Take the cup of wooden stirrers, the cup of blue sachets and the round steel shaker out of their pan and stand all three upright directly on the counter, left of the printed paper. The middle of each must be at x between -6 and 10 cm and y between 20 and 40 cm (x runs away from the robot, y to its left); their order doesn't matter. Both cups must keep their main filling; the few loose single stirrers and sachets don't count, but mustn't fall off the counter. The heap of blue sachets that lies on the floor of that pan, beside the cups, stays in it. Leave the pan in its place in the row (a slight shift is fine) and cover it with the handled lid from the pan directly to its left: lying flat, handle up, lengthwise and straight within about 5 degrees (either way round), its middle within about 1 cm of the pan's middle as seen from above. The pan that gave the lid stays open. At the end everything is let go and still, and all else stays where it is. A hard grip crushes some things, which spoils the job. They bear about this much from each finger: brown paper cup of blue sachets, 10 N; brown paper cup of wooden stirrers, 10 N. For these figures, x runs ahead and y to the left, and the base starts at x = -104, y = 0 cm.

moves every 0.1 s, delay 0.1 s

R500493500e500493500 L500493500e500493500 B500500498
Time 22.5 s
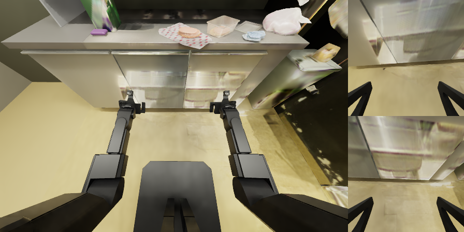C560 R572630350510554583599487496099e576606233 L433629350490554584599517501099e428605233

R501485500e500486499 L499487499e500486499
R501479500e500479499 L499480499e500479499
R500473500e500474499 L499474500e500474500
R500469499e500470499 L499470500e500469500
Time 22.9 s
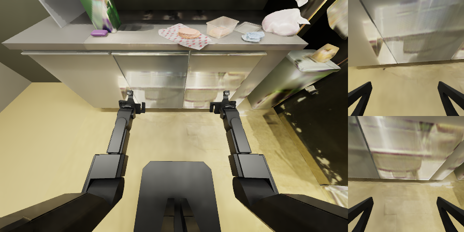C560 R572629350510554583599487496099e576605233 L433628350490554584599517501099e428605233

R500465500e500466499 L499466500e500466500
R500462500e499462499 L499463499e500462499
R500457501e499458499 L501459500e501458499
R500456501e499454499 L500457501e501454499
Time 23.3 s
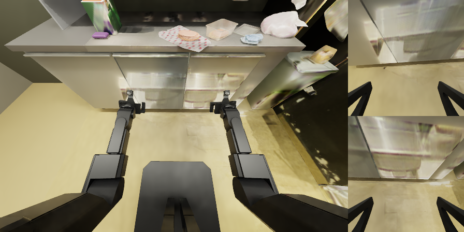C560 R574628355509556583599488498099e580605238 L435627352489555582599516503099e431605236

R501456501e499450499 L500458501e501450499
R501456502e499446499 L498457501e502446499
R501455502e498442499 L499456501e503443499
R501454502e497439499 L499456502e505439499
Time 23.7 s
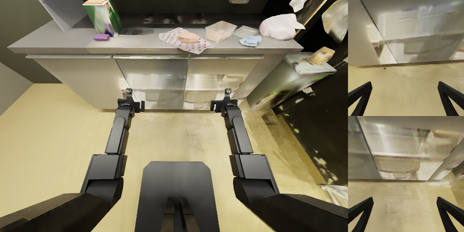C560 R575627349510556582599488496099e581607232 L437626347490556582599516501099e430607231

R501453503e496435499 L499455502e506436499
R501460503e495438499 L499462503e507439499
R501467504e493442499 L499468503e508442498
R500466503e493438499 L499468502e509439498
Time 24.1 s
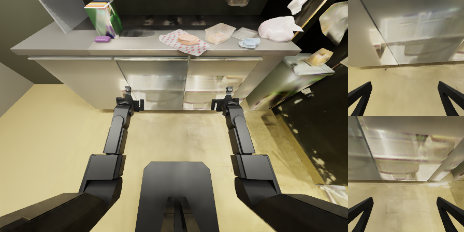C560 R575625353510555583599488496099e581608236 L437624352490555583599516501099e429607236

R501470502e493441499 L499472501e509442498
R501466502e493437499 L499468501e509438498
R501469502e493440499 L499471501e509441498
R501464502e493436499 L499467502e509437498
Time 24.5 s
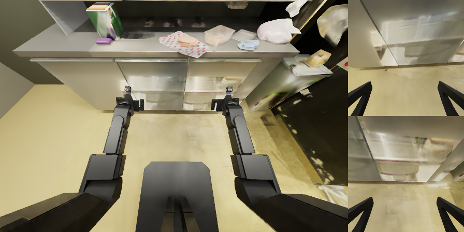C560 R572619352510555583599488496099e579601235 L434617351490555583599516501099e427601235

R501467502e493439499 L499470501e509440498
R501470503e493442499 L499473502e509443498
R501466503e493438499 L499469502e509439498
R501470502e493441499 L499472501e509442498
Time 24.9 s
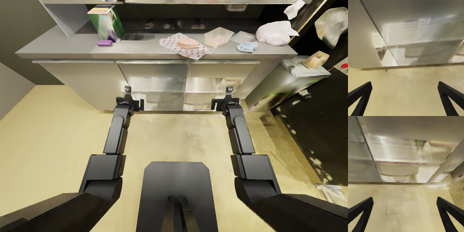C560 R574620346509555583599488497099e581603230 L436619345490555583599516502099e429602228

R501466502e493437499 L499467501e509438498
R501469502e493440498 L499471501e509441498
R501465503e493436499 L499467501e509437498
R501468502e493439499 L499470501e509440498
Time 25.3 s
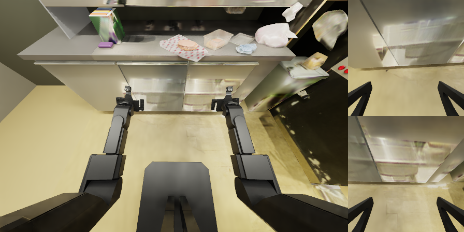C560 R576620349512555582599488494099e580603232 L437619351492555583599516499099e428603235

R501471503e493442498 L499473502e509443498
R501467503e493438498 L499469502e509439498
R501470502e493441498 L499472501e509442498
R501466502e493437498 L499467501e509438498
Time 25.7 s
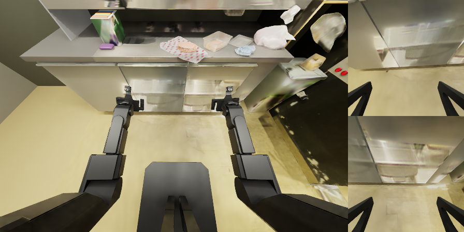C560 R574623351509555583599488497099e581606234 L436622349490555583599516502099e429606233

R501469502e493440498 L499472501e509441498
R501465502e493436498 L499467501e509437498
R501468502e493439498 L499470501e509440498
R501471503e493442498 L499473502e509443498
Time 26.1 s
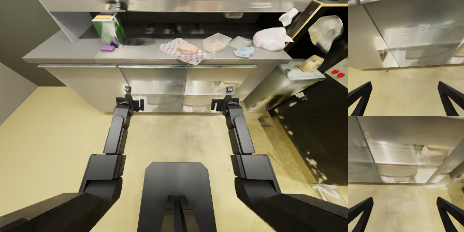C560 R576622348511556582599488495099e581605232 L437621349491555583599516500099e429604233

R501467503e493438498 L499469502e509439498
R501470502e493441498 L499472501e509442498
R501466502e493437498 L499467501e509438498
R501469502e493440498 L499472501e509441497
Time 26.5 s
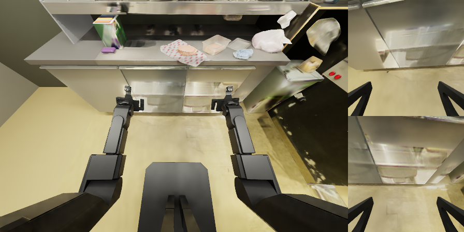C560 R573623349511555583599488495099e578606232 L435622350491555583599516500099e426605234

R501469502e493440498 L499471501e509440498
R501472502e493443499 L499474501e509443497
R501475502e493446499 L499477501e509446498
R501478502e493449499 L499480501e509449498
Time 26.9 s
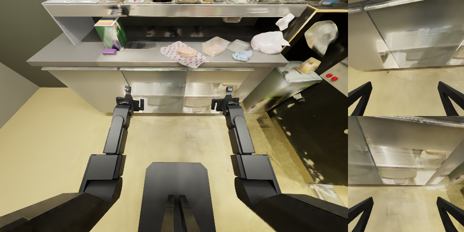C560 R572622349511554584599488495099e577605232 L434621350491554584599516500099e425605234

R501481501e493452499 L499483500e508452498
R501484500e493455498 L498485499e507455498
R501484500e493458499 L498485499e507458498
R501484500e494460499 L499485499e507461498
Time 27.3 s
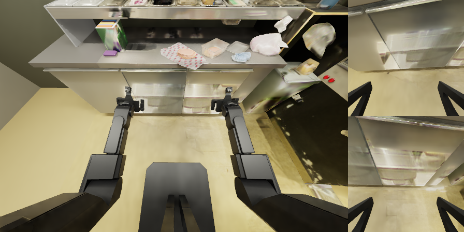C560 R577624352510554584599487496099e582605234 L438622352491554584599517500099e430604235

R501484500e494463499 L499485500e507464498
R500483500e494466499 L501484500e507467499
R500483500e494469499 L502484500e506469499
R498484500e494472499 L501483500e504472499
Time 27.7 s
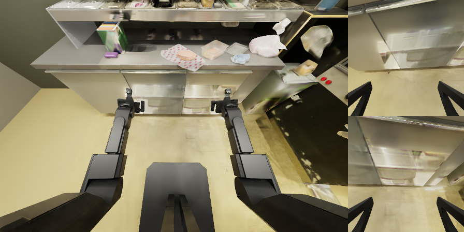C560 R575627349511554583599486496099e579605232 L435626350491554584599517500099e428605233

R498484499e496475499 L500484500e503474499
R499484499e498477499 L500483500e502477499
R501484499e499480499 L500483500e501480499
R500486499e499483499 L500484500e501483499
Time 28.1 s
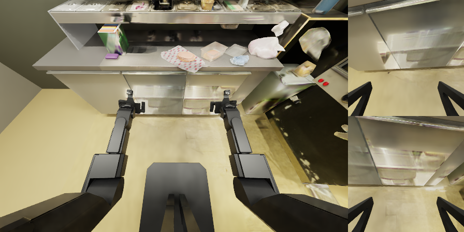C560 R580633351510554583599487496099e584610234 L441632352491555583599516500099e435609235

R500489499e499486499 L500487500e501486499
R499492499e499489499 L500490500e501489500
R500495499 L501493500
R499496500 L501495501
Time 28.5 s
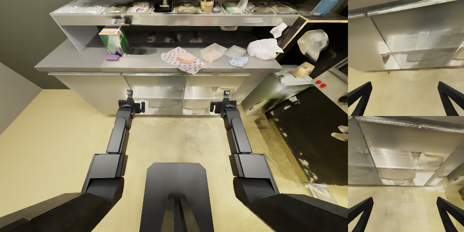C560 R574627354510555583599487497099e578604237 L434626354490555583599517501099e429603236

R499498500 L501497501
L501497501
L501497501
L501497501
L501498500
L501498500
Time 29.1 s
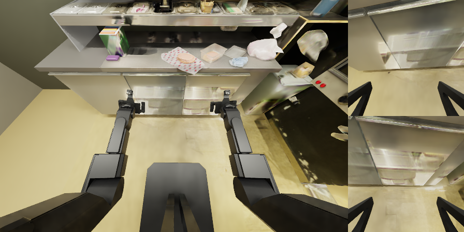C560 R574627354510555583599487497099e578604237 L434627354490555583599517501099e429603236

L501498500
hold
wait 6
R500494500501498501500 L501495501
R499489499502497501500 L503489502
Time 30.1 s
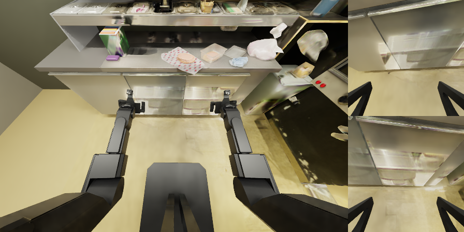C560 R573627354509554583599488497099e579604237 L434626354490554583599517501099e429603237

R497476498504492502500 L508473505502500499500
R497468495505489503500 L512460509504501498500
R503455492507486503500 L517442514506501497500
R501447491508483505500 L520429518508501496500
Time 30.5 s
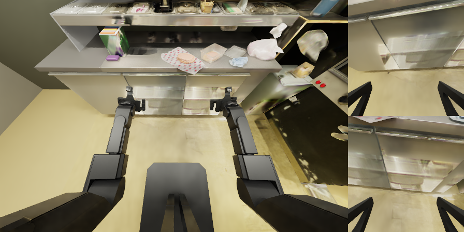C560 R567616354490549587599496513099e584602236 L437616354490555583599515501099e431603239

R502440491510482504500 L524419520510502496500
R501439492511481504500 L525421518508502495500
R500439493511481504500 L524422517508501495500
R500439494510481505500 L525421518509501496500
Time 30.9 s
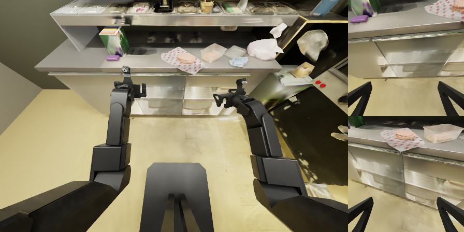C560 R564595349460536585591504541099e597597236 L445589360494549587600510502099e435602251

R500434497511481505500 L525422517508502496500
R500434498512482504500 L523423516507502496500
R500438498511483504500 L521425515508501496500
R498442497510483505500 L522427514508501497500
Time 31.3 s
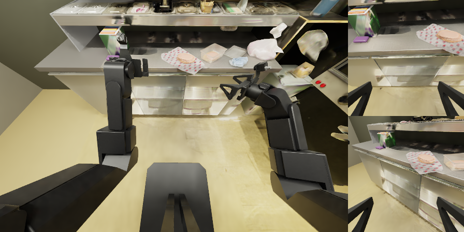C560 R560570346434517573575505566099e607589241 L454561366497542591600504501099e441596268

R500451499508485503500 L520437512506502497500
R500463501506487502500 L517444512505501498500
R500474501504490502500 L512456509504500498500
R501479502502492502500 L512465508503501498500e500480525
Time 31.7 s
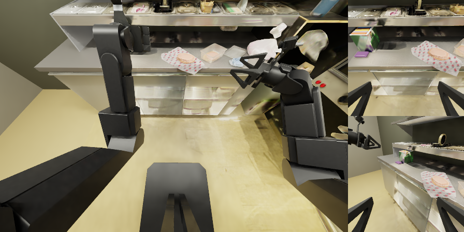C560 R558551344420504560560501580099e614582249 L460539370499535594600501500099e445589282

R502487502501495501500 L508479506e494485517
R503492504501497499500 L505486505
R503498503 L499496505
R504500504 L497500505
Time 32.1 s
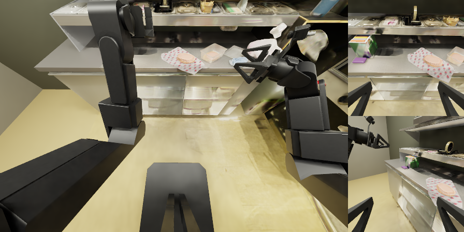C560 R557547343416502554554500584099e615580252 L464533370501533594600499500099e446585287

R505500504 L497501505
R505501504 L497501504
R505500503 L497501504
R505500503 L498501503
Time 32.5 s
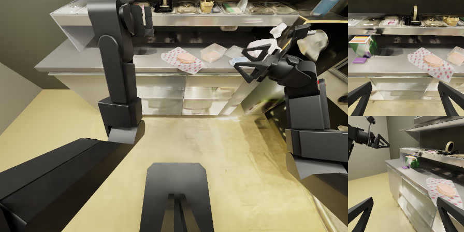C560 R557547344416502555555500584099e616579253 L463533371500534594600499500099e446584288

R503500502 L499500502
R501500502
hold
hold
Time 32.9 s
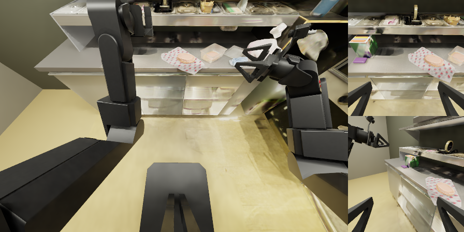C560 R558548344416503555555500584099e616579253 L463533371500534594600500500099e445584289

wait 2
B505499498
B509497497
B514496496
B518494496
B519493496
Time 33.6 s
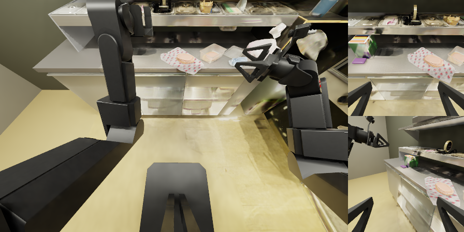C560 R562550344417503556556500583099e619581252 L467535372501534594600500499099e449586289

B519493496
B519493495
B519493495
B519493495
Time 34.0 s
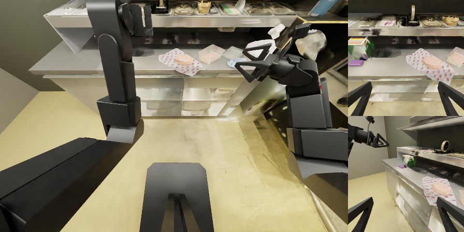C560 R560551344416503554554500584099e620582253 L465536370500535594600500501099e448587287

B519493496
B520493496
B520493496
B520493495
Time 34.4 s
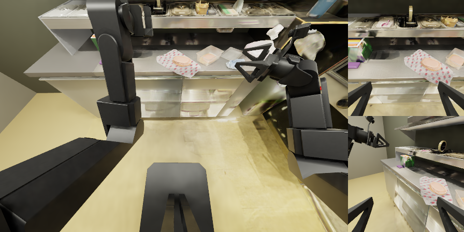C560 R562550338416503555555500584099e620581246 L467535365500535594600500500099e449586282

B520493495
B519493495
B519493496
B519493496
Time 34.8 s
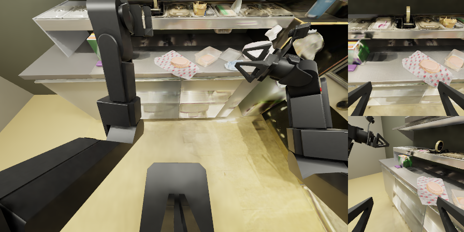C560 R560552343417503555555500583099e617583251 L465538370501535594600500499099e447589287

B519493496
B519493495
B519493495
B519493495
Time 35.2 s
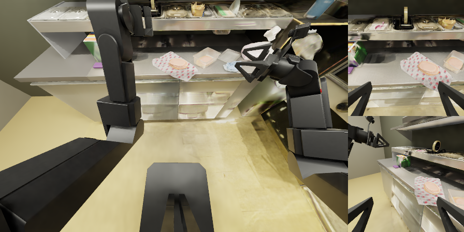C560 R560550340417503555555500583099e618581248 L465535367501535594600500499099e447586284

B519493495
B520493496
B520493496
B520493496
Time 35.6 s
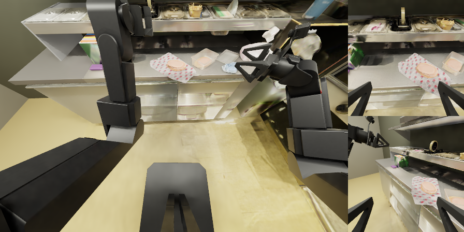C559 R560548338418503557558500582099e616579244 L466533368503535594600500496099e446584285

B520493496
B519493496
B519493495
B519493495
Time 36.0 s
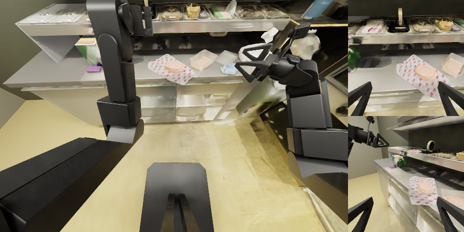C560 R556548338417503556556500583099e613579245 L461533366502535594600500498099e443584283

B519493495
B519493496
B519493496
B519493496
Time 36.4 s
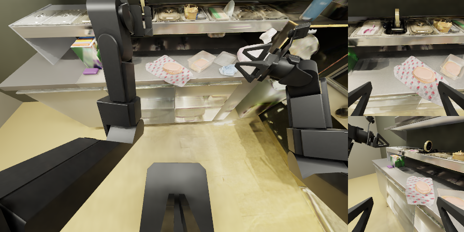C560 R562548344417503555555500583099e619579252 L467533371501535594600500499099e449584288

B520493496
B520493495
B520493495
B520493495
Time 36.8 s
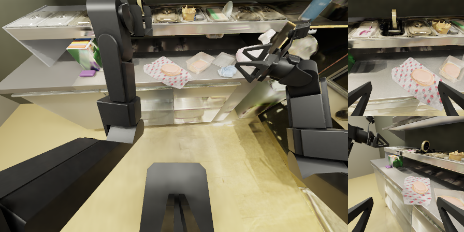C561 R562550346416503554554500584099e621582254 L467536372500535594600500500099e450587289

B519493495
B519493496
B519493496
B519493496
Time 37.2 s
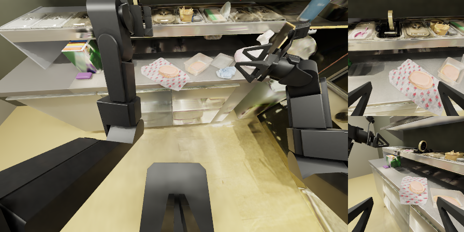C560 R562552337417503556556500583099e619583245 L467538365501535594600500499099e448588282

B519493496
B519493495
B520493495
B520494495
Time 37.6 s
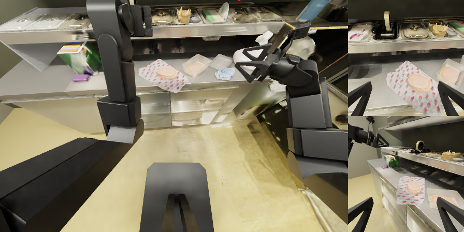C560 R559551339416503555555500584099e617582248 L464537366501535594600500499099e446587283

B520494495
B520493496
B519493496
B519493496
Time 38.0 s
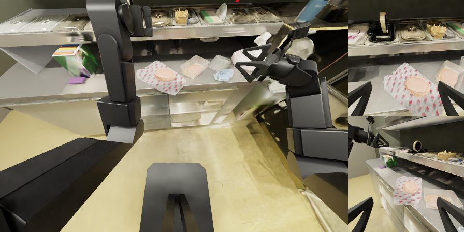C560 R558550341417503555555500583099e615581249 L463536368501535594600500499099e445586285

B519493496
B519493495
B519493495
B520493495
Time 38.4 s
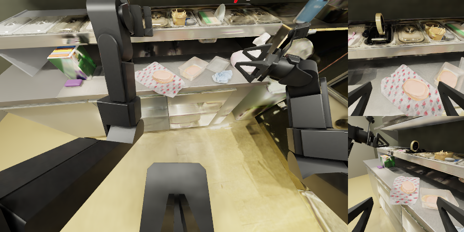C560 R561553341417503555555500583099e619584249 L467539369501535594600500499099e448589286

B520493495
B520493496
B520493496
B519493496
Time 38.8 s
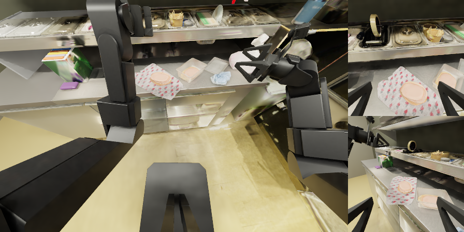C560 R560551342417503555555500583099e618582251 L465536370501535594600500499099e447587287

B519493496
B519493495
B519493495
B519493495
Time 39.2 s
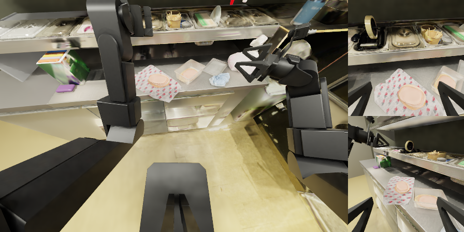C559 R561549342417503555555500583099e619580250 L466535369501535594600500499099e448585286

B519493495
B520493496
B520493496
B520493496
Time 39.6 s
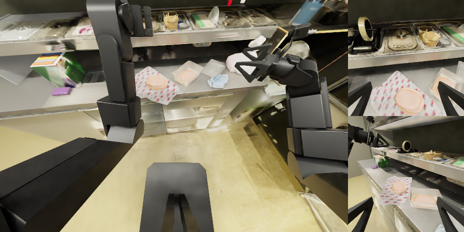C560 R558548342417503555555500583099e616579250 L463533369501535594600500499099e445584286

B520493496
B519494495
B519494495
B519494496
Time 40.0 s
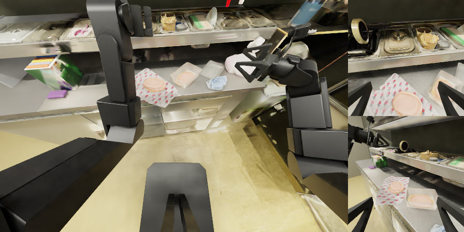C560 R561553341417503555555500583099e618584250 L466538369501535594600500499099e448589286

B519493496
B519493496
B520493495
B520493495
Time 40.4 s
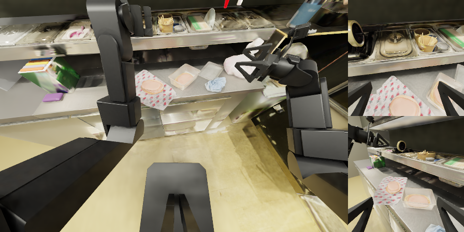C560 R560549343416503555555500584099e619580251 L465534370500535594600500500099e448585287

B520493495
B520493496
B519493496
B519493496
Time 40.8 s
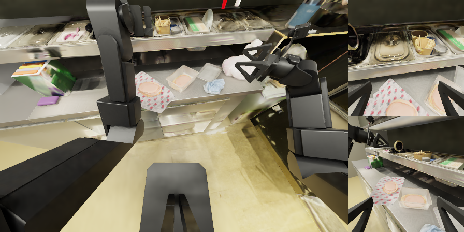C560 R562548342417503556556500583099e619579249 L467534370502535594600500498099e448585288

B519493496
B519493495
B520493495
B520493495
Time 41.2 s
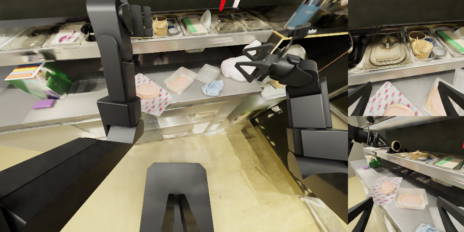C560 R563552339416503555555500584099e622583248 L468538367501535594600500499099e451588283

B520493495
B520493496
B519493496
B519493496
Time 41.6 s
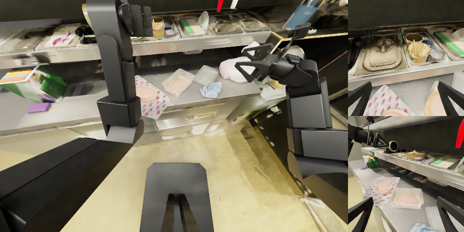C560 R560550339417503555555500583099e618581247 L466535366501535594600500499099e448586283

B519493496
B519494495
B520494495
B520494495
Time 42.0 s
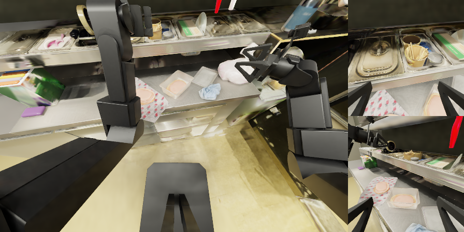C560 R561550341417503556556500583099e617582248 L466536369502535594600500498099e447587286

B520493496
B520493496
B519493496
B519493495
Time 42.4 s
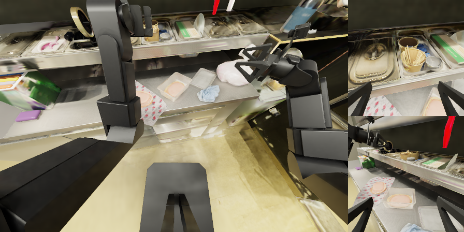C560 R560550341417503556556500583099e616581249 L465536370502535594600500498099e446586287

B519493495
B519493495
B515495497
B510496498
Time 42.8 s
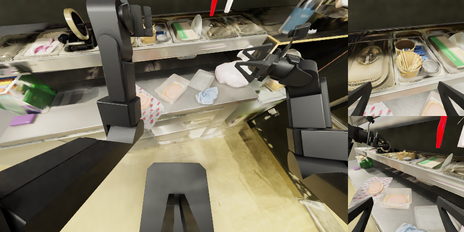C561 R559554345417503555555500583099e616585253 L464539373501535594600500499099e445590289

B506498499
hold
hold
hold
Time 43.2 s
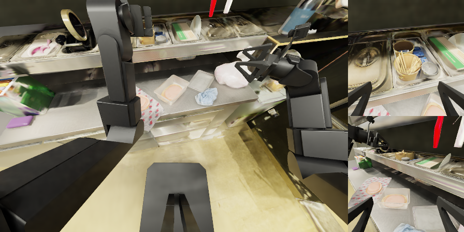C560 R560551340416503555555500584099e619582249 L466537367501535594600500499099e448587284

hold
L501503504
L501506508
L502517519
L503525528
L504534534e495499500
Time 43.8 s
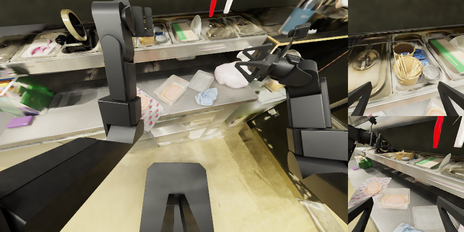C560 R560551340416503555555500584099e619582249 L465539373500532595600500500099e448587284

L505535537e495497502
L504531535497501501500
L499524533
L497514529
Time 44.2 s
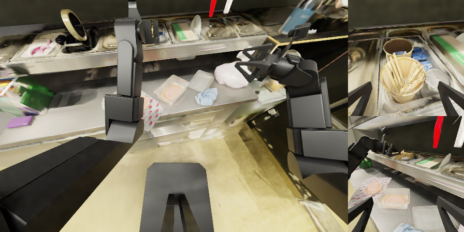C560 R560551340416503555555500584099e619582249 L468550386501533594600499499099e448586286

L498510528
L498507521
L499506514
L499504506e494495503
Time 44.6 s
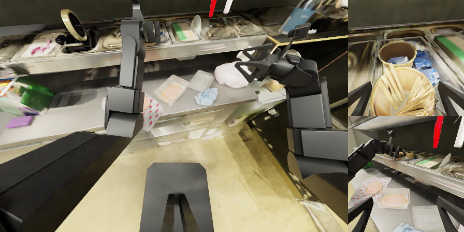C560 R560551340416503555555500584099e619582249 L468552394501534594600500499099e447582289

L499502503e494497501
L497499501
L497499501
L497500501
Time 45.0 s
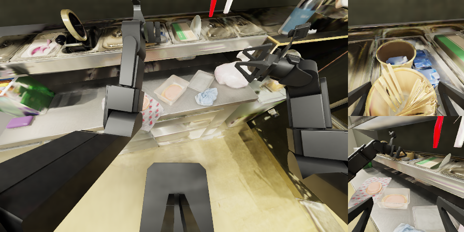C560 R560551340416503555555500584099e619582249 L468553395502535594600499499099e447582290

L497500501
L497500501
hold
hold
hold
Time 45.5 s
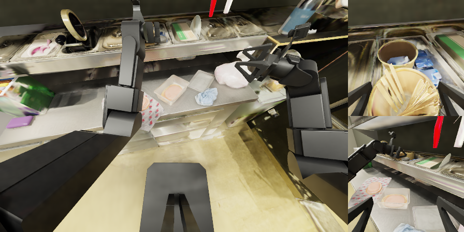C560 R560551340416503555555500584099e619582249 L468553395501535594600499499099e446582290

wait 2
L500499500500500500495
L500499500500500500495
L500499500500500500495
L500499500500500500495
L500499500500500500495
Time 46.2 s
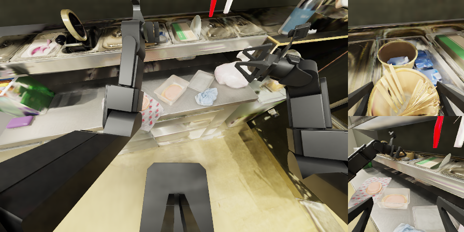C560 R560551340416503555555500584099e619582249 L468553395501535594600499499091e446582290

L500500500500500500495
L500500500500500500495
L500500500500500500495
L500500500500500500495
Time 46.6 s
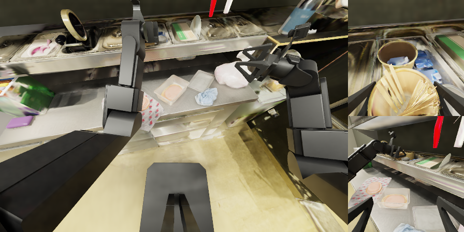C560 R560551340416503555555500584099e619582249 L468553395501535594600499499083e446582290

L500500500500500500495
L500500500500500500495
L500500500500500500495
L500500500500500500495
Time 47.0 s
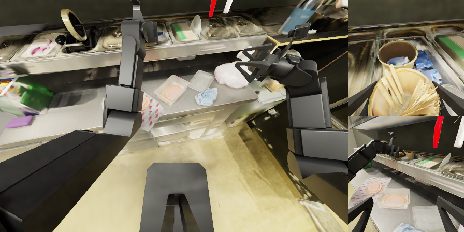C560 R560551340416503555555500584099e619582249 L468553395501534594600499499080e446581290

L500494500500500500509
L500488500
L500470501
L500456501
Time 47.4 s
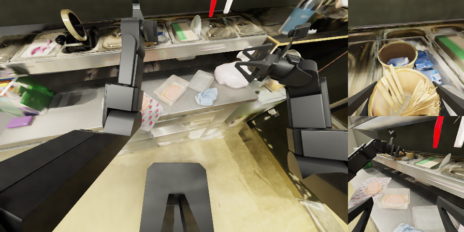C560 R560551340416503555555500584099e619582249 L468550395501536593600499499080e446579292

L500452502
L500458501
L500473499
L500481499
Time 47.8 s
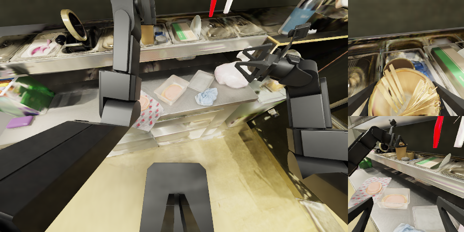C560 R560551340416503555555500584099e619582249 L468536396501535594600499499080e446573297

L500489499e495494503
L500493499e495496502
L500494499
L500495498
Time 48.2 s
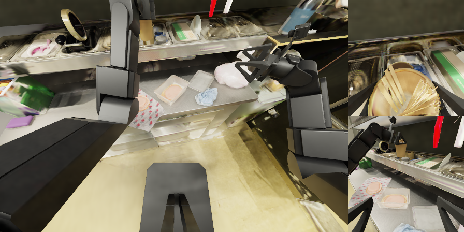C560 R560551340416503555555500584099e619582249 L467535396501535594600500499080e445571298

L502495498
L501495498
L501496499
L501496499
L501496499
L501496499
L501497499
L501498500
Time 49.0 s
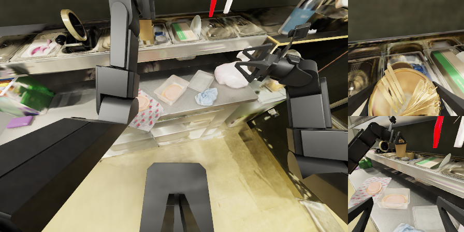C560 R560551340416503555555500584099e619582249 L467534396501534594600499499080e445571298

hold
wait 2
L501500494
L502500488500502500500
L504500473501504501500
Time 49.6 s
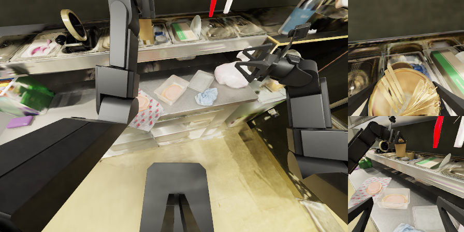C560 R560551340416503555555500584099e619582249 L468532394502534594600499498080e444572297

L504504461500505501500
L503505450500507501500
L505500445501508501500
L498498449503507501500
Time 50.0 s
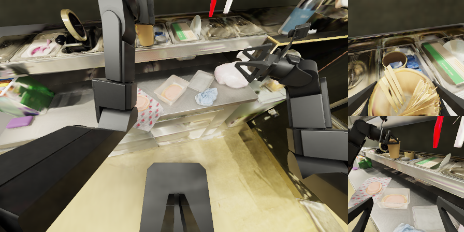C560 R560551340416503555555500584099e619582249 L471534377511536593599499489080e442579291

L494501455503506500500
L480508465501500500500
L474510471501496500500e477513477
L465515477500493500500e473512474
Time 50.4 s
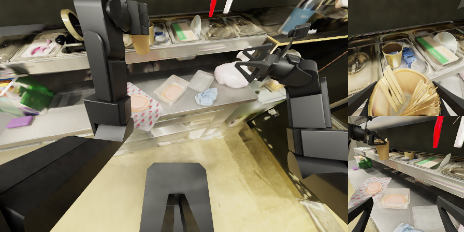C560 R560551340416503555555500584099e619582249 L466535363515533593599498485080e435586282

L457519481500492502500
L446525482499491501500
L436528481499489500500
L428530480499487501500
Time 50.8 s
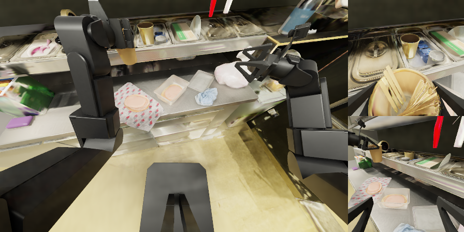C560 R561551340416503555555500584099e619582249 L447543356504534594600499496080e425591270

L430530480499487500500
L431530481499487500500
L431530480499488501500e472504451
L430532480498488501500e474501451
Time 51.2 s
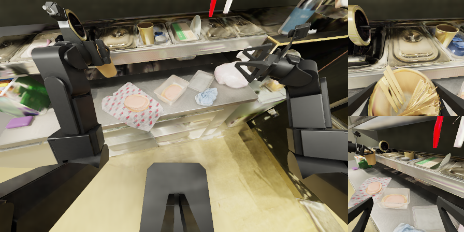C560 R560551340416503555555500584099e619582249 L422552349490532594599499511080e414594252

L427534480497486501500
L427536482496486499500
L428538482496487499500
L426537481496487500500
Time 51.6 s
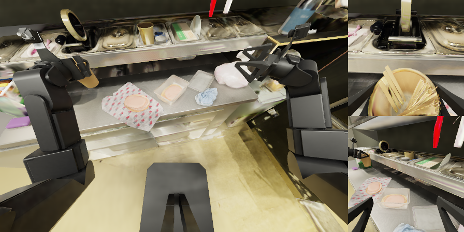C560 R560551340416503555555500584099e619582249 L396562342474531592596499527080e407595237

L426539481496487499500
L426539480496487499500
L426539479496486499500
L428538479496487499500
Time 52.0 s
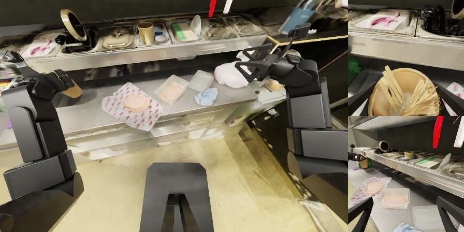C560 R560551340416503555555500584099e619582249 L370573336460531586591498542080e403593227

L431538481496488499500
L438541485496491499500
L445544489496494499500
L455544491495497498500
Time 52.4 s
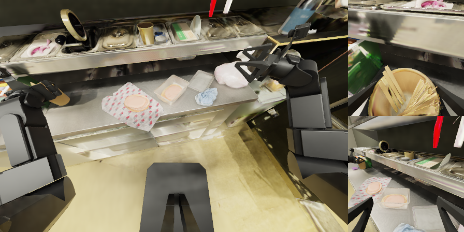C560 R560551340416503555555500584099e619582249 L349583333452530582586499551080e400591224

L462541492495497498500
L473532492496497499500
L482528494497498499500
L490522495
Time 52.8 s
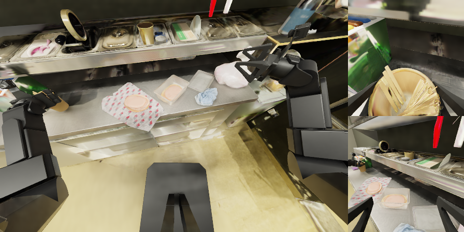C560 R560551340416503555555500584099e619582249 L340594332451532581585499552080e398589224

L492519495497499499500
L495513496
L496509496
L496507497
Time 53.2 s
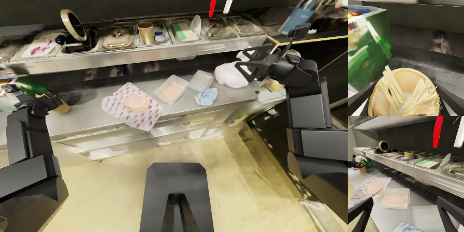C560 R560551340416503555555500584099e619582249 L339597331451533580585499552080e398589224

L497507497
L497506497
L497506497
L497505497
L498503498
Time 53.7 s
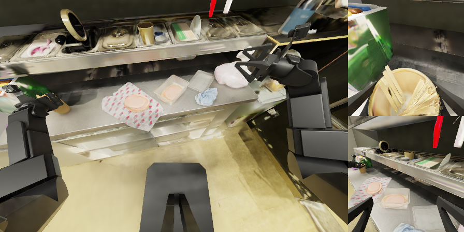C560 R560551340416503555555500584099e619582249 L338598331451534580585499553080e398589224

L498502499
L499502499
L499502499
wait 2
L500501500500500500520
L500501500500500500520
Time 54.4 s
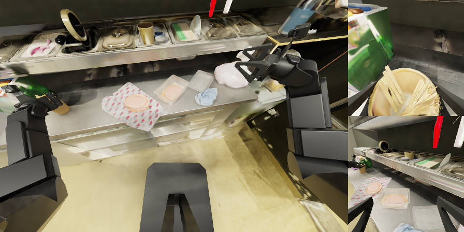C560 R560551340416503555555500584099e619582249 L338598331451534580585499553087e397589224

L501499500500500500513
L502497501
L502497501
L502497501
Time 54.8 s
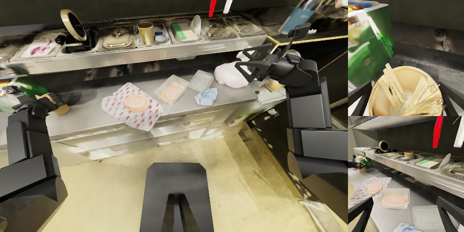C560 R560551340416503555555500584099e619582249 L338599331451535580585499553099e397589223

L501497501
L502493498
L504489495
L508475490
L510466485
L516460487503501501500
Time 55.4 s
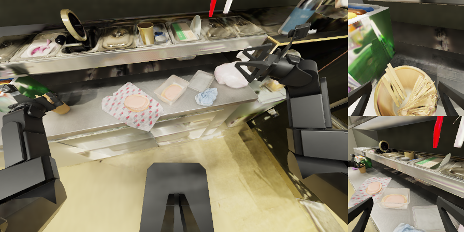C560 R560551340416503555555500584099e619582249 L340594327450537579585500553099e397589221

L521460491503502501500
L530467497502504501500
L536472502502506500500
L548477508501508499500
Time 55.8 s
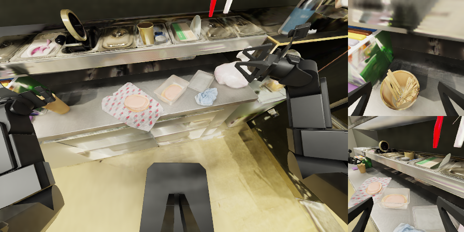C560 R560551340416503555555500584099e619582249 L348581325453536581587501550099e398589218

L557478512500509499500
L567476516500510500500
L570472517501511500500
L572467519502511499500
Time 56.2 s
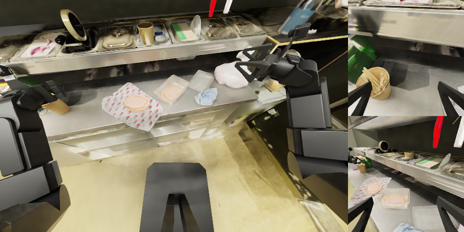C560 R560551340416503555555500584099e619582249 L371576330463541584592501540099e401591221

L570466518502511500500
L573467519502512500500
L571469517501511500500
L572469517501511499500
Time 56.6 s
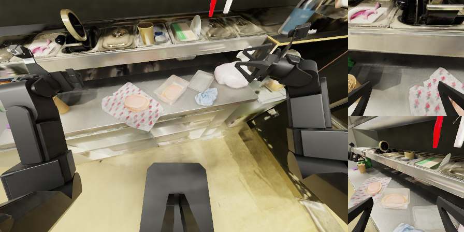C560 R560551340416503555555500584099e619582249 L396566336475543587596502527099e404593233

L572469517501511499500
L572469517502512499500
L571470516501512498500
L570472517501511498500
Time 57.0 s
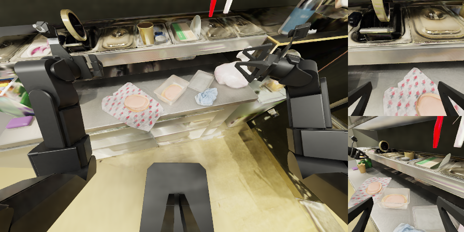C560 R560551340416503555555500584099e619582249 L422558342487546588599502514099e411593250

L570471519501511498500e521488552
L570477523500512498500e522485551
L566479528500512500500
L564488535498509499500
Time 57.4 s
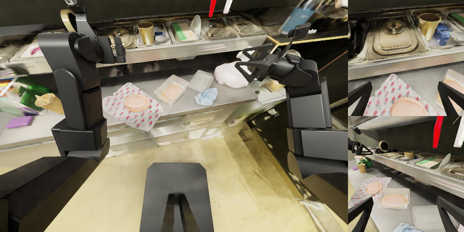C560 R560551340416503555555500584099e619582249 L449547350501545589600501499099e420589269

L561495541497505499500
L556500544498503499500
L553504546
L542508543497501499500
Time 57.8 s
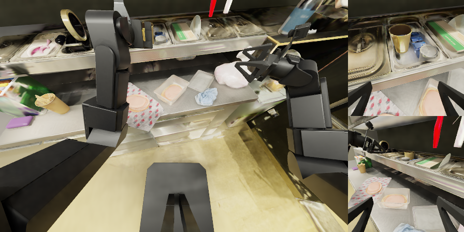C560 R560551340416503555555500584099e619582249 L470545366504545589600501495099e435584284

L536509540496500499500e526483523
L525508532
L521507527
L515505518
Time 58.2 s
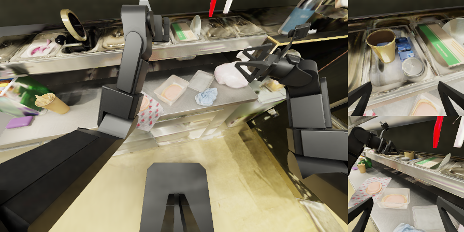C560 R560551340416503555555500584099e619582249 L481547378505546588600500495099e444579291

L511504512
L505501506
L503500503
L503499502
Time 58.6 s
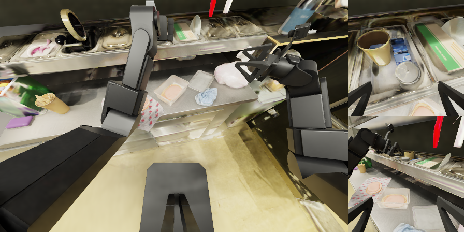C560 R560551340416503555555500584099e619582249 L483548381505548588600500495099e446578293

L503498502
L502498501
hold
hold
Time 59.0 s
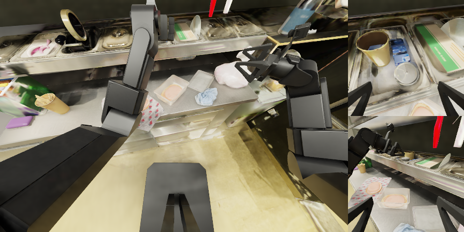C560 R560551340416503555555500584099e619582249 L484548381505548588600500495099e447578293

hold
L501503504500500500479
L501505507500500500479
L502512514500501500489
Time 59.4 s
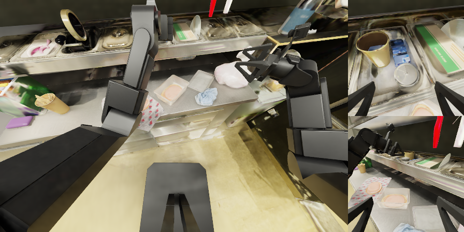C560 R560551340416503555555500584099e619582249 L484549382504547588600500495076e447578293

L502515520
L501519520
L501518519
L501512514
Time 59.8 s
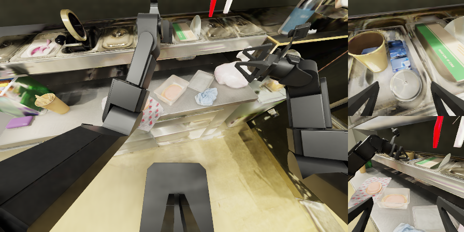C560 R560551340416503555555500584099e619582249 L485554390505546589600501494078e448577294

L500508509e497493504
L500502504e495494503
L498500502
L495500501
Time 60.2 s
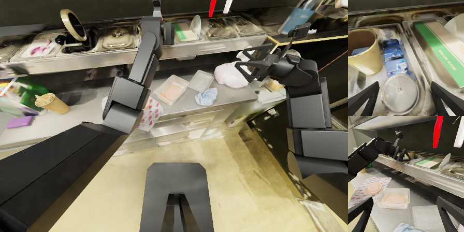C560 R560551340416503555555500584099e619582249 L487556392506547588600500493078e448576295

L494501501
L494501501
L494501501
L495501501
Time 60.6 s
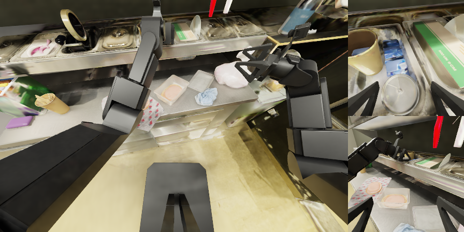C560 R560551340416503555555500584099e619582249 L486556392506547588600500494078e448576295

L497500500
hold
hold
L500499500500500500491
L500499500500500500491
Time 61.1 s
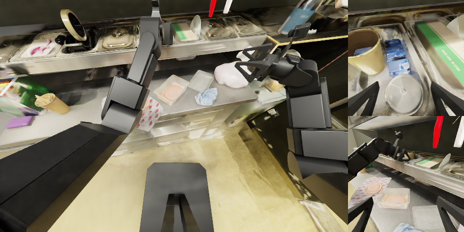C560 R560551340416503555555500584099e619582249 L485556392506547588600500494074e447576295

L500499500500500500482
L500499500500500500482
L500499500500500500482
L500499500500500500482
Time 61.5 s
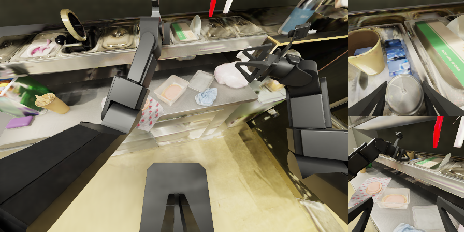C560 R560551340416503555555500584099e619582249 L485556392506547588600500494049e447576295

L500499500500500500482
L500499500500500500482
L500499500500500500491
L500499500500500500491
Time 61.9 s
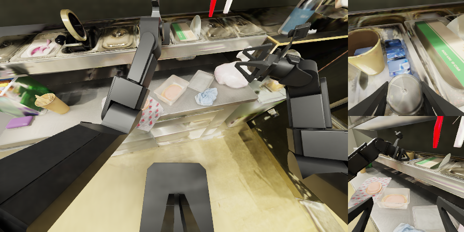C560 R560551340416503555555500584099e619582249 L485556392506547588600500494048e447575295

L500493500500500500491
L500487500
L499472501
L498460501
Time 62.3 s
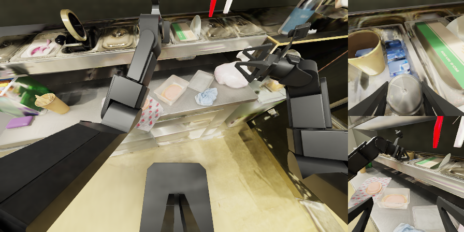C560 R560551340416503555555500584099e619582249 L485553392505549587600500494048e447573297

L497456502
L497459501
L498472495
L499479489501502499490
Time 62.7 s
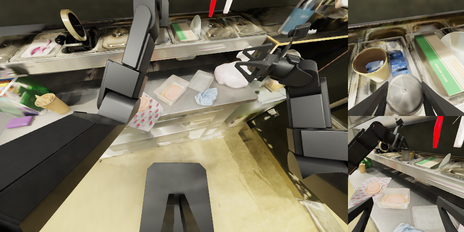C560 R560551340416503555555500584099e619582249 L485540392505549587600500494048e446567301

L501486478502504499490e488503496
L502488469503505499490e485508492
L503493457503507501490
L507500449502510500490
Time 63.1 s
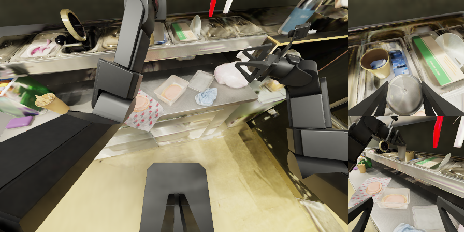C560 R560551340416503555555500584099e619582249 L484536383510549587599500488048e442568299

L502501452503510500490
L494499458503508499490
L482503466502501499490
L474507471502495499490e476513480
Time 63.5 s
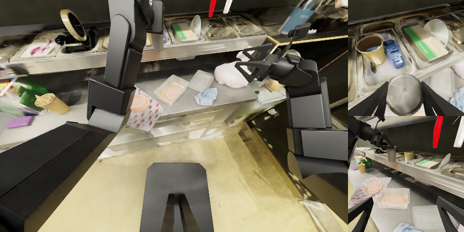C560 R560551340416503555555500584099e619582249 L483539367519549585598500478048e434575292

L462514477502492500490e470513476
L454518479502491502490
L444524479501489500490
L439525479502488499490
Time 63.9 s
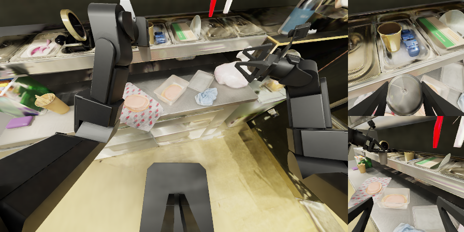C560 R560551340416503555555500584099e619582249 L466547360508549587600500491048e423580281

L435526478502488500490
L436527477501488500490e460509451
L436527477500488500490e462505450
L435526478501488501490
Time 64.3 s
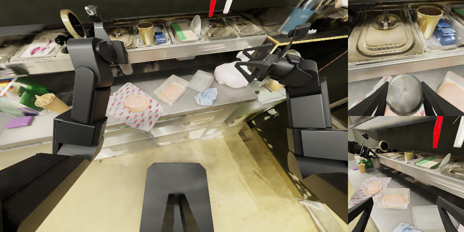C560 R560551340416503555555500584099e619582249 L440559353493548587600500508048e409586263

L437527478501488500490
L438529477499488500490
L436528478500488500490
L433528479500487500490
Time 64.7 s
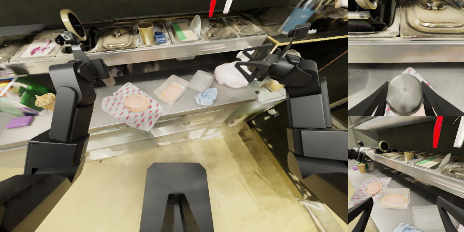C560 R560551340416503555555500584099e619582249 L416568346480545587597499523048e400587245

L431534479498486500490
L431534480498486500490
L433534480497486500490
L435534481497487501490
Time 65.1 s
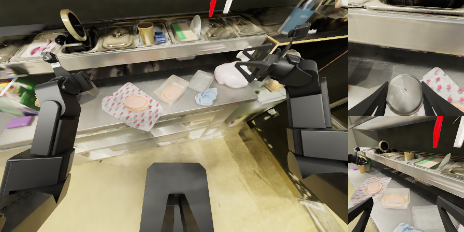C560 R560551340416503555555500584099e619582249 L391580340466546582592498540048e396587231

L443536486498492500490
L449538490498495500490
L457535492497496501490
L465531494497497500490
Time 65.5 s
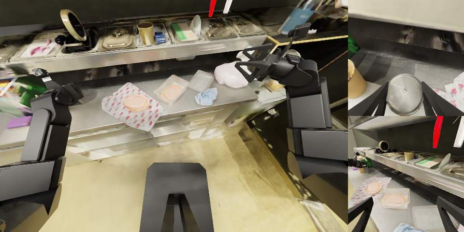C560 R560551340416503555555500584099e619582249 L373592337460546580589499545048e394586224

L476524495
L483522495
L491518495
L495515495
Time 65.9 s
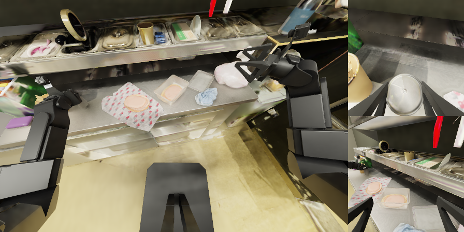C560 R560551340416503555555500584099e619582249 L366599337459546579589499546048e394585223

L499510496
L500507497
L500505497
L500505497
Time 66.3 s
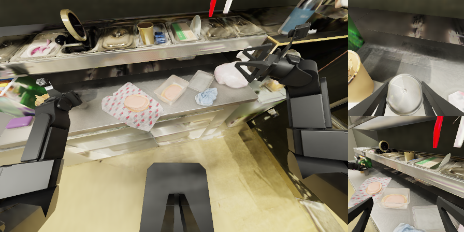C560 R560551340416503555555500584099e619582249 L366600337459547578588500547048e394585223

L501505497
L501505497
L500503497
L500502498
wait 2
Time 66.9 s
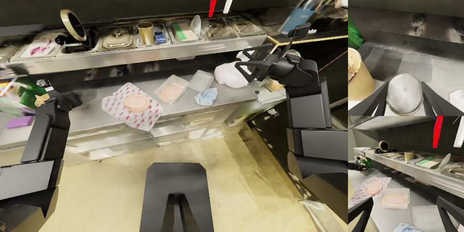C560 R560551340416503555555500584099e619582249 L366601336459547578588500547048e394585222

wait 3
L500500500500500500523
L500500500500500500523
L500500500500500500517
hold
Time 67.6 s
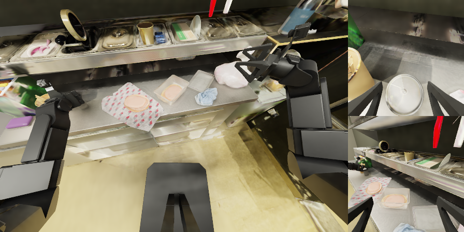C560 R560551340416503555555500584099e619582249 L366601336459547578588500547069e394586222

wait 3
L502495497
L503490494
L507475489
L513459487
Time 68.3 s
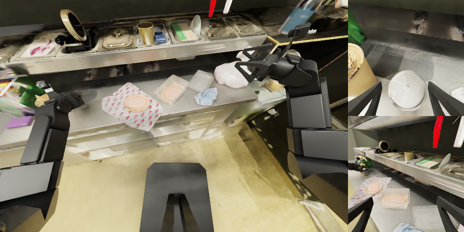C560 R560551340416503555555500584099e619582249 L366601333458550576588499548069e394585221

L521451490504503502500
L524451494504504503500
L532455502504505503500
L538459507504506504500
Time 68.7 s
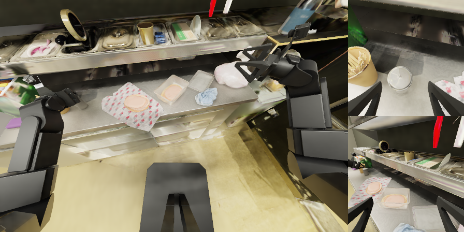C560 R560551340416503555555500584099e619582249 L374589329460549577588498547069e394585219

L553460514505509503500
L563456519506511502500
L571453521507511502500
L574456520507511502500
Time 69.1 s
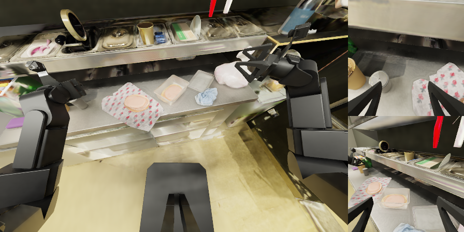C560 R560551340416503555555500584099e619582249 L393577334466546582592501538069e395586227

L576457520506512501500
L573456519506512501500
L572455519507511501500e525506554
L572457517507511500500e530505555
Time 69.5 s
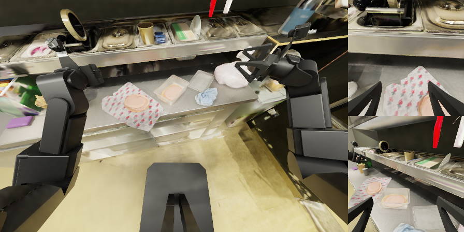C560 R560551340416503555555500584099e619582249 L419563341476542587596501526069e402588246

L572461521506512499500
L567460524506511501500
L558465532506510501500
L551473539504510501500
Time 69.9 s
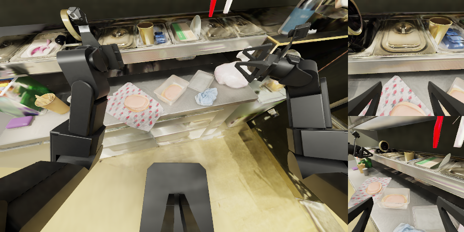C560 R560551340416503555555500584099e619582249 L446549350490535593599499511069e414587266

L538484549501505501500
L532486555
L526492562
L520496566
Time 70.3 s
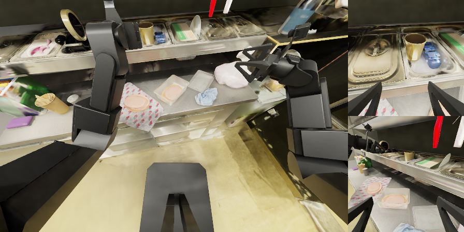C560 R560551340416503555555500584099e619582249 L460543370495532595600499506069e425581282

L510502563497499501500
L507504557497499501500
L503504545
L503503537
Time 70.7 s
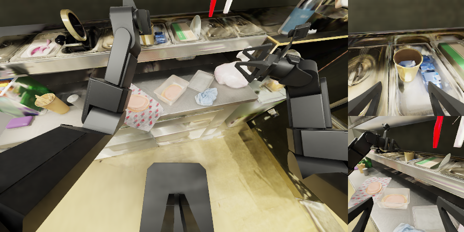C560 R560551340416503555555500584099e619582249 L464543392494533594600499506069e433573293

L502501525
L501499516
L501497508
L500496503
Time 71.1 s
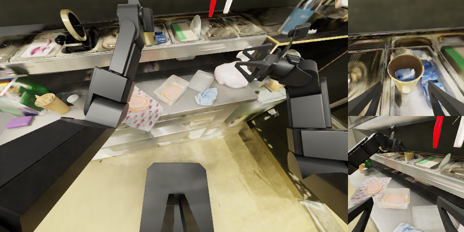C560 R560551340416503555555500584099e619582249 L464545399494535593600500507069e436570297

L501494501
L501494501
L501494501
L501494501
L500495501
L500497500
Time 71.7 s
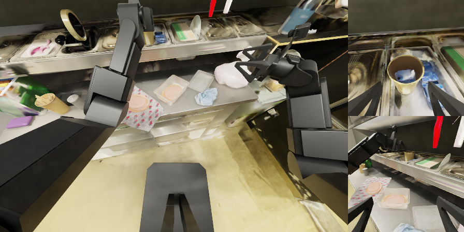C560 R560551340416503555555500584099e619582249 L464544399494534594600500507069e436569297

hold
hold
hold
L500503503500500500531
L500505506500500500531
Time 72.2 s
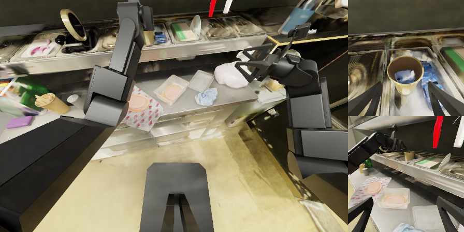C560 R560551340416503555555500584099e619582249 L465544399494534594600499507081e436569298

L499514515499500500519
L499519522
L498521525
L496519526
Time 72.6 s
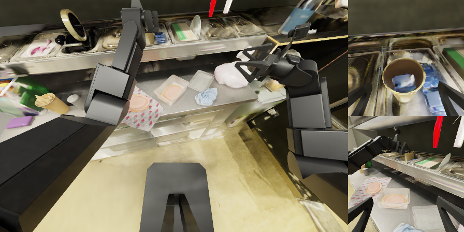C560 R560551340416503555555500584099e619582249 L465549407495533594600500505099e438567299

L495513525
L496509524
L497506517
L497506511
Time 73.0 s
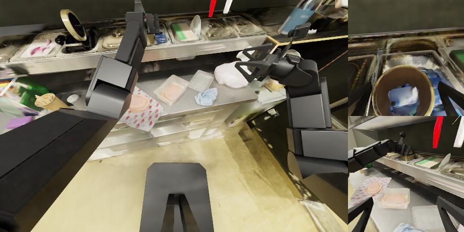C560 R560551340416503555555500584099e619582249 L464552415494534594600500506099e440563302

L498504505
L499502502
hold
hold
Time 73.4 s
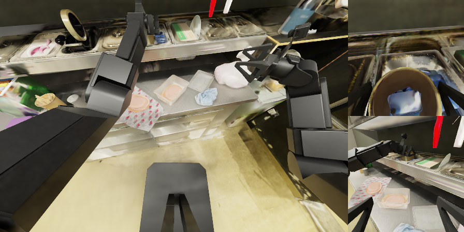C560 R560551340416503555555500584099e619582249 L464553416494535594600500506099e441561303

hold
hold
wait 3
L500500500500500500495
L500500500500500500495
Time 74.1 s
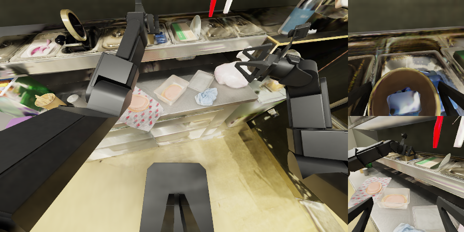C560 R560551340416503555555500584099e619582249 L464553417494535594600500506098e441561303

L500500500500500500495
L500500500500500500495
L500500500500500500495
L500500500500500500495
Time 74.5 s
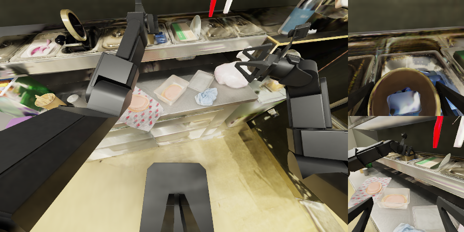C560 R560551340416503555555500584099e619582249 L464553417494535594600500506089e441561303

L500500500500500500495
L500500500500500500495
L499500499500500500495
L500500499500500500495
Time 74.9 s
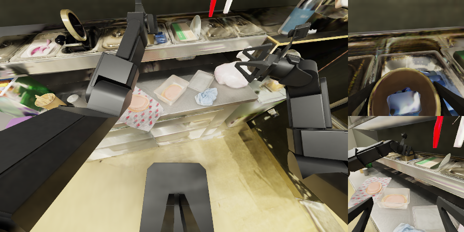C560 R560551340416503555555500584099e619582249 L464553417494534594600500506082e441561303

L500500499500500500495
L500499500500500500495
L500499500500500500495
L500500500500500500509
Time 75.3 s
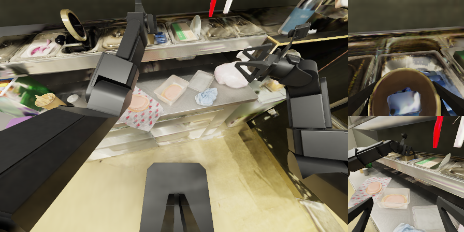C560 R560551340416503555555500584099e619582249 L464553417494534594600500506080e441561303

L500493500
L500487500
L501475495
L501466492
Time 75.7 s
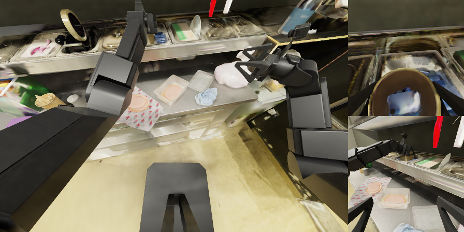C560 R560551340416503555555500584099e619582249 L464553416494538592600499507080e441561303

L503456482504500501500
L504454474504500502500
L506460471505501501500
L502467473505500501500
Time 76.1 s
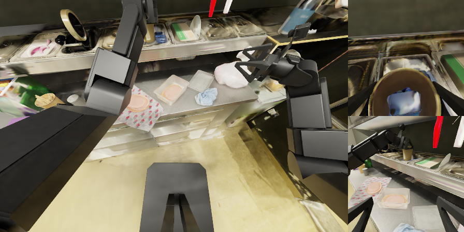C560 R560551340416503555555500584099e619582249 L467538408495536593600498506080e440560303

L499482480503499502500
L498487487502500502500
L497492493
L495494496
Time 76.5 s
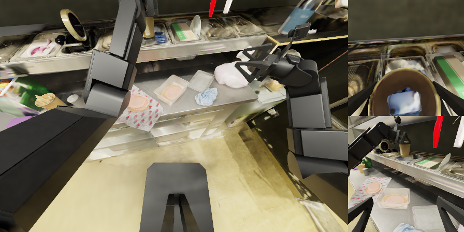C560 R560551340416503555555500584099e619582249 L468534403496535594600498505080e439561303

L495497498
L496498498
L495498499
L495498499
L496498499
L498499499
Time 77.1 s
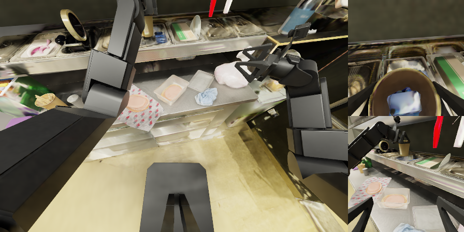C560 R560551340416503555555500584099e619582249 L467533402495534594600499506080e439561303

hold
hold
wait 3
L500499494
L501499488500501500500
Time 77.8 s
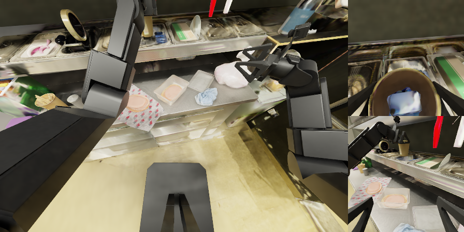C560 R560551340416503555555500584099e619582249 L467533401494535594600499506080e438563301

L504499472501504500500
L507498460501505500500
L509496445502507500500
L512492438503508500500
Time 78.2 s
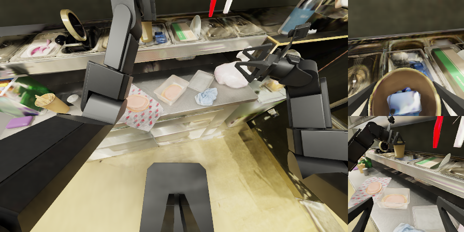C560 R560551340416503555555500584099e619582249 L469536388499537593600500501080e434569296

L508491440504509499500
L505493447503508499500
L495500456502504499500
L488503462
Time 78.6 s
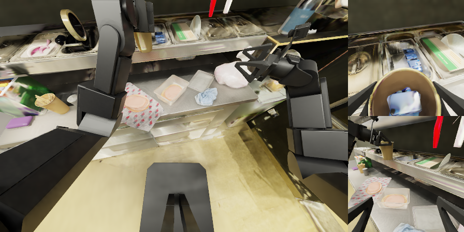C560 R560551340416503555555500584099e619582249 L470535367508535593600500492080e427577288

L474510468501497499500
L465513472501493499500
L451519473500490499500
L445525472500490499500
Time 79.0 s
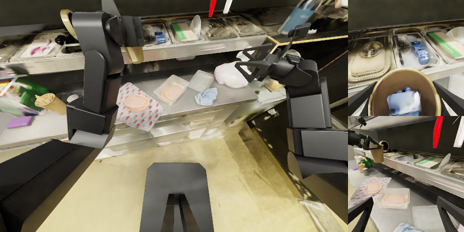C560 R560551340416503555555500584099e619582249 L458542355501535594600500499080e418583275

L438528471500488500500
L438529470500488500500
L439528471500489499500e467505440
L438529470499489499500e470502438
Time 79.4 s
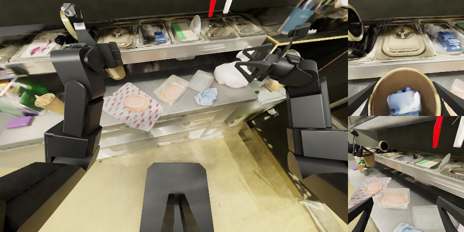C560 R560551340416503555555500584099e619582249 L433554345486534593599499516080e407588254

L437529470499488500500
L438530470500488499500
L437531470499488499500
L435531470499487500500
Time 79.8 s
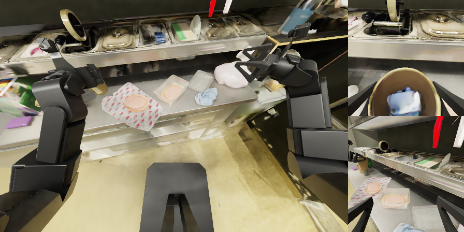C560 R560551340416503555555500584099e619582249 L410565333472533590595499530080e398589230

L433532471499486500500
L431537471497486499500
L433537473497487499500
L435535474497487499500
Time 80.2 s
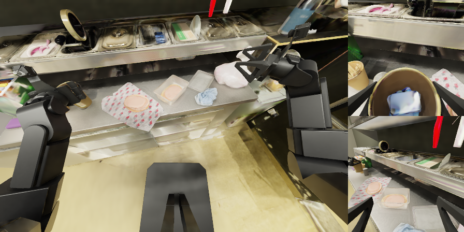C560 R560551340416503555555500584099e619582249 L386576322458532585589499545080e396587212

L441538481497490498500
L446541487498493498500
L453540492497495498500
L460539494497496498500
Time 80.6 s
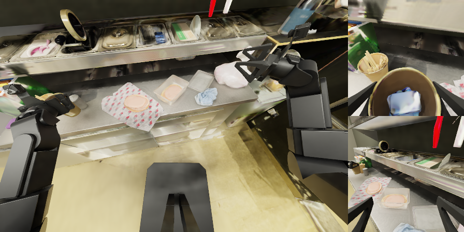C560 R560551340416503555555500584099e619582249 L368587318452532582586499551080e397585204

L472531496498497498500e504503499
L478527495497497498500
L486520496499497498500
L491518497499498498500
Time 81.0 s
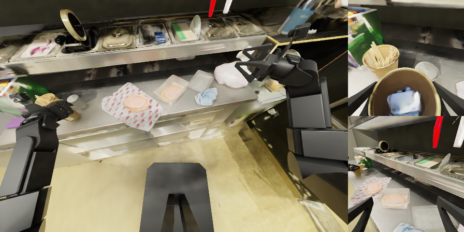C560 R560551340416503555555500584099e619582249 L361595317451533581586501552080e397585203

L496513498499498497500
L497511498499498497500
L498509498500498497500
L498509497500498497500
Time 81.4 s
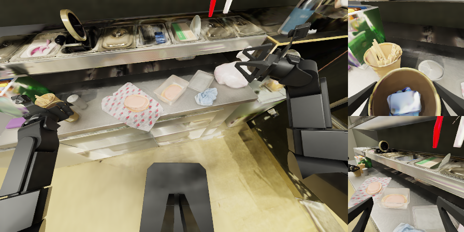C560 R560551340416503555555500584099e619582249 L360596317451533581586501552080e397585203

L498510497499498497500
L498509498499499497500
L498506499
L498503499
L499502499
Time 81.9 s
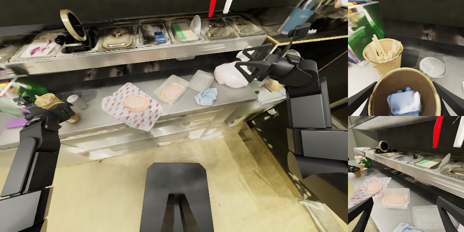C560 R560551340416503555555500584099e619582249 L360598317451534580585500552080e397586203

L499502499
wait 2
L500501500500499500520
L500501500500499500520
L501499501500500500513
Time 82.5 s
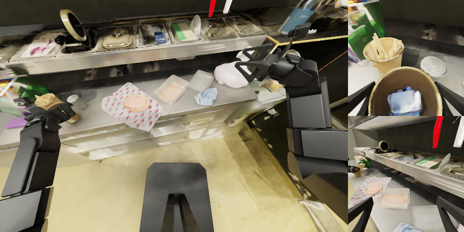C560 R560551340416503555555500584099e619582249 L360600316450535579585499553098e398586203

L501495502
L500494502
L500495501
L501495501
L502491498
L504488495
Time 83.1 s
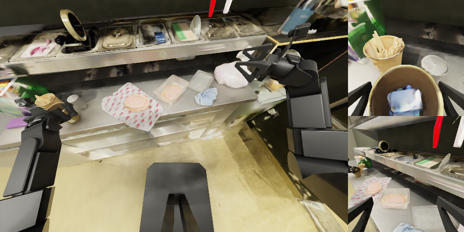C560 R560551340416503555555500584099e619582249 L360600316450536579584499553099e398586202

L509472490
L512462485
L518456489501502502500
L522455496501503503500
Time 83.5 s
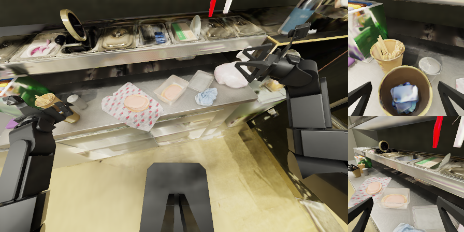C560 R560551340416503555555500584099e619582249 L363591312450538578584498554099e397585200

L529457507501506503500
L533461513499507501500
L543459524498508500500
L551451533499510500500
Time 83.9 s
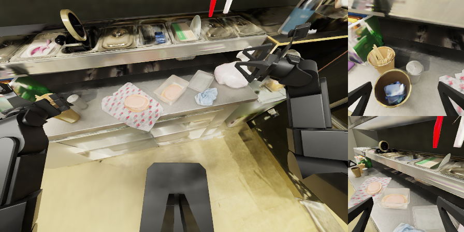C560 R560551340416503555555500584099e619582249 L374579315455543578586499550099e393582207

L558448537499512500500
L557449535498511501500
L558451537498511500500
L556453539497511499500e496483576
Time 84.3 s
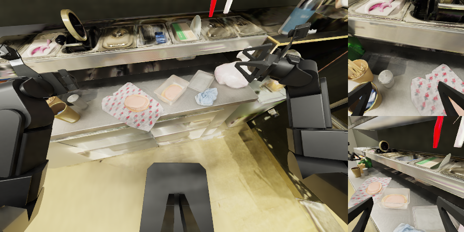C560 R560551340416503555555500584099e619582249 L396562329467549581592499538099e388578230

L552458544497511499500
L547464549497510499500
L541478556494506498500
L540486562492503497500e522472573
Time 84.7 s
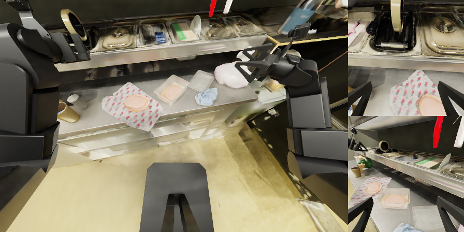C560 R560551340416503555555500584099e619582249 L415546347479553582597500525099e391570260

L534492566491502497500e523467566
L526495566491502499500
L521503561491501498500
L520508555491501498500
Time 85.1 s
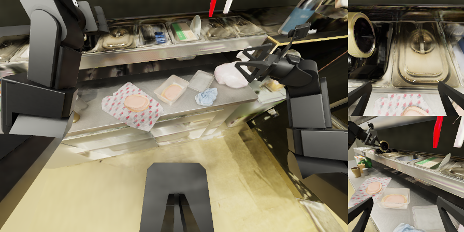C560 R560551340416503555555500584099e619582248 L428541371483561578598500522099e400559283

L513507543493500498500e518476528
L509505534494500498500e512476522
L503504522496499501500
L504505515497499499500
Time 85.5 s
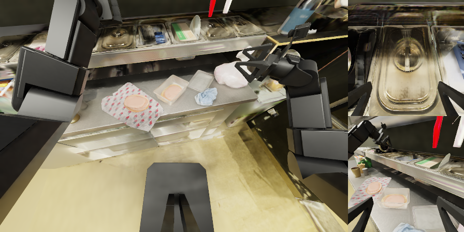C560 R560551340416503555555500584099e619582249 L431541385484565574598499522099e407552292

L505507507
L503504504e500494502
L501502502e497494501
hold
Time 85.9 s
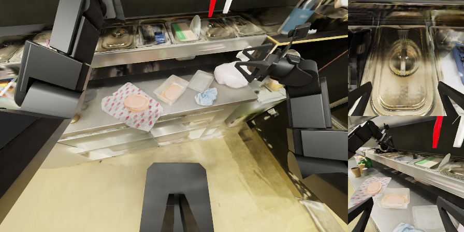C560 R560551340416503555555500584099e619582249 L435542387486567573598499520099e409551294

L495501500
L495502500
L496502500
L497501500
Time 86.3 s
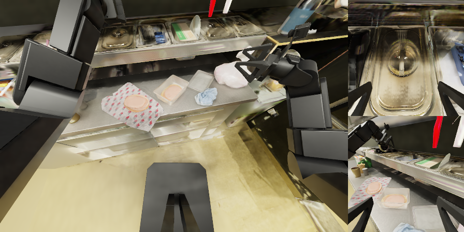C560 R560551340416503555555500584099e619582249 L434543387485567573598499521099e409550295

hold
hold
hold
L499502504500500500460
L498505508500500500460
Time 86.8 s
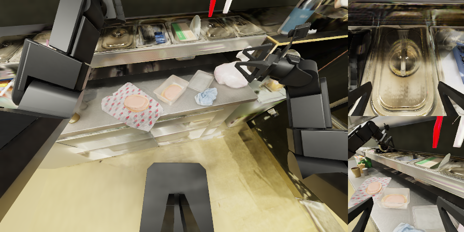C560 R560551340416503555555500584099e619582249 L433543387484566573598499522087e409550295

L496511516499500500460
L496514523499500500474e506492507
L496516527498500499491e508490509
L498517527
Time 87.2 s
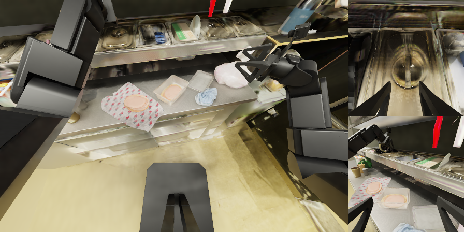C560 R560551340416503555555500584099e619582249 L429547395483566573597500522040e409548296

L501518522
L502519516
L503517511
L504517508
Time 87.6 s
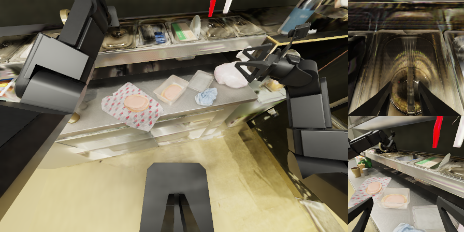C560 R560551340416503555555500584099e619582249 L426554401482567572597501523040e412547298

L507514506
L508511504
L509508502
L509506501
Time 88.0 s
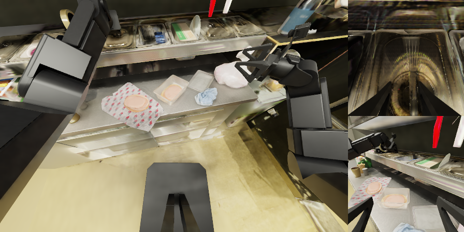C560 R560551340416503555555500584099e619582249 L425556403482566573597501523040e413547298

L509505500
L509505501
L509504501
L509504500
L508504500
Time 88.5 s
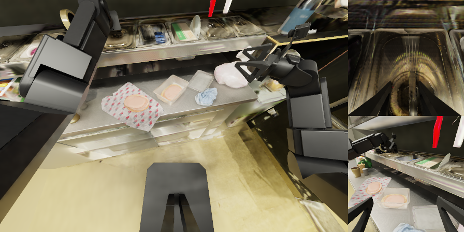C560 R560551340416503555555500584099e619582249 L427557403483567572597500522040e413548298

L504502500
L502499500
L502498500
L501498500
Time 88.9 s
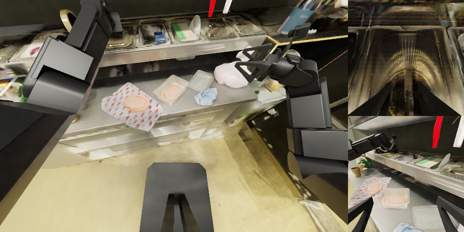C560 R560551340416503555555500584099e619582249 L428558403484567572598500522040e414548298

L502498500
L501498500
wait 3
L502499501500499500460
L504499501500499500460
L504498501501500501475
L501498501501500501492
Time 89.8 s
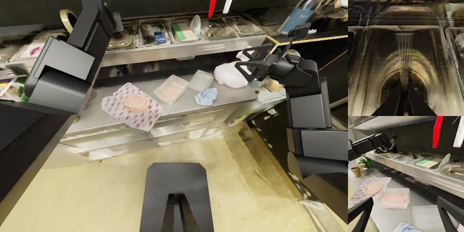C560 R560551340416503555555500584099e619582249 L429558404484567572598499522009e414548299

L499498500500500501492
L498499500500500501492
L498499500
L498499500
L498493500
L498486500
L500478501
L502470502
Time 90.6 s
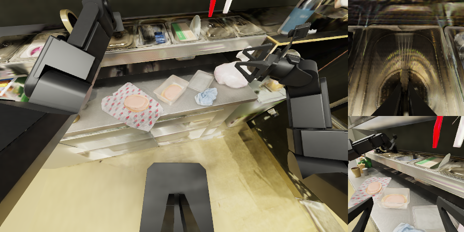C560 R560551340416503555555500584099e619582249 L429557403485569571598499522009e415547299

L510469505
L518475507
L537487509
L547494511
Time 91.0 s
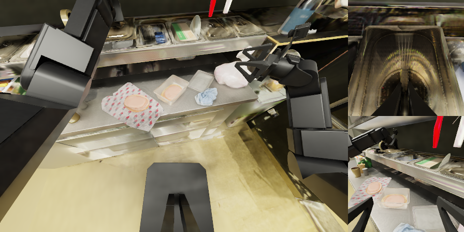C560 R560551340416503555555500584099e619582249 L435549405483567572597500523009e420544303

L558496514
L562494516
L557492515501502500492
L548493512
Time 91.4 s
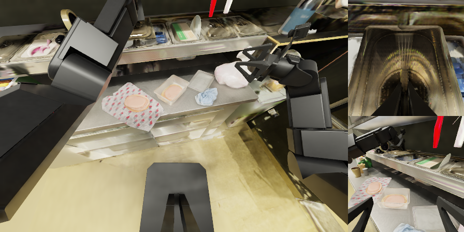C560 R560551340416503555555500584099e619582248 L460550409486568572598499520009e434541309

L531495509
L521497508
L513503506
L506508504
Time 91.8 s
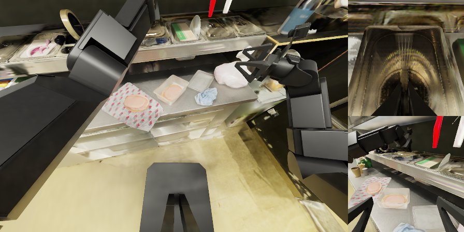C560 R560551340416503555555500584099e619582249 L471552412486568572598499520009e444539311

L501513502
L499518501
L500518500
L500514500
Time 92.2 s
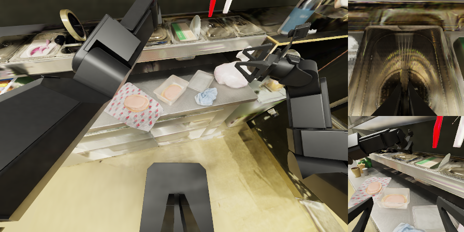C560 R560551340416503555555500584099e619582249 L471557413485567573598499520009e445541311

L501505500
L501502500
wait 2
L501500500500500500515
L501500500500500500515
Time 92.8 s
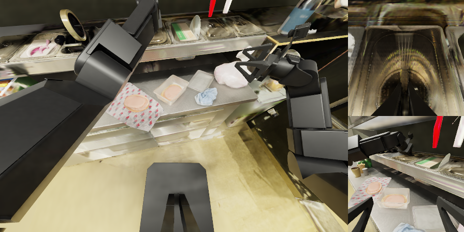C560 R560551340416503555555500584099e619582249 L471558413485567573598500520009e446542311

L501501500500500500513
hold
hold
hold
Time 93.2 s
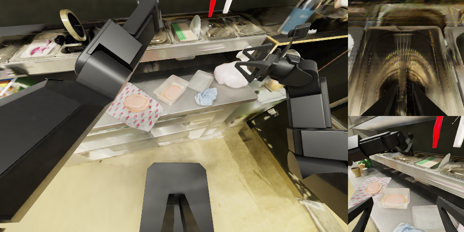C560 R560551340416503555555500584099e619582249 L471558413485567573598499520022e446542311

hold
L499495498
L500489496
L501476489
L503465484503501501500
L504462475507504502500
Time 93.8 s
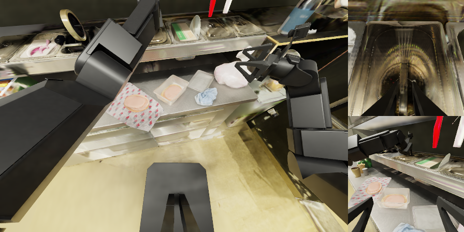C560 R560551340416503555555500584099e619582249 L473554409485569571598499521022e443543310

L500468467509505502500
L502476458510506502500
L505479451509506502500
L509477456509507502500
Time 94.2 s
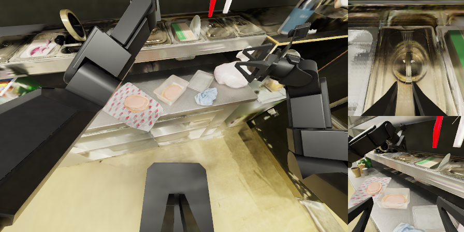C560 R560551340416503555555500584099e619582249 L472546394486563576598500518022e435547307

L508477463509507501500
L504484475506504501500
L502491482504503501500e484493497
L500495491e489491499
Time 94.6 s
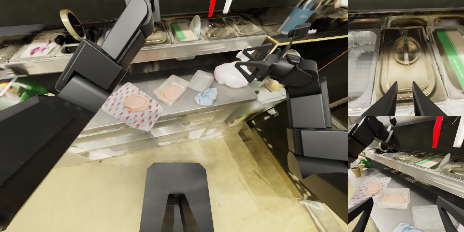C560 R560551340416503555555500584099e619582249 L474541384490557581599498513022e429550305

L498495495501502502500
L498491498
L499491498
L499491498
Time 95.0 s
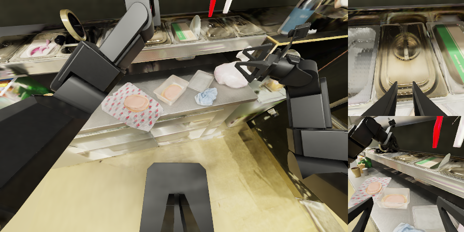C560 R560551340416503555555500584099e619582249 L474543383490558581599499512022e427550304

L499491498
L499493499
L498496500
hold
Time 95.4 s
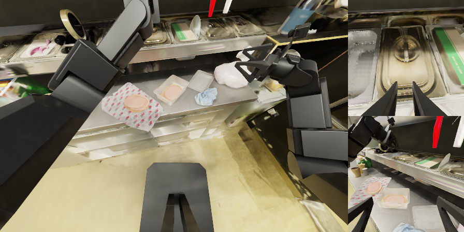C560 R560551340416503555555500584099e619582249 L474541383490556582599499512022e426549304

hold
hold
hold
hold
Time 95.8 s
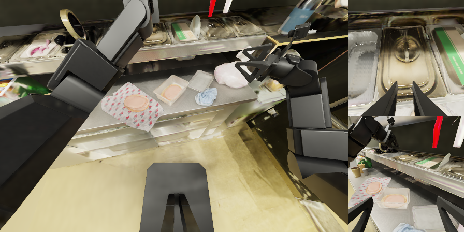C560 R560551340416503555555500584099e619582249 L473540383490556582599499512022e426549304

hold
hold
hold
hold
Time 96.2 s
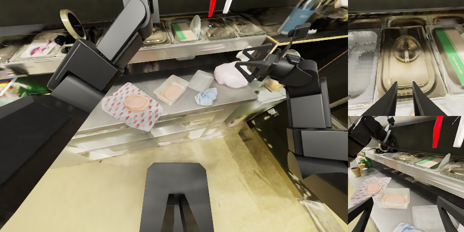C560 R560551340416503555555500584099e619582249 L474540383491556582599499512022e426549304

hold
hold
hold
hold
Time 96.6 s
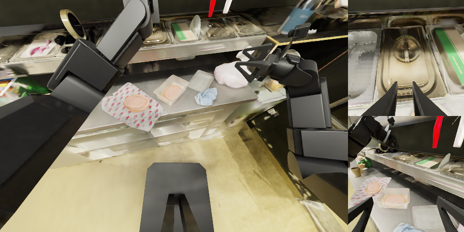C560 R560551340416503555555500584099e619582249 L474541383491556582599499512022e426549304

done
